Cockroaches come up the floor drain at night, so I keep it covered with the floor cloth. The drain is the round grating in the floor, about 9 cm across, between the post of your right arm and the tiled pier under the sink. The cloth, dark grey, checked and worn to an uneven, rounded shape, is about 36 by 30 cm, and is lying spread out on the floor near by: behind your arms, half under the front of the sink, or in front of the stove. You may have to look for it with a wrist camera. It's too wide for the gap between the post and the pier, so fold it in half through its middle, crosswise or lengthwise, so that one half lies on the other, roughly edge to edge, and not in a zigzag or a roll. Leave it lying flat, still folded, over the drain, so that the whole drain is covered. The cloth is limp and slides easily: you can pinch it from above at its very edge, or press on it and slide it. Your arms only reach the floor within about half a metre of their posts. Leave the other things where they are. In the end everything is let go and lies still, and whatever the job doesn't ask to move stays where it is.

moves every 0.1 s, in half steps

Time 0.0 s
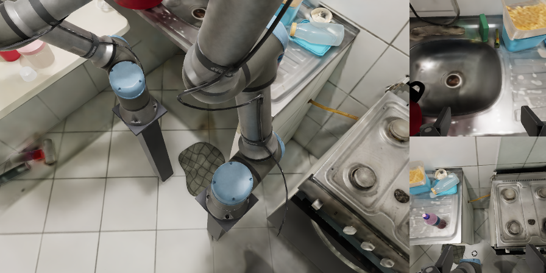C567 R577587342534587535571501429087 L488660475536586535570500429087

L503522479499500503500
L508544456498500505500
L515574427495500509500
L518584415493500510500
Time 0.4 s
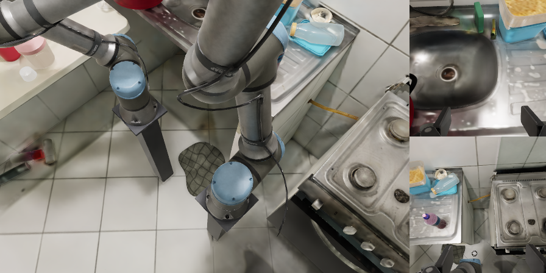C567 R577587342534587535571501429087 L490669467533588534570501429087

L519598403492500511500
L520602400494500511500
L521608398494500511500
L522608399496500511500
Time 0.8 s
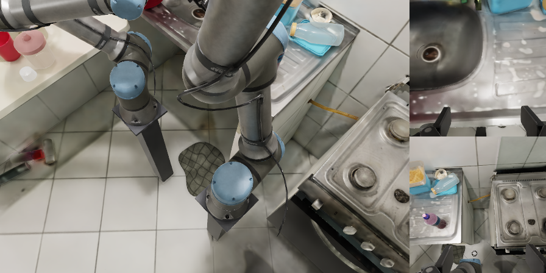C567 R577587342534587535571501429087 L493688449526592530570503429087

L522608399498498510500
L520608400501498511500
L518606397502496510500
L516606398502498510500
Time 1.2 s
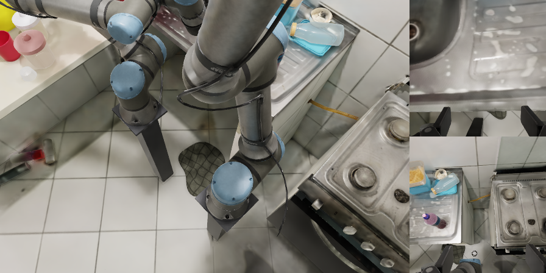C567 R577587342534587535571501429087 L496705433520593530571507430087

L513604395503496507500
L510604394506496508500
L505602392507496506500
L501604394509496505500
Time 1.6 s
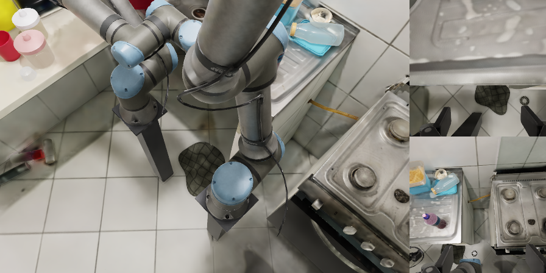C567 R577587342534587535571501429087 L498726412515593534572514432087

L494606397510494502500
L490608399512494501500
L481612403511494499500
L474614406513496499500
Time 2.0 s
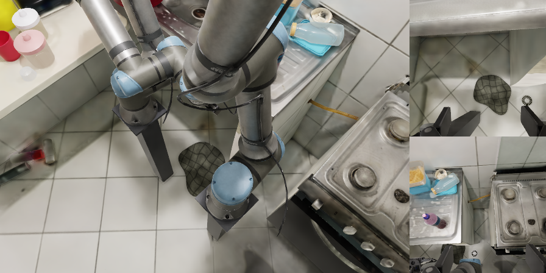C567 R577587342534587535571501429087 L497743396513591540574518435087

L461614412513498494500
L454612416512500492500
L441610421510502489500
L434608425512502488500
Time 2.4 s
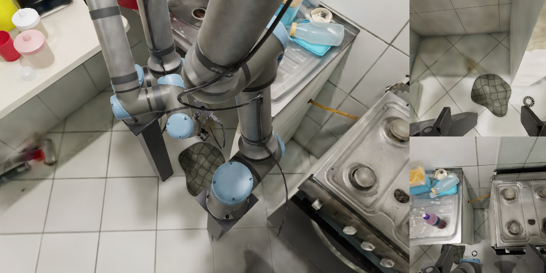C567 R577587342534587535571501429087 L487766379517586547576519438087

L429608432511504486500
L426610435510504484500
L427616443508504483500
L429620447506502484500
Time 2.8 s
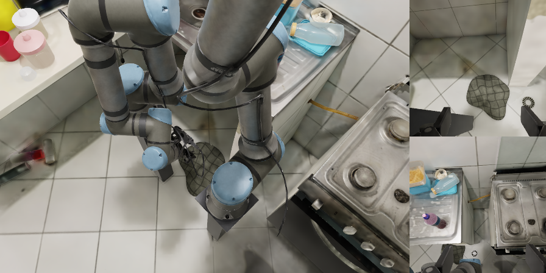C567 R577587342534587535571501429087 L474786367527581552576515437087

L441628459503500488500
L450634464502496490500
L465640472502492495500
L475644474501490497500
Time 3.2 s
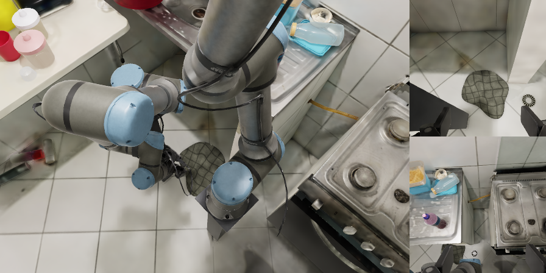C567 R577587342534587535571501429087 L466810361530579554579512439087

L490648483499488503500
L496650486497486504500
L503650492494486507500
L505650496492486506500
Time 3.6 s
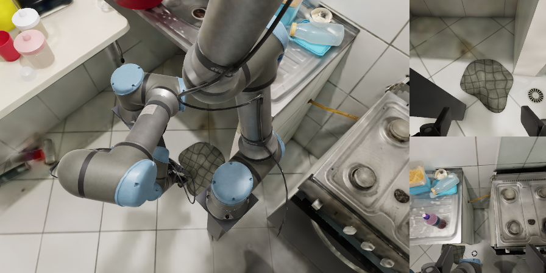C567 R577587342534587535571501429087 L465837358523581554583513446087

L507650501489488505500
L506650504488488503500
L503650507488492503500
L501650511486492502500
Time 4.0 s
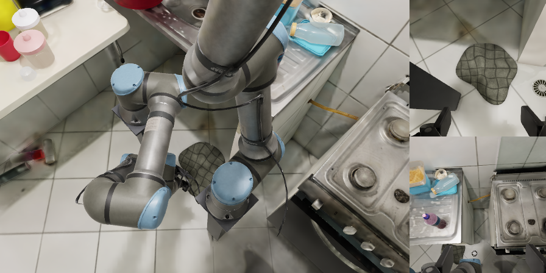C567 R577587342534587535571501429087 L466864358518585549586511450087

L500638513486494502500
L500626513486492502500
L502602510490494502500
L502588508490496502500
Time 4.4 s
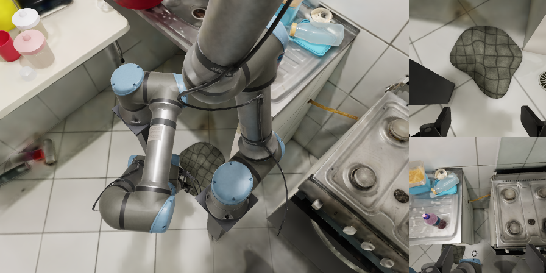C567 R577587342534587535571501429087 L466886360515589543588508453087

L502548504
L500522504
hold
hold
L502514504505500487500
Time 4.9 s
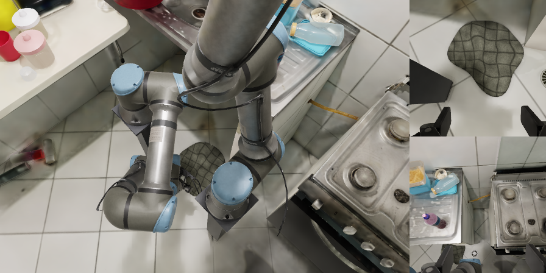C567 R577587342534587535571501429087 L466890361514590541588507453087

L503530505510502473500
L512560521516496455500
L521578535522488448500
L533600557522474448500
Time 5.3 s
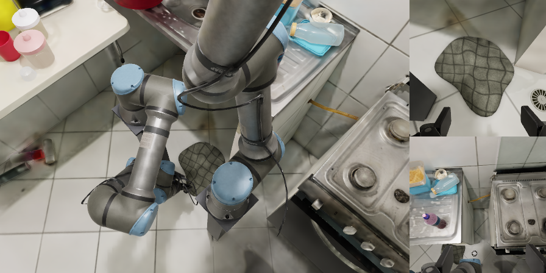C567 R577587342534587535571501429087 L469901365535578551590488457087

L540606567518466454500
L548612579508458465500
L551612580503456472500
L551614580493456481500
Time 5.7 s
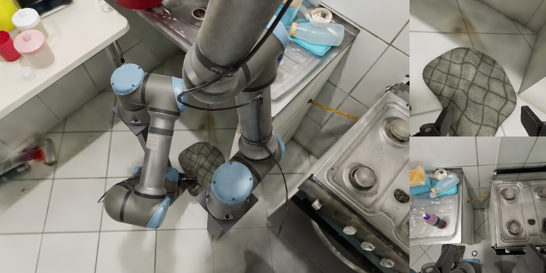C567 R577587342534587535571501429087 L477921379536568565593471479087

L549616577490458487500
L545618572480460496500
L541620565473460504500
L533610553467466511500
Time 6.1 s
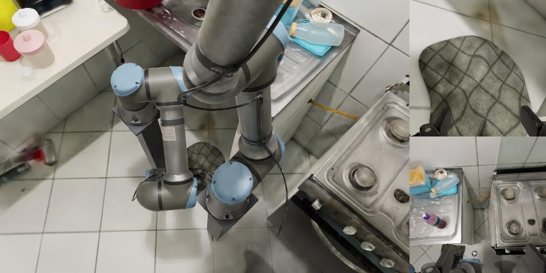C567 R577587342534587535571501429087 L484940390523573564594467504087

L528600542465472514500
L520582528467482515500
L512572521468484517500
L508556512472490515500
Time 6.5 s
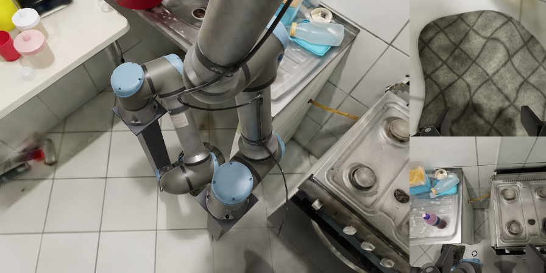C567 R577587342534587535571501429087 L488957396505588547595481525087

L505548511474490514500
L503538507478494510500
L503532505483496510500
L501526502485498507500
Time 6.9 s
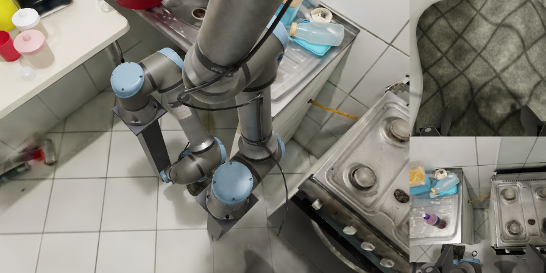C567 R577587342534587535571501429087 L489964397497593535595491530087

L503522501485498507500
L501516502489498505500
L501514502491498504500
L500510500493500503500
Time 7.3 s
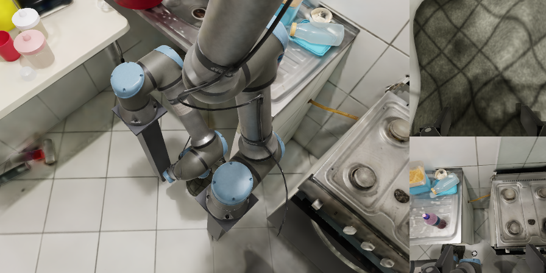C567 R577587342534587535571501429087 L489967397494596529595496532087

L500510500493500503500
L500506500
L501506502496500502500
L501506502496498502500
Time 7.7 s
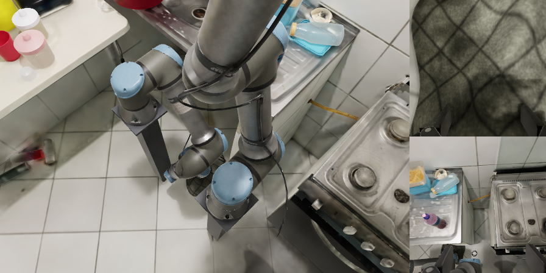C567 R577587342534587535571501429087 L489968397493596526595498532087

L500506500
L500504500
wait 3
L500502500
L500504500
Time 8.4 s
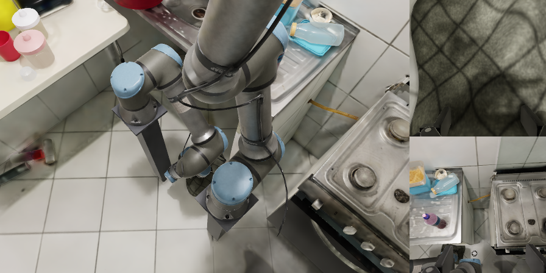C567 R577587342534587535571501429087 L489969397492596525594500533087

L500506500
hold
hold
hold
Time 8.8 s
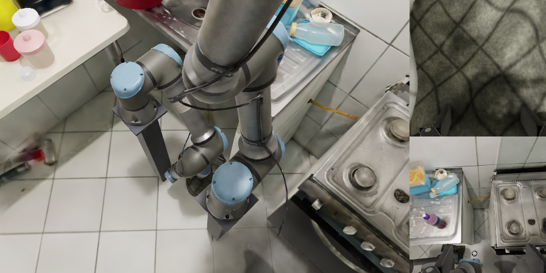C567 R577587342534587535571501429087 L489969397492596525594500533087

hold
hold
L498502501
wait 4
L502502499
hold
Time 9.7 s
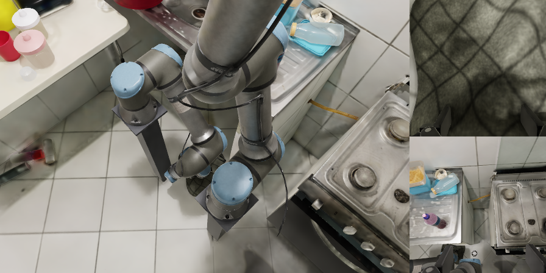C567 R577587342534587535571501429087 L489970397492596525595500533087

hold
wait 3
L498502501
L500504500
hold
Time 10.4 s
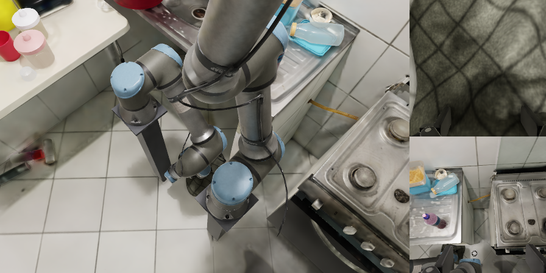C567 R577587342534587535571501429087 L489970397492596525594500533087

hold
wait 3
L500502500
hold
hold
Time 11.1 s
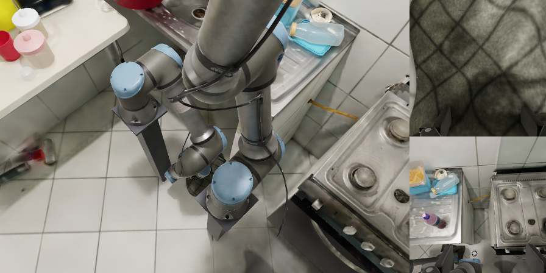C567 R577587342534587535571501429087 L489971397492596525594500533087

hold
hold
L500502500
L500504500
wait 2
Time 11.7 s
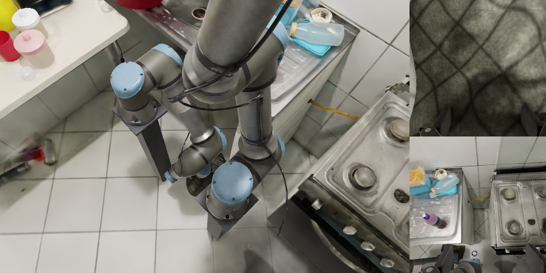C567 R577587342534587535571501429087 L489971397492596525595500533087

hold
hold
hold
L500502500
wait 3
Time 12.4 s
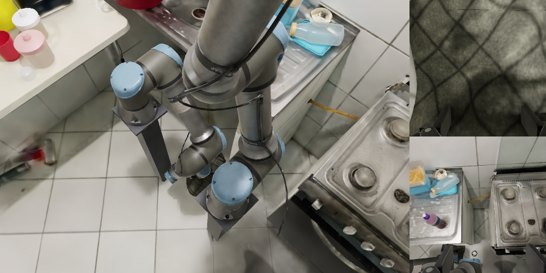C567 R577587342534587535571501429087 L489971397492596525595500533087

hold
L500502500
L500504500
hold
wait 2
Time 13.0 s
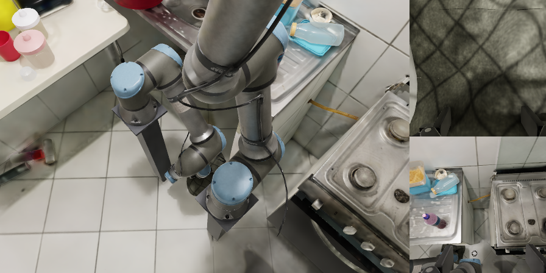C567 R577587342534587535571501429087 L489972397492596525595500533087

hold
hold
L500502500
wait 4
L500502500
L500504500
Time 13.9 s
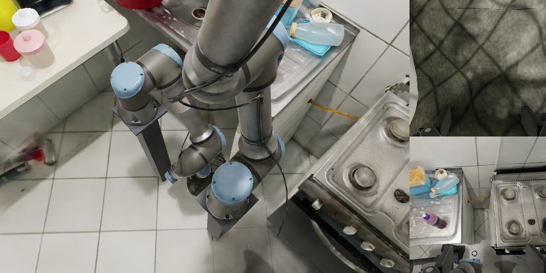C567 R577587342534587535571501429087 L489972397492596525595499533087

hold
hold
hold
hold
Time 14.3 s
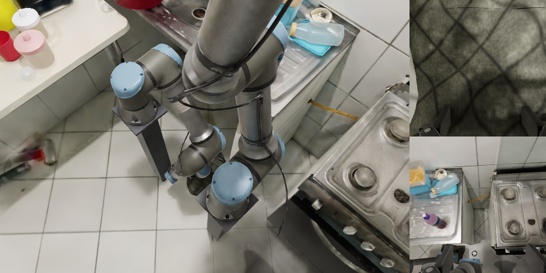C567 R577587342534587535571501429087 L488972398492596525595500533087

L500500500
L500500500
L495496504
L495490504
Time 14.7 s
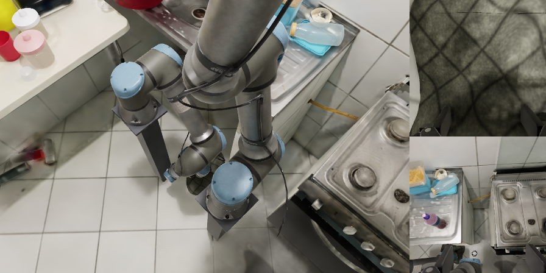C567 R577587342534587535571501429087 L488971399492596525595500533087

L503498496
L503498496
L503498496
L503498496
L503500496
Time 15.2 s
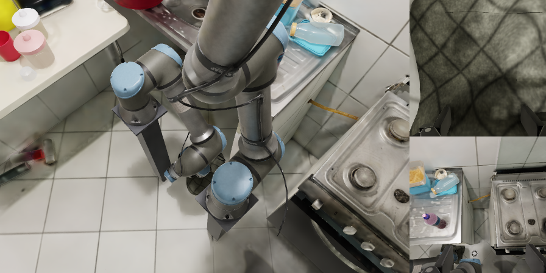C567 R577587342534587535571501429087 L488971398492596525595500533087

hold
hold
hold
L500502500
L503502496501500502500
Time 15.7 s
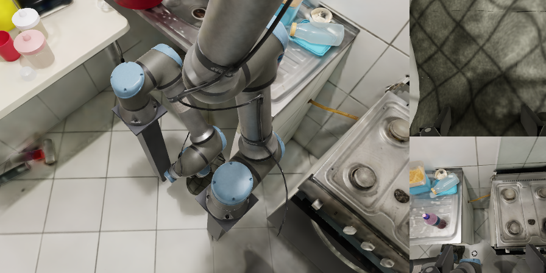C567 R577587342534587535571501429087 L488971398492596525595500533087

L505502496
L503502496
L505502496
L503502496
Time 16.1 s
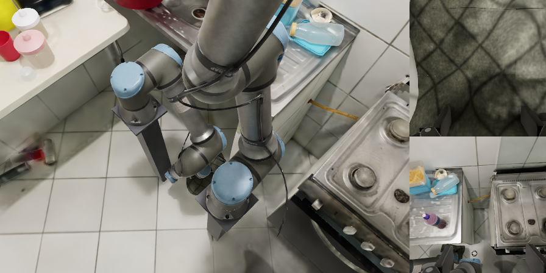C567 R577587342534587535571501429087 L489971397491596525594500533087

hold
hold
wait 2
L497500488
L496502478
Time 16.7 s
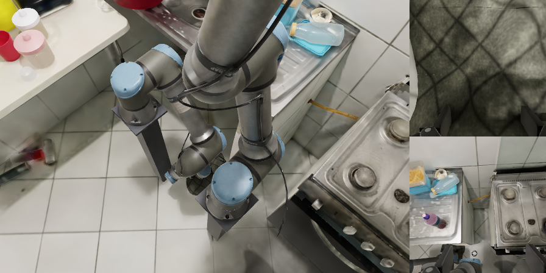C567 R577587342534587535571501429087 L488971396491596525595500533087

L494502459498498501500
L496502449
L496500434498496501500
L499500423500494500500
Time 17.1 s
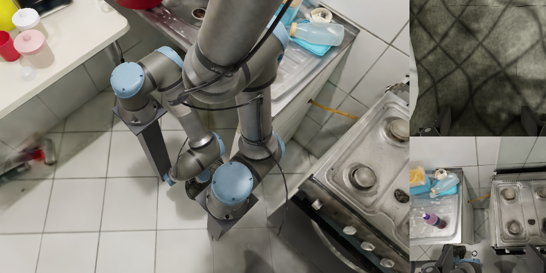C567 R577587342534587535571501429087 L487972389490596525594501534087

L501500416499492498500
L501500418499492498500
L501500418497492499500
L501498418498492501500
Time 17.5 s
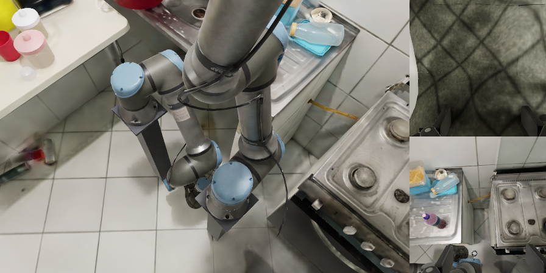C567 R577587342534587535571501429087 L487972376490596525592500539087

L499498417500490500500
L496498416500488500500
L492500417499486498500
L489500419497486499500
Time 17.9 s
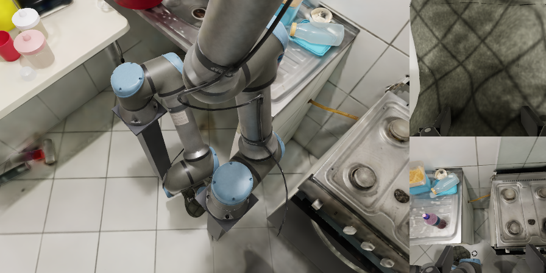C567 R577587342534587535571501429087 L485972360488596524589500546087

L483500420497486499500
L479498422498484501500
L471498423500482500500
L468498427500480500500
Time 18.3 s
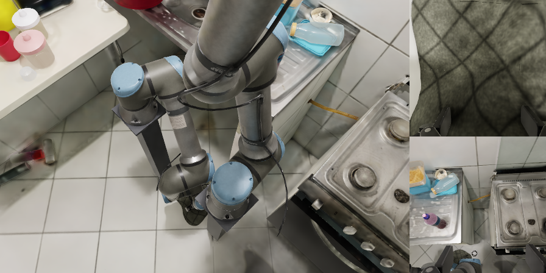C567 R577587342534587535571501429087 L481972347486596522583500555087

L464500437499480498500
L466500445497482499500
L469500457498486501500
L472500469500488500500
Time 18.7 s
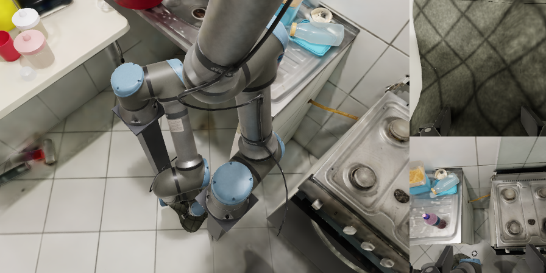C567 R577587342534587535571501429087 L475972338484597520577500564087

L486474489495494498500
L500448504490496493500
L525420535482500491500
L541412549478498486500
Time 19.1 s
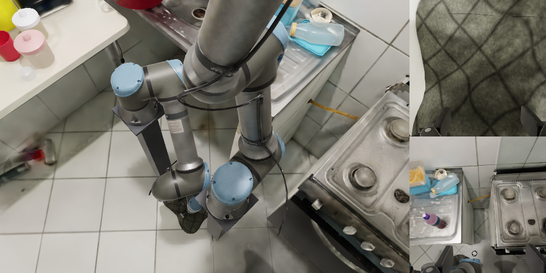C567 R577587342534587535571501429087 L476963341487598513576502565087

L559414585477498484460
L568420599478496481460
L573438605483498483460
L569450600487498486460
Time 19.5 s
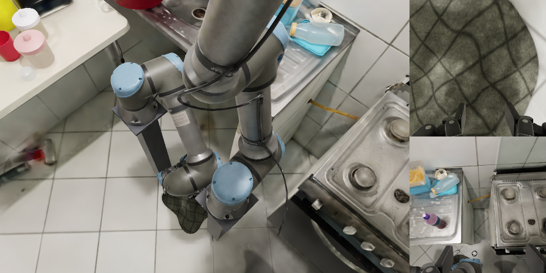C567 R577587342534587535571501429087 L485950357496600501575502566053

L558468581497498493476
L547474568503498496483
L527486534504500500495
L513494514
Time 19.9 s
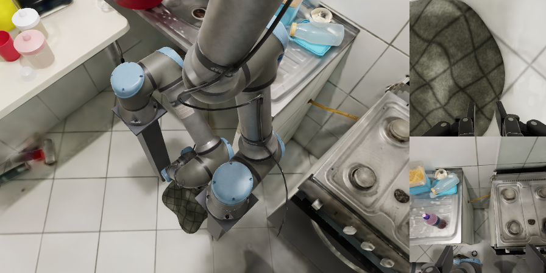C567 R577587342534587535571501429087 L494946370499600501574500567029

L504500498
L505500496
L504498498
L503498496
hold
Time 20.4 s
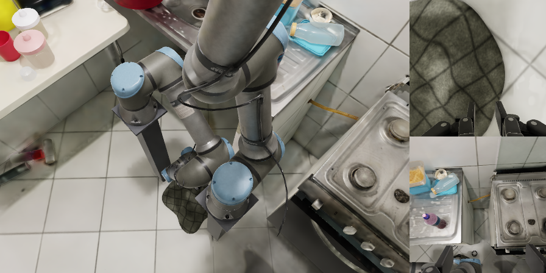C567 R577587342534587535571501429087 L494946369499600501574500567029

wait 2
L507522510501502497500
L509544520504504494500
L514562535506506493500
L513564542506508495500
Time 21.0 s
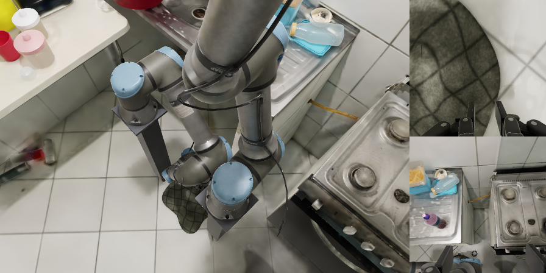C567 R577587342534587535571501429087 L497953373502600503576497565029

L514558540504508498500
L510554535503506501500
L506544526
L503540521499502503500
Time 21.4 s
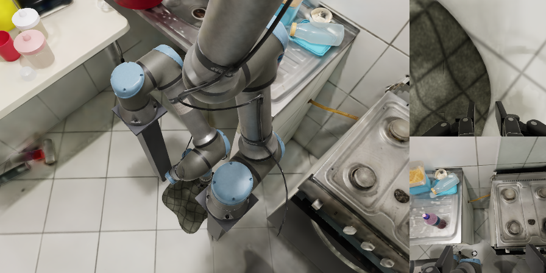C567 R577587342534587535571501429087 L499962378503600504578496562029

L500530513
L501526511497502504500
L497520508
L497518508497502504500
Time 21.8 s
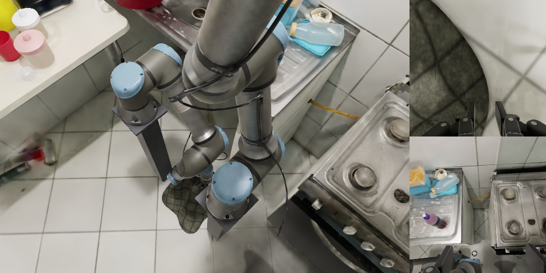C567 R577587342534587535571501429087 L500966379501600502579498561029

L496514506
L496512506497500504500
L495510504
L495508504
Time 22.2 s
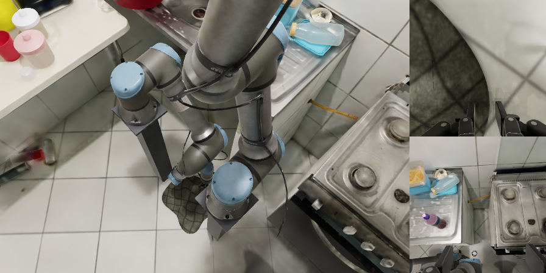C567 R577587342534587535571501429087 L500968379500600500579500561029

L495506504
L495504504
L495502504
L497502504
L495502504
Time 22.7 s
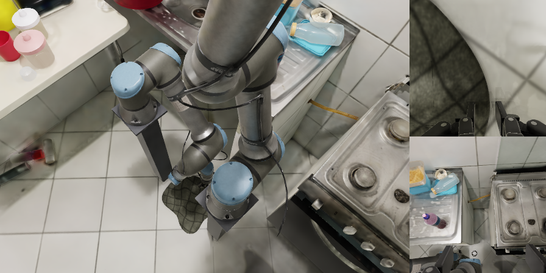C567 R577587342534587535571501429087 L500968379500600500579500561029

L497502504
hold
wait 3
L500502500
hold
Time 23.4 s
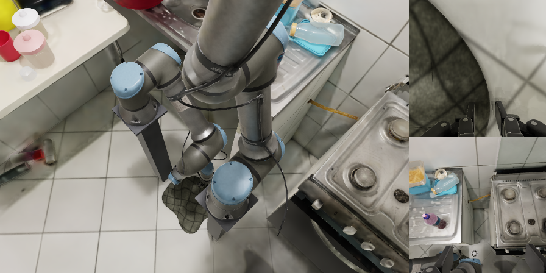C567 R577587342534587535571501429087 L499969380500600501579500561029

hold
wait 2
L500502500
hold
hold
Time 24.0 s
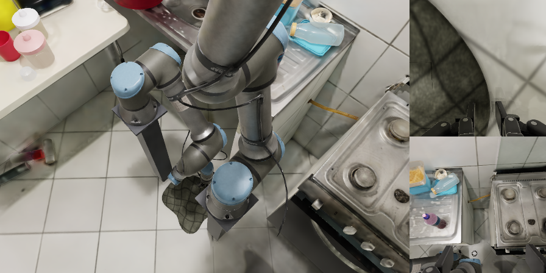C567 R577587342534587535571501429087 L499969380500600501579500561029

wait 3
L500502500
L500504500
hold
hold
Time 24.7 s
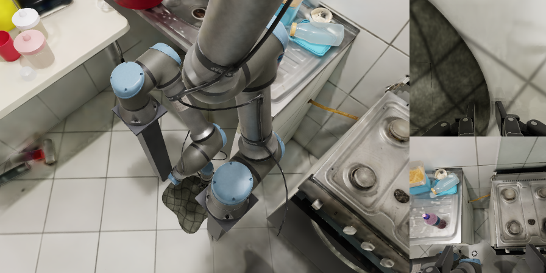C567 R577587342534587535571501429087 L499970380500600501579500561029

hold
hold
L500502500
hold
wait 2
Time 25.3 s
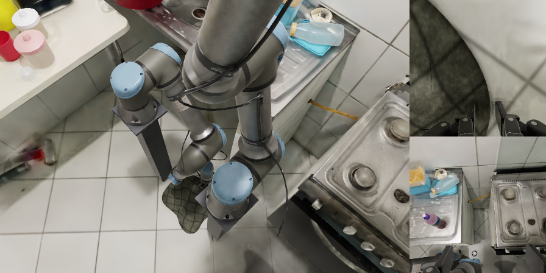C567 R577587342534587535571501429087 L499970380500600501579500561029

hold
hold
L500502500
L500504500
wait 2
L500500500
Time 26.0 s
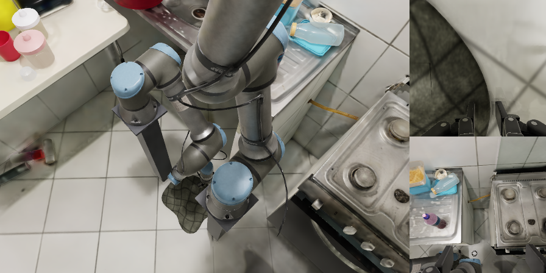C567 R577587342534587535571501429087 L499970380500600501579500561029

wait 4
L501498497
L503498496
L505498496
L506498495
L506498495
L505498496
L503498496
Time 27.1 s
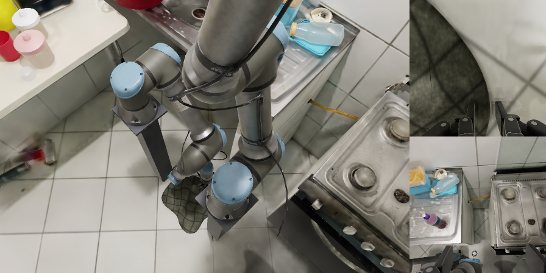C567 R577587342534587535571501429087 L499969380500600501579500561029

L503500496
hold
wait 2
L500502500
hold
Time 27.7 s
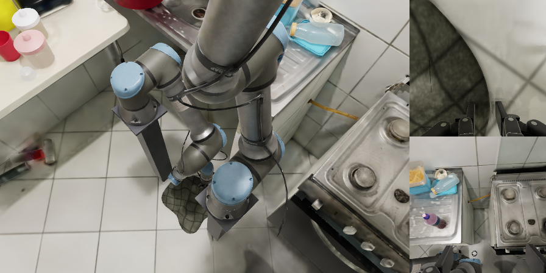C567 R577587342534587535571501429087 L500969379500600501579500561029

hold
hold
hold
hold
L498502501498500501470
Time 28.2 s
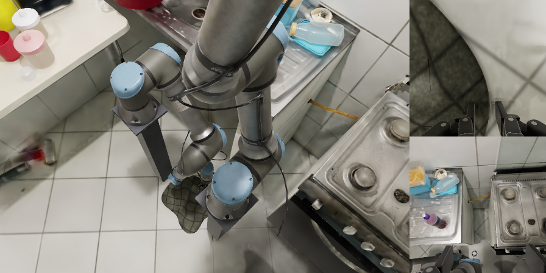C567 R577587342534587535571501429087 L500970379500600501579500561029

L498502501498500501470
L500500500500500500471
L498494501500500500486
L504496498500500500490
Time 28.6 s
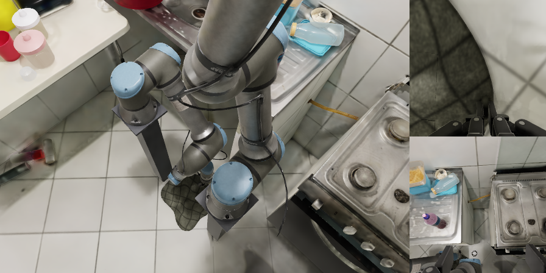C567 R577587342534587535571501429087 L499969380499600500579501561009

L504496498500500500491
L502496499500500500491
L503498496
L505498496
L504498498
L504498498
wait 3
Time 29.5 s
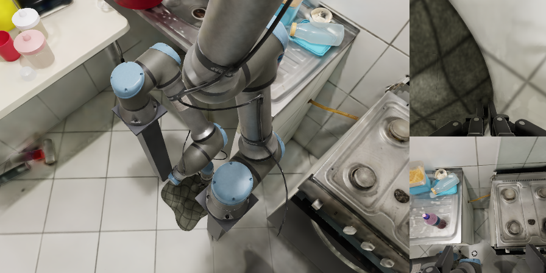C567 R577587342534587535571501429087 L499968380499600500579501561009

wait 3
L499484498502500499491
L499470498505500497491
L495446494
L491436491501500497491
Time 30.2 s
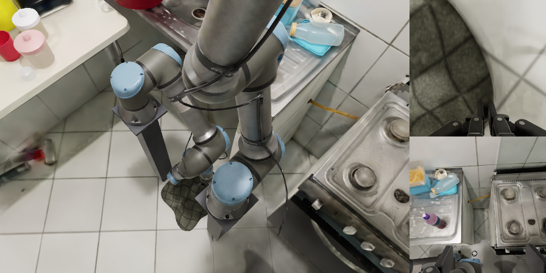C567 R577587342534587535571501429087 L499962379501600502579498561009

L482424484494500501491
L475422481488500503491
L467422471484500508491
L460426466483500510491
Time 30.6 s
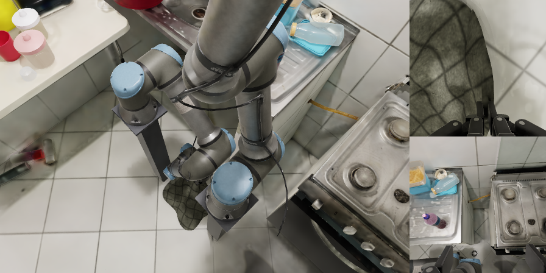C567 R577587342534587535571501429087 L494948375498600495579505561009

L453434460481500516491
L447440456480500518491
L442450452481500520491
L438454452481500522491
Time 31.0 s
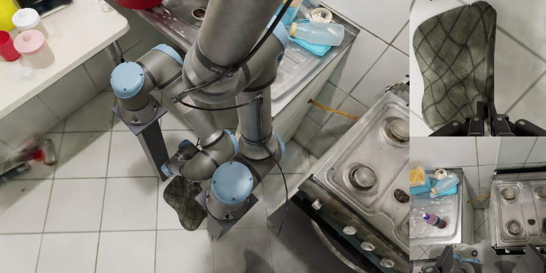C567 R577587342534587535571501429087 L484938368487598483577521560009

L434466449485502525491
L432472448488502526491
L428484445492502526491
L426490446493502528491
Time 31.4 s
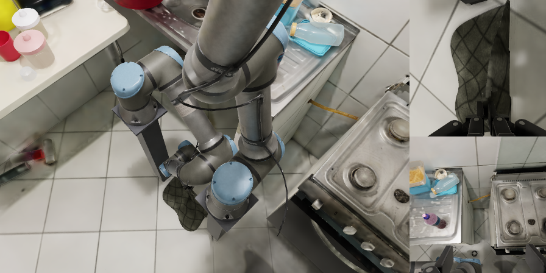C567 R577587342534587535571501429087 L472933358472593476574537557009

L426502446497502526491
L425512449500504524491
L426524451505504520491
L429530451507504519491
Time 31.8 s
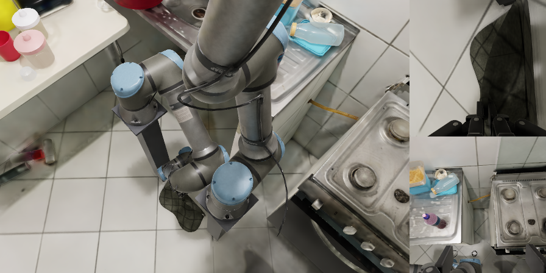C567 R577587342534587535571501429087 L460935348458588476569547555009

L431540457509504515491
L435546460510504513491
L442558465511504510491
L447564467511502508491
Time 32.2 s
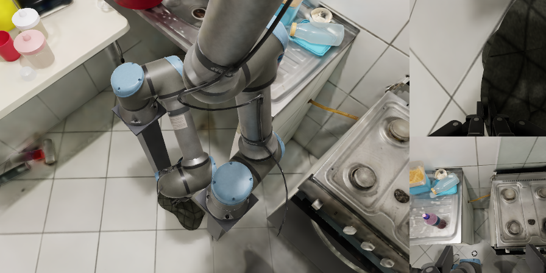C567 R577587342534587535571501429087 L449944340451586482566549556009

L457564474507502506491
L462560480506500504491
L473552490
L480546494501500502491
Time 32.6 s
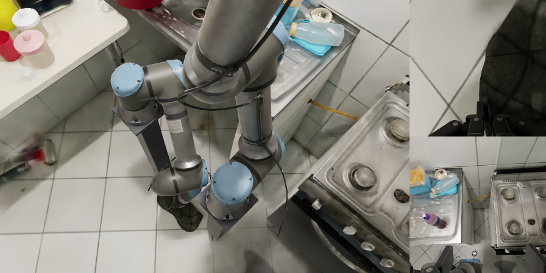C567 R577587342534587535571501429087 L443954336450585485565549558009

L489528501498500501517
L494516501500500500517
L498502505503500501517
L499498503502500499507
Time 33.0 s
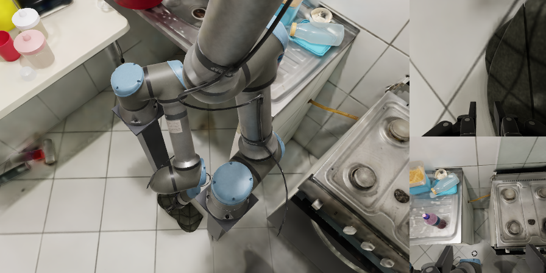C567 R577587342534587535571501429087 L443956336449585485565549557026

L502472504505506491500
L505452497508510483500
L517432494507522468500
L527432492506528460500
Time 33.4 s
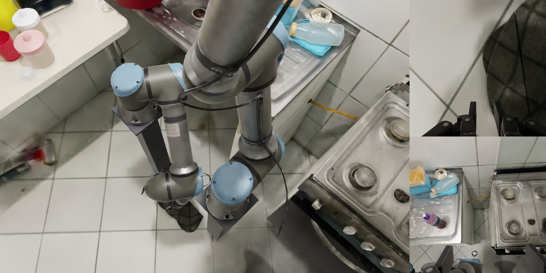C567 R577587342534587535571501429087 L444950336457590491573541555026

L539432493505540449500
L546436490506546446500
L550440490508554446500
L552444489511558448500
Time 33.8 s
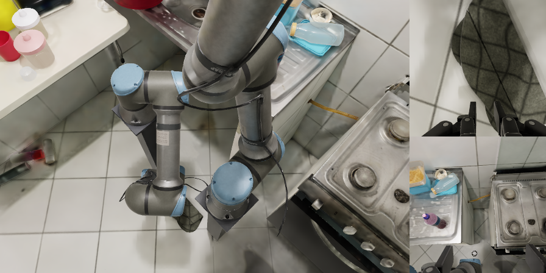C567 R577587342534587535571501429087 L453936334491600503596507528026

L551452492515556456500
L549458492516552464500
L541466494515542480500
L535472495516536492500
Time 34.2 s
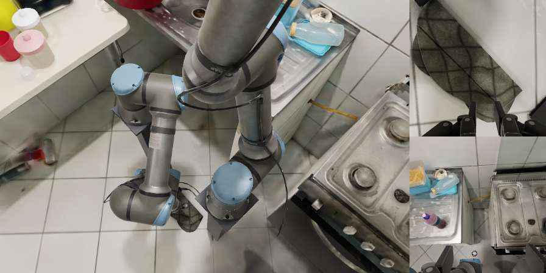C567 R577587342534587535571501429087 L461930333513599511599487500026

L519486498509520500500
L509494500504508500500
hold
L500502504
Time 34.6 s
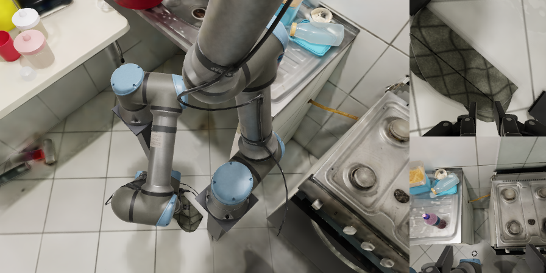C567 R577587342534587535571501429087 L463928333514598514599487491026

hold
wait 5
L503528501497498504529
L507558501495496504529
L515594504489490510528
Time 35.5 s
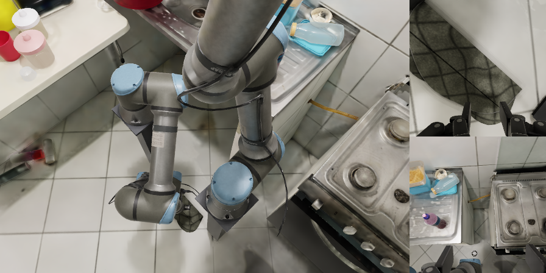C567 R577587342534587535571501429087 L464934333512599512599489493046

L519606507484484514514
L519606507483484515500
L516596506486486513500
L511578504491492509500
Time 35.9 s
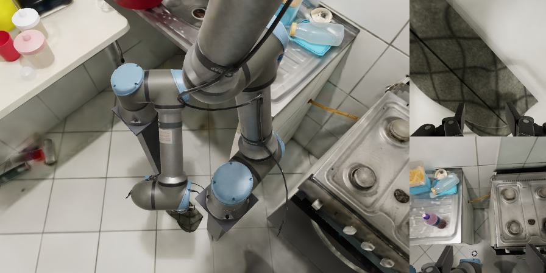C567 R577587342534587535571501429087 L466951333504600504600496502054

L509568505494492507500
L504552505495496504500
L505544502
L504532503499498503500
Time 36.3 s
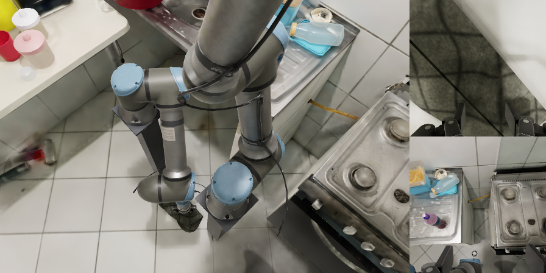C567 R577587342534587535571501429087 L468962334501600501600499506054

L503528501
L501522502
L500520500
L500514500
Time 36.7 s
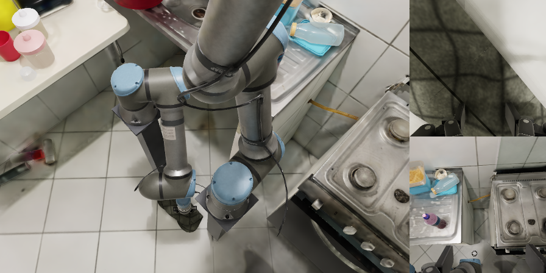C567 R577587342534587535571501429087 L468966334500600501600500506054

L500512500
L501510502
L501508502
L501506502
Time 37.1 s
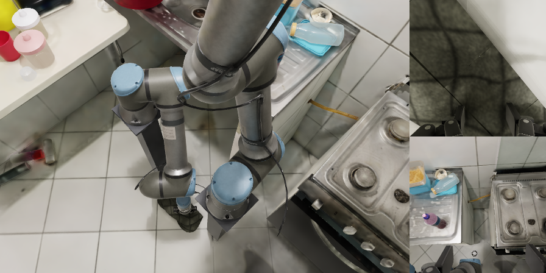C567 R577587342534587535571501429087 L468968334500600501600500506054

L500506500
L500504500
hold
hold
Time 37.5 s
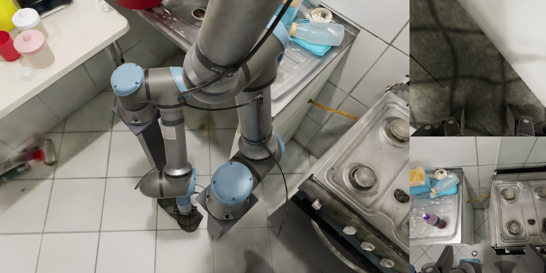C567 R577587342534587535571501429087 L468968334500600501600500506054

hold
L500502500
hold
hold
hold
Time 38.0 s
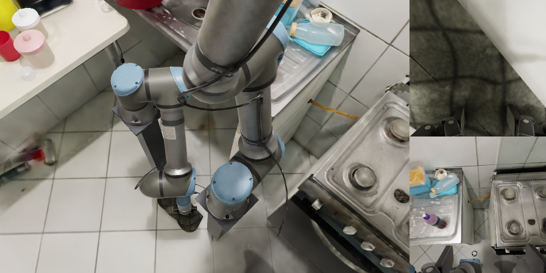C567 R577587342534587535571501429087 L468969334500600501600500506054

hold
hold
L500502500
L501504502
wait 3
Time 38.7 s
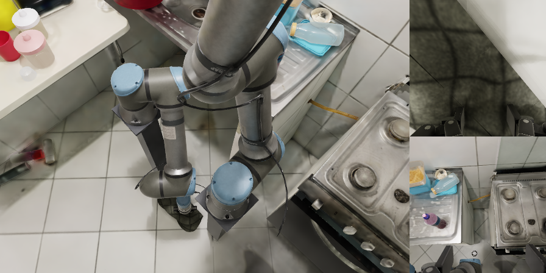C567 R577587342534587535571501429087 L468969334500600501600500506054

L500506496
L500500500
L500500500
L499500512
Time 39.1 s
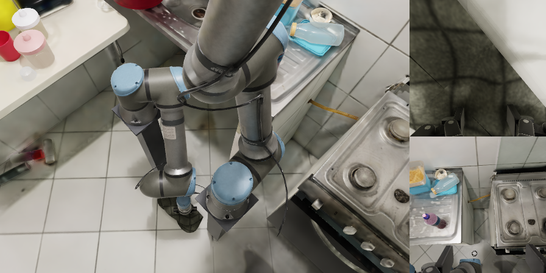C567 R577587342534587535571501429087 L468969333500600500600500506054

L499498507
hold
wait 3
L501498497
L500496496498500501500
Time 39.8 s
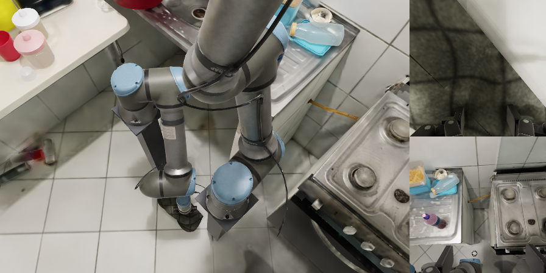C567 R577587342534587535571501429087 L468969334500600501600500506054

L500496496
L500496496
L500498496
L500498496
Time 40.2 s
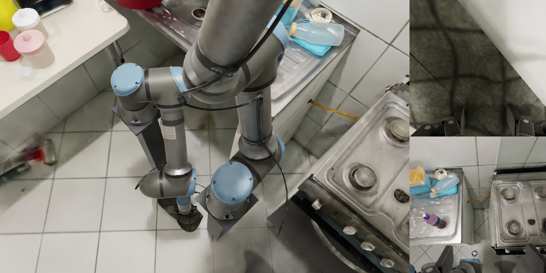C567 R577587342534587535571501429087 L468968334500600501600500506054

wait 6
L512500501500494500500
L521502503500490500500
L537502509500480500500
L543502513500478500500
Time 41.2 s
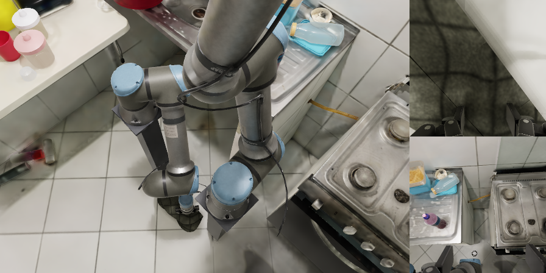C567 R577587342534587535571501429087 L472968334500600500599500514054

L555500523500470500500
L557500528500468500500
L557500537500464500500
L553502542502466499500
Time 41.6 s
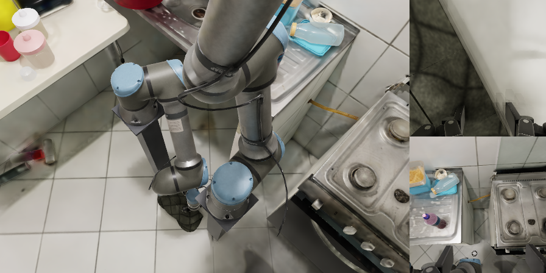C567 R577587342534587535571501429087 L481968339500600500595501531054

L547502549502466499500
L544502552502466499500
L538500557500468500500
L533500562500470500500
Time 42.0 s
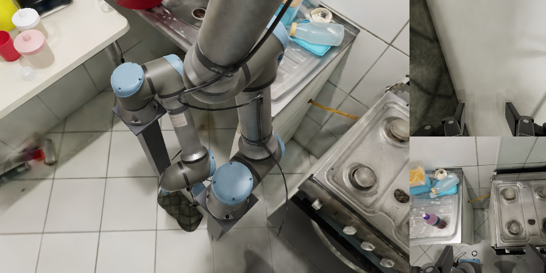C567 R577587342534587535571501429087 L490968348500600500586500552054

L523500560500474500500
L517502556501478502500
L511502548501484502500
L509502542501488502500
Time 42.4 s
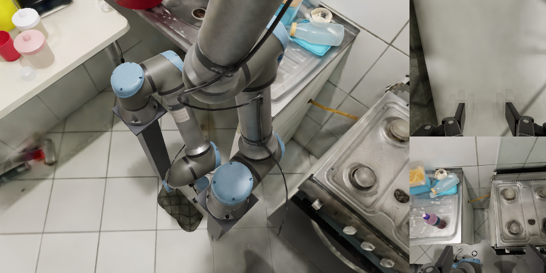C567 R577587342534587535571501429087 L494968357500600500578501562054

L498476525505494496500
L492448511509500491500
L469412490523512483500
L454398477531520477500
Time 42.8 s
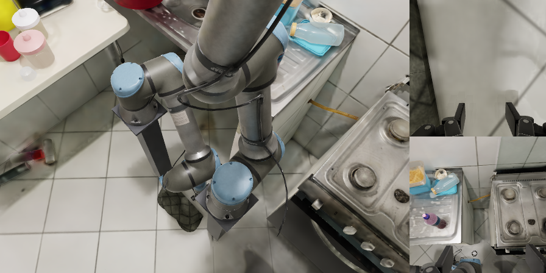C567 R577587342534587535571501429087 L491958358506599508579490560054

L428402468538530473500
L416416462538534473500
L420444466528532489500
L435462473514524502500
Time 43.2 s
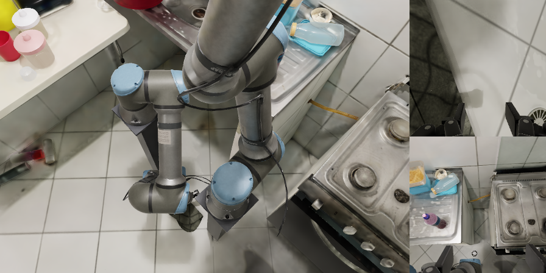C567 R577587342534587535571501429087 L477944352522594525587470540054

L466484489503512507500
L485494496502506504500
hold
hold
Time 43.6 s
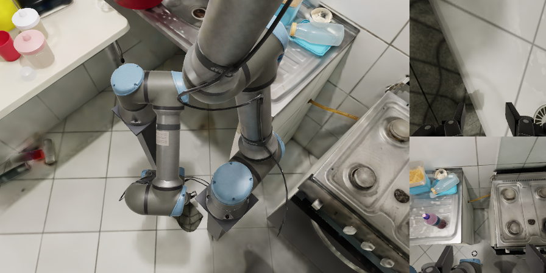C567 R577587342534587535571501429087 L474943351520595525589472536054

hold
hold
L472516506504498509500
L445532510507494521500
L415550516513492533500
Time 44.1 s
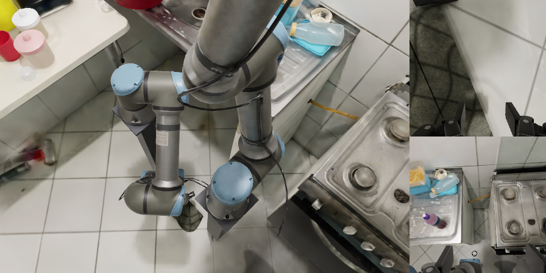C567 R577587342534587535571501429087 L468946351512595528590478537054

L408554521516492539500
L414554520514494535500
L427550519512494530500
L446546516510496522500
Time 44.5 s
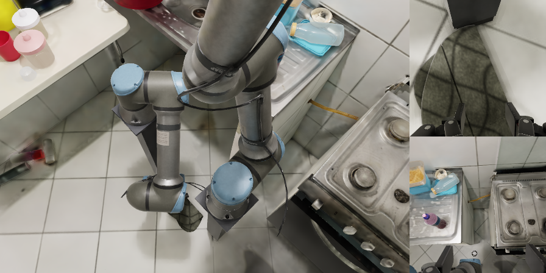C567 R577587342534587535571501429087 L455954354493593535591492540054

L458542513508496518500
L472536511505498511500
L480532509504498509500
L486526509
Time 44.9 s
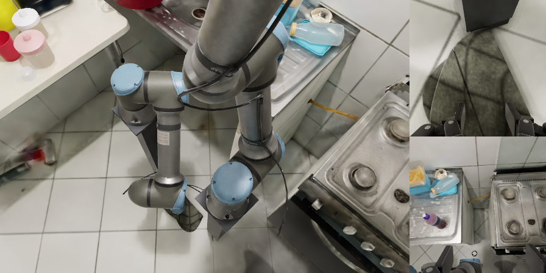C567 R577587342534587535571501429087 L448962355483591539591499541054

L492522506
L494518507
L496516506
L496512506501500502500
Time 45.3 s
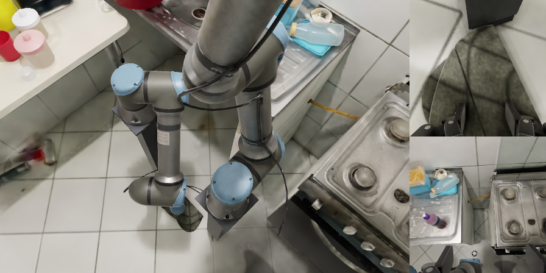C567 R577587342534587535571501429087 L447965355483590539591500541054

L499510507
L501508506
L501508506
L501506506
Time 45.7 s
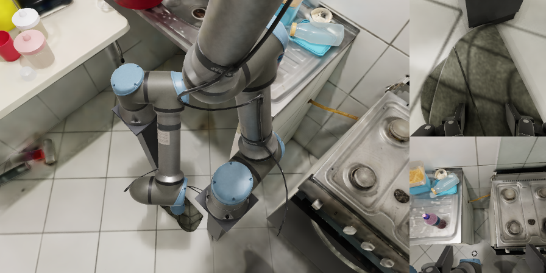C567 R577587342534587535571501429087 L447966355482590539591500541054

L501504506
L500500504
L500500504
L500500504
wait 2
L501502502
hold
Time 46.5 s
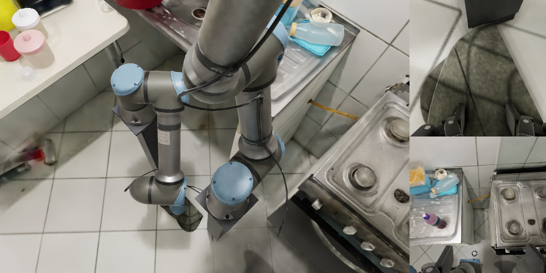C567 R577587342534587535571501429087 L447966355482590539591500541054

hold
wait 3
L501502502
L500504500
hold
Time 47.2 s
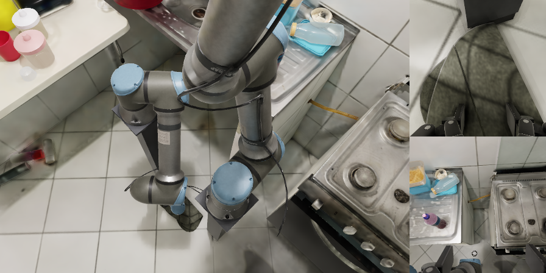C567 R577587342534587535571501429087 L447967356482590540591500541054

hold
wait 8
L500502500
hold
hold
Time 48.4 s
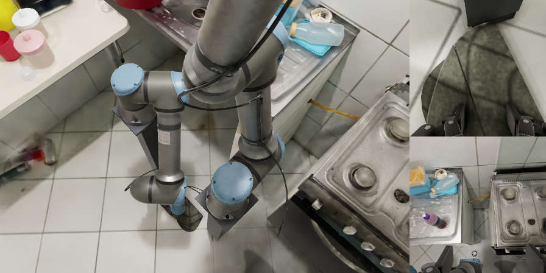C567 R577587342534587535571501429087 L447967355482590539591500541054

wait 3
L500502500
L500502500
L500502500
hold
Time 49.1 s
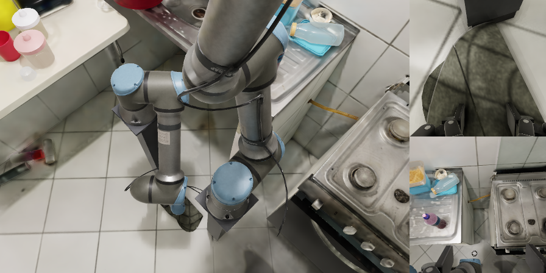C567 R577587342534587535571501429087 L447967355482590539591500541054

hold
hold
L501502502
L501504502
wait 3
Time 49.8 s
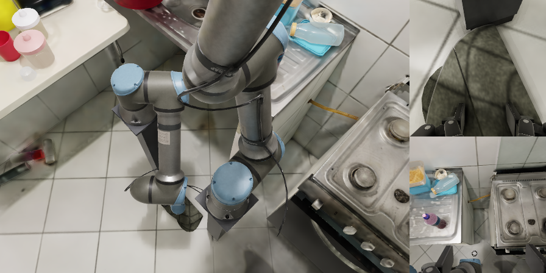C567 R577587342534587535571501429087 L447967356482590540591500541054

L499510494
L500500500
L500500500
L501488506
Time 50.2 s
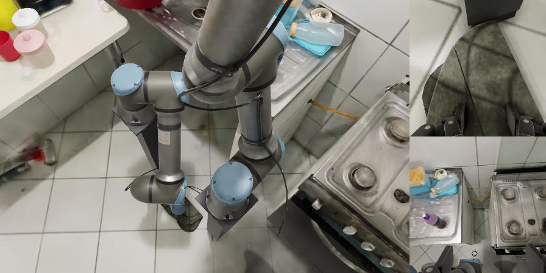C567 R577587342534587535571501429087 L447967356482590539591500541054

L501486506
L500490496
L500498491
L499498494
L499498494
L499498494
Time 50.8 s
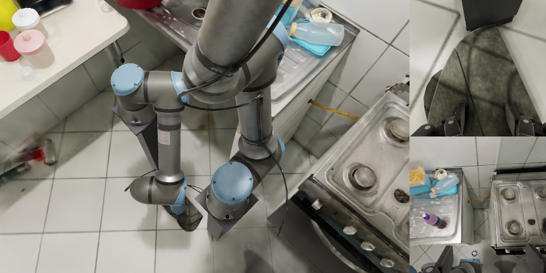C567 R577587342534587535571501429087 L447966357482590540591500541054

L500500496
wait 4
L500502500
L499506498
L499506498
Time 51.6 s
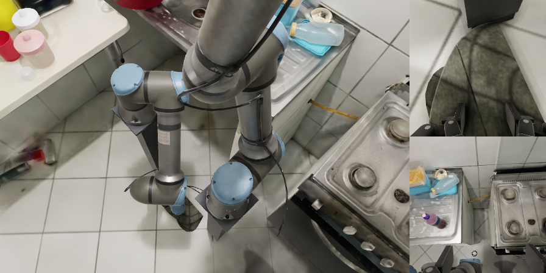C567 R577587342534587535571501429087 L447966355482590539591500541054

L499506503
L499502503
L499502503
hold
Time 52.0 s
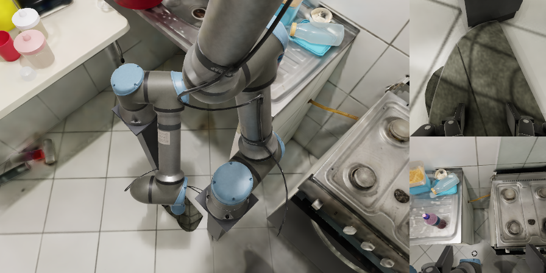C567 R577587342534587535571501429087 L447967355482590539591500541054

hold
L500502504
L500504504
L511504508
L519502513
L533500524
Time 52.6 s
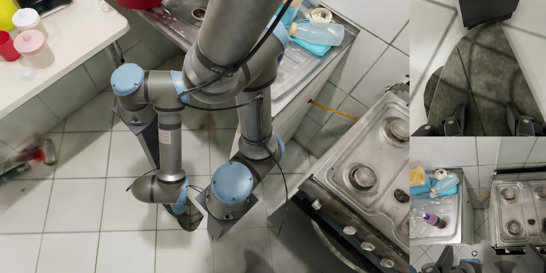C567 R577587342534587535571501429087 L449967357482590539591500541054

L541500532502498499500
L551500543
L554500550
L554500554500498500500
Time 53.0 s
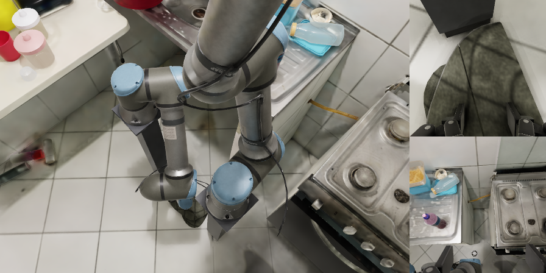C567 R577587342534587535571501429087 L458967364482590540591500542054

L551500558
L548500561500496500500
L547500564
L545500563500496500500
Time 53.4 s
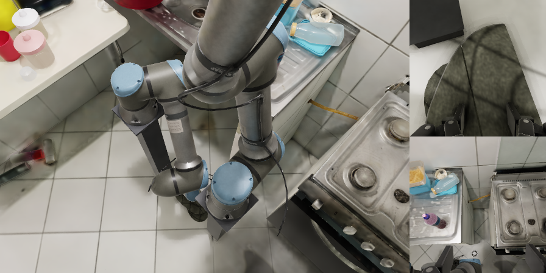C567 R577587342534587535571501429087 L465967373481590539590500544054

L543500564500496500500
L542500566
L540500567502496499500
L538500568
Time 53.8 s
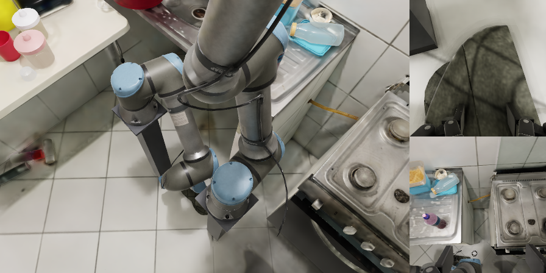C567 R577587342534587535571501429087 L474967386480590539589500546054

L537500569502496499500
L532500564
L530500559
L524500546
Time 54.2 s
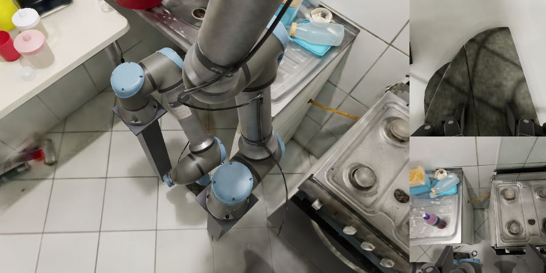C567 R577587342534587535571501429087 L479967396479590539588500547055

L521500541
L513500523
L507500510
hold
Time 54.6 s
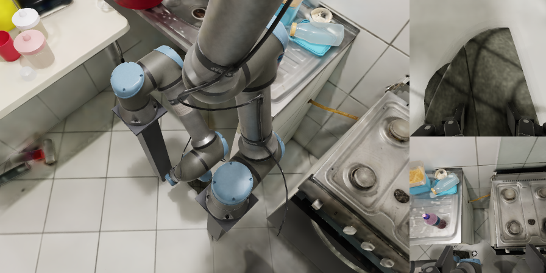C567 R577587342534587535571501429087 L481967400479590539588500547054

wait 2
L507500497500494500500
L511500495500490500500
L522500490500482500500
L530500484499480498500
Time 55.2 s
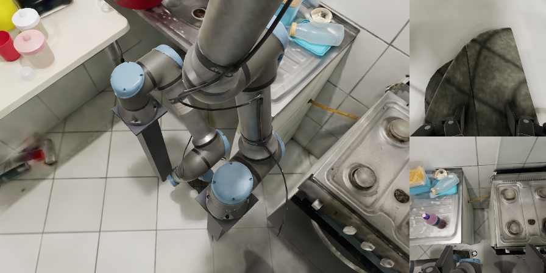C567 R577587342534587535571501429087 L482967400476589538585500553054

L541500474499480498500
L548500465498484496500
L549500459497492499500
L550500457496494497500
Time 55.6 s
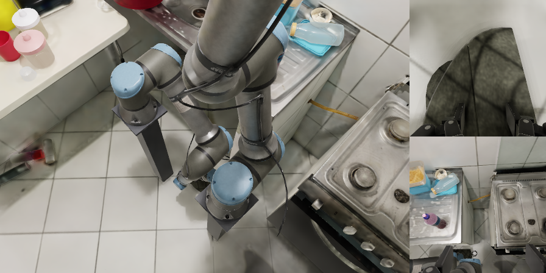C567 R577587342534587535571501429087 L489967395473590535580500560054

L546508461
L500500500500500500500
L500500500
L493496508
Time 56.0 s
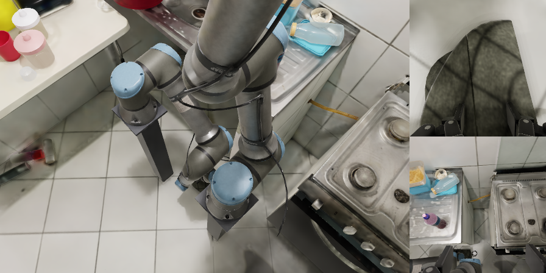C567 R577587342534587535571501429087 L489967395473590535580500560054

L480492518
hold
hold
hold
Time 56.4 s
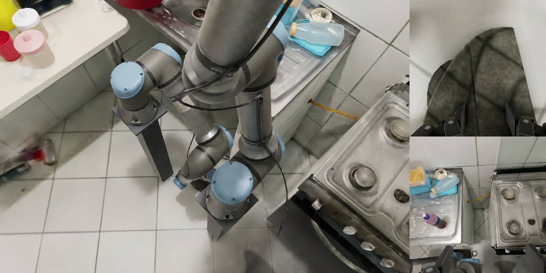C567 R577587342534587535571501429087 L487966396473590535580500560054

hold
L496484506505504497500
L491468513509510496500
L482464528509518496500
L477474537504522500500
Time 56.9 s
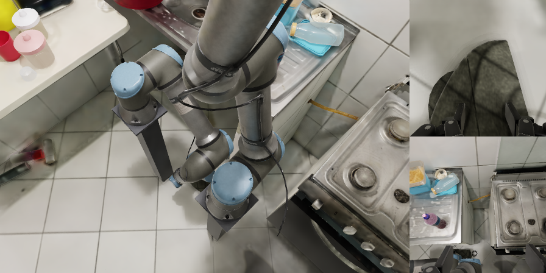C567 R577587342534587535571501429087 L485962400477588541584496555054

L474492543502522504500
L474502543503520505500
L478512534500516504500
L484514527500514504500
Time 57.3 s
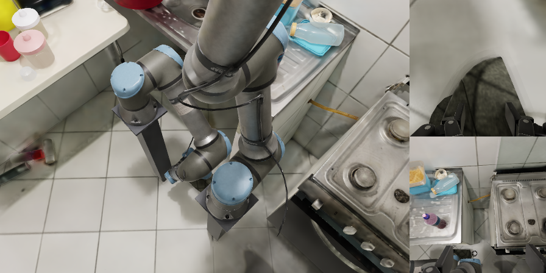C567 R577587342534587535571501429087 L480962407479587544589499545054

L488516517499510503500
L492516512499506503500
L495514509
L498514505
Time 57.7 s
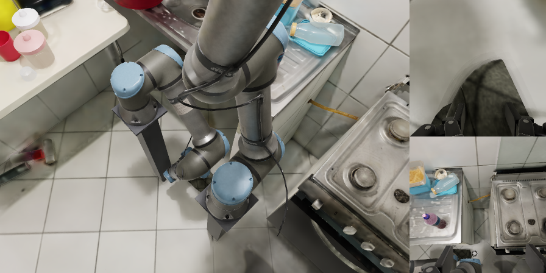C567 R577587342534587535571501429087 L479964409480587544591500541054

L497510504
L499510503500502500500
L499508503
L501508502
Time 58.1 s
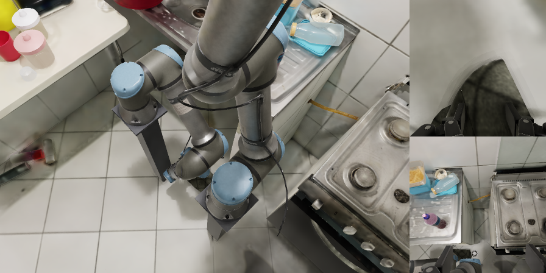C567 R577587342534587535571501429087 L478966410480588544591500541054

hold
hold
hold
hold
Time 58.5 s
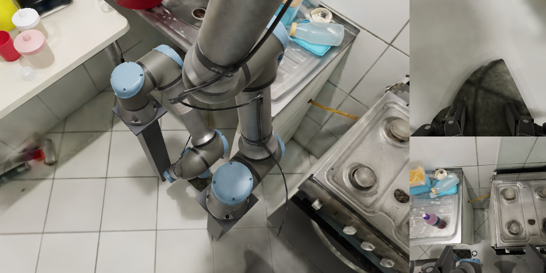C567 R577587342534587535571501429087 L479967410480587544591500541054

hold
L500502500
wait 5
L500502500
hold
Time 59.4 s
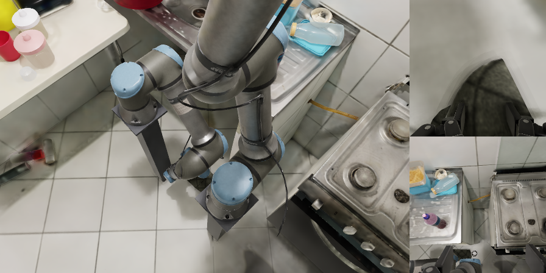C567 R577587342534587535571501429087 L479967410480587544591500541054

hold
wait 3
L500502500
L500504500
hold
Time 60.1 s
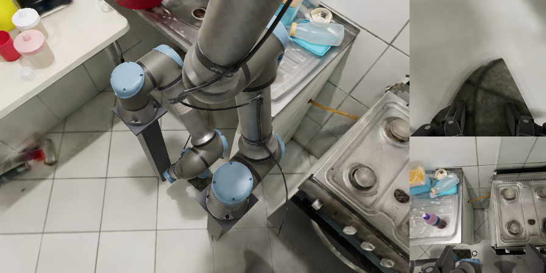C567 R577587342534587535571501429087 L479967410480587544591500541054

hold
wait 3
L500502500
hold
hold
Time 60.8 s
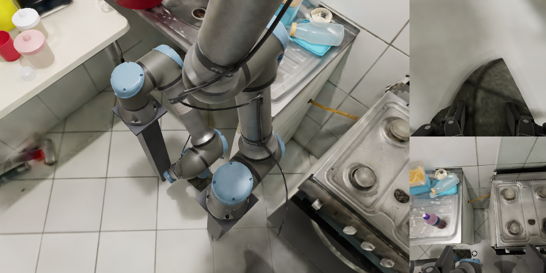C567 R577587342534587535571501429087 L479968410480587544591500541054

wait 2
L504500494
L510500489
L520500477
L530500469
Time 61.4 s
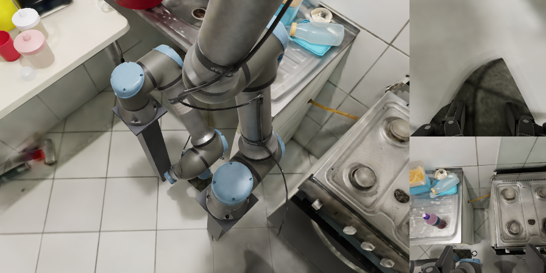C567 R577587342534587535571501429087 L479968409480587545591500541054

L530500469
L527500472
L518500481
L510500489
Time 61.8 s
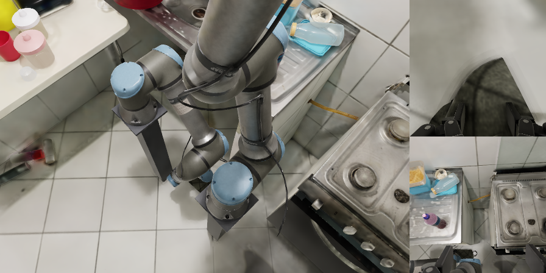C567 R577587342534587535571501429087 L483968405480587544591500541054

L504500494
L504500494
L504500494
L505500496
L503500496
hold
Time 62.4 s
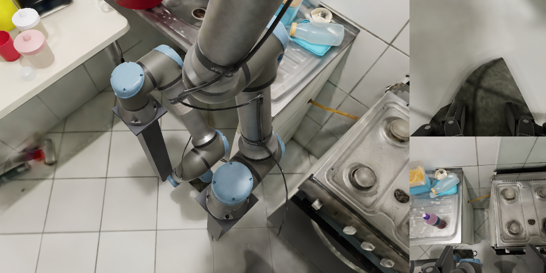C567 R577587342534587535571501429087 L484968404480587544591500541054

hold
hold
L509500491
L518500483
L532500470
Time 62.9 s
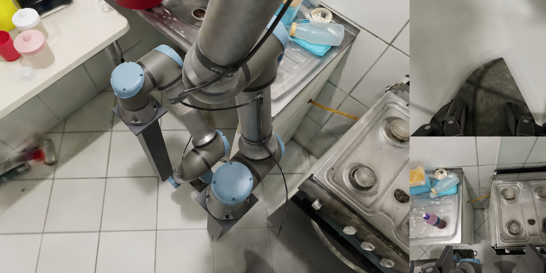C567 R577587342534587535571501429087 L485968403480587544591500541054

L537502465500498500500
L544502462
L547500463500496500500
L551500458500496500500
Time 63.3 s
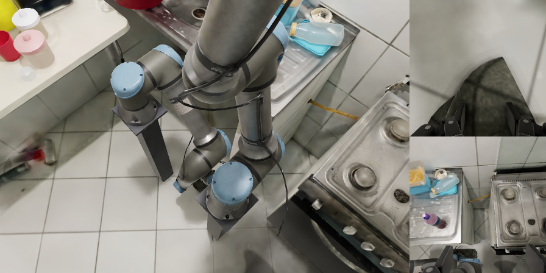C567 R577587342534587535571501429087 L493968395479587544591500542054

L552500460500494500500
L548502462
L548500462
L545500464500498500500
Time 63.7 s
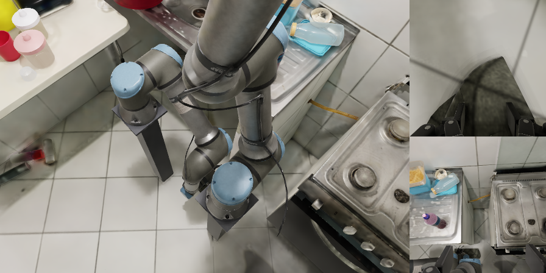C567 R577587342534587535571501429087 L502968389478587544590500544054

L539500466
L530502475
L525500477
L514500487
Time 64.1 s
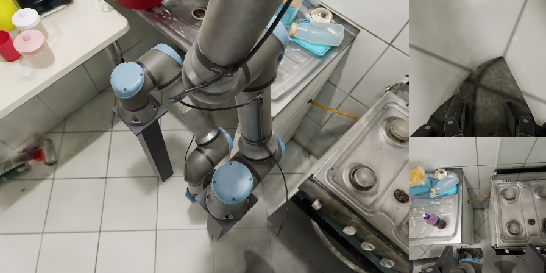C567 R577587342534587535571501429087 L507968384478587544589500545054

L505500496
hold
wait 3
L497482499495502489500
L496464497490504478500
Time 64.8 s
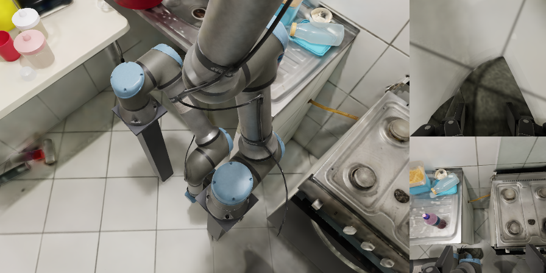C567 R577587342534587535571501429087 L508966383481589542590498544054

L483436483486516465500
L475426470487526458500
L449414442493542452533
L434414425501548451533
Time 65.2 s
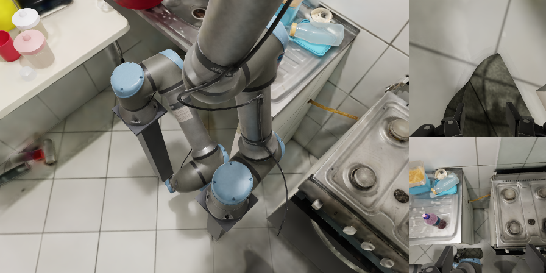C567 R577587342534587535571501429087 L502953376513592536593476528062

L417422406514554458532
L413430404520554467519
L414444405526550481506
L417452413528544489500
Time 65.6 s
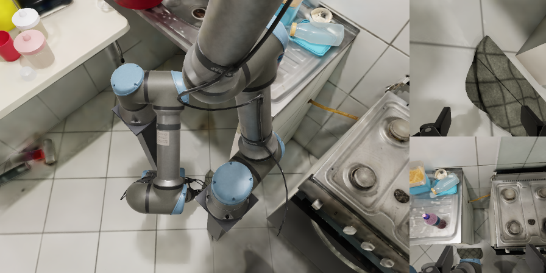C567 R577587342534587535571501429087 L487941359542583538590458494087

L436470433525528506500
L451480452520518519500
L478492481511506519500
L491496495504502509500
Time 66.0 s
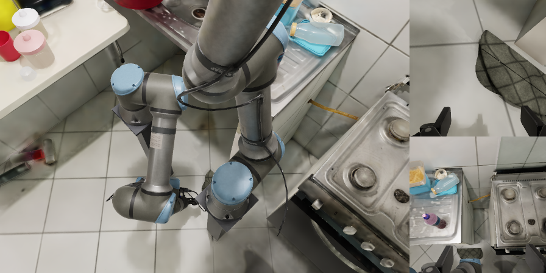C567 R577587342534587535571501429087 L479938350539582542592466480087

L501498506
L503498505
L503500505
hold
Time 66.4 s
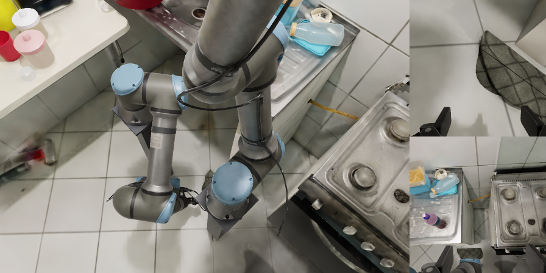C567 R577587342534587535571501429087 L479938351539582542592466480087

hold
L500500504
hold
hold
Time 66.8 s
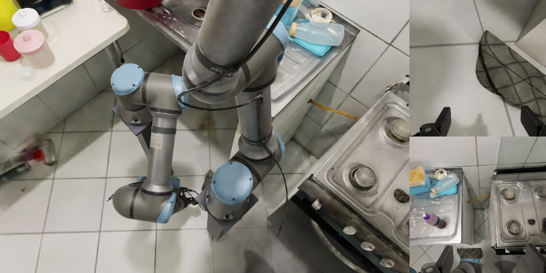C567 R577587342534587535571501429087 L479938351539582542592466480087

hold
hold
hold
hold
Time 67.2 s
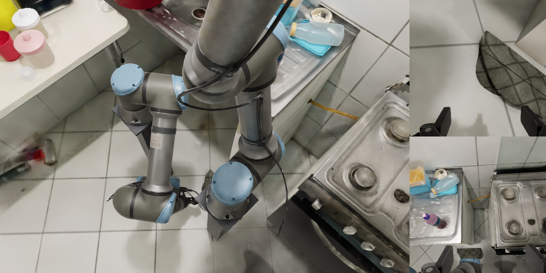C567 R577587342534587535571501429087 L479938351539582542592466480087

hold
hold
hold
hold
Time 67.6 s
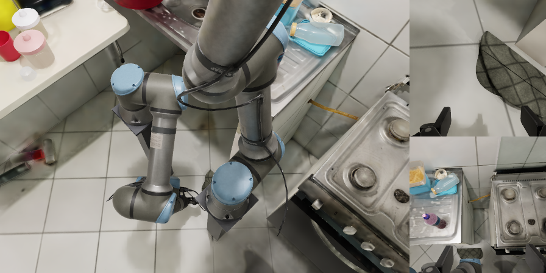C567 R577587342534587535571501429087 L479938351539582542592466480087

done
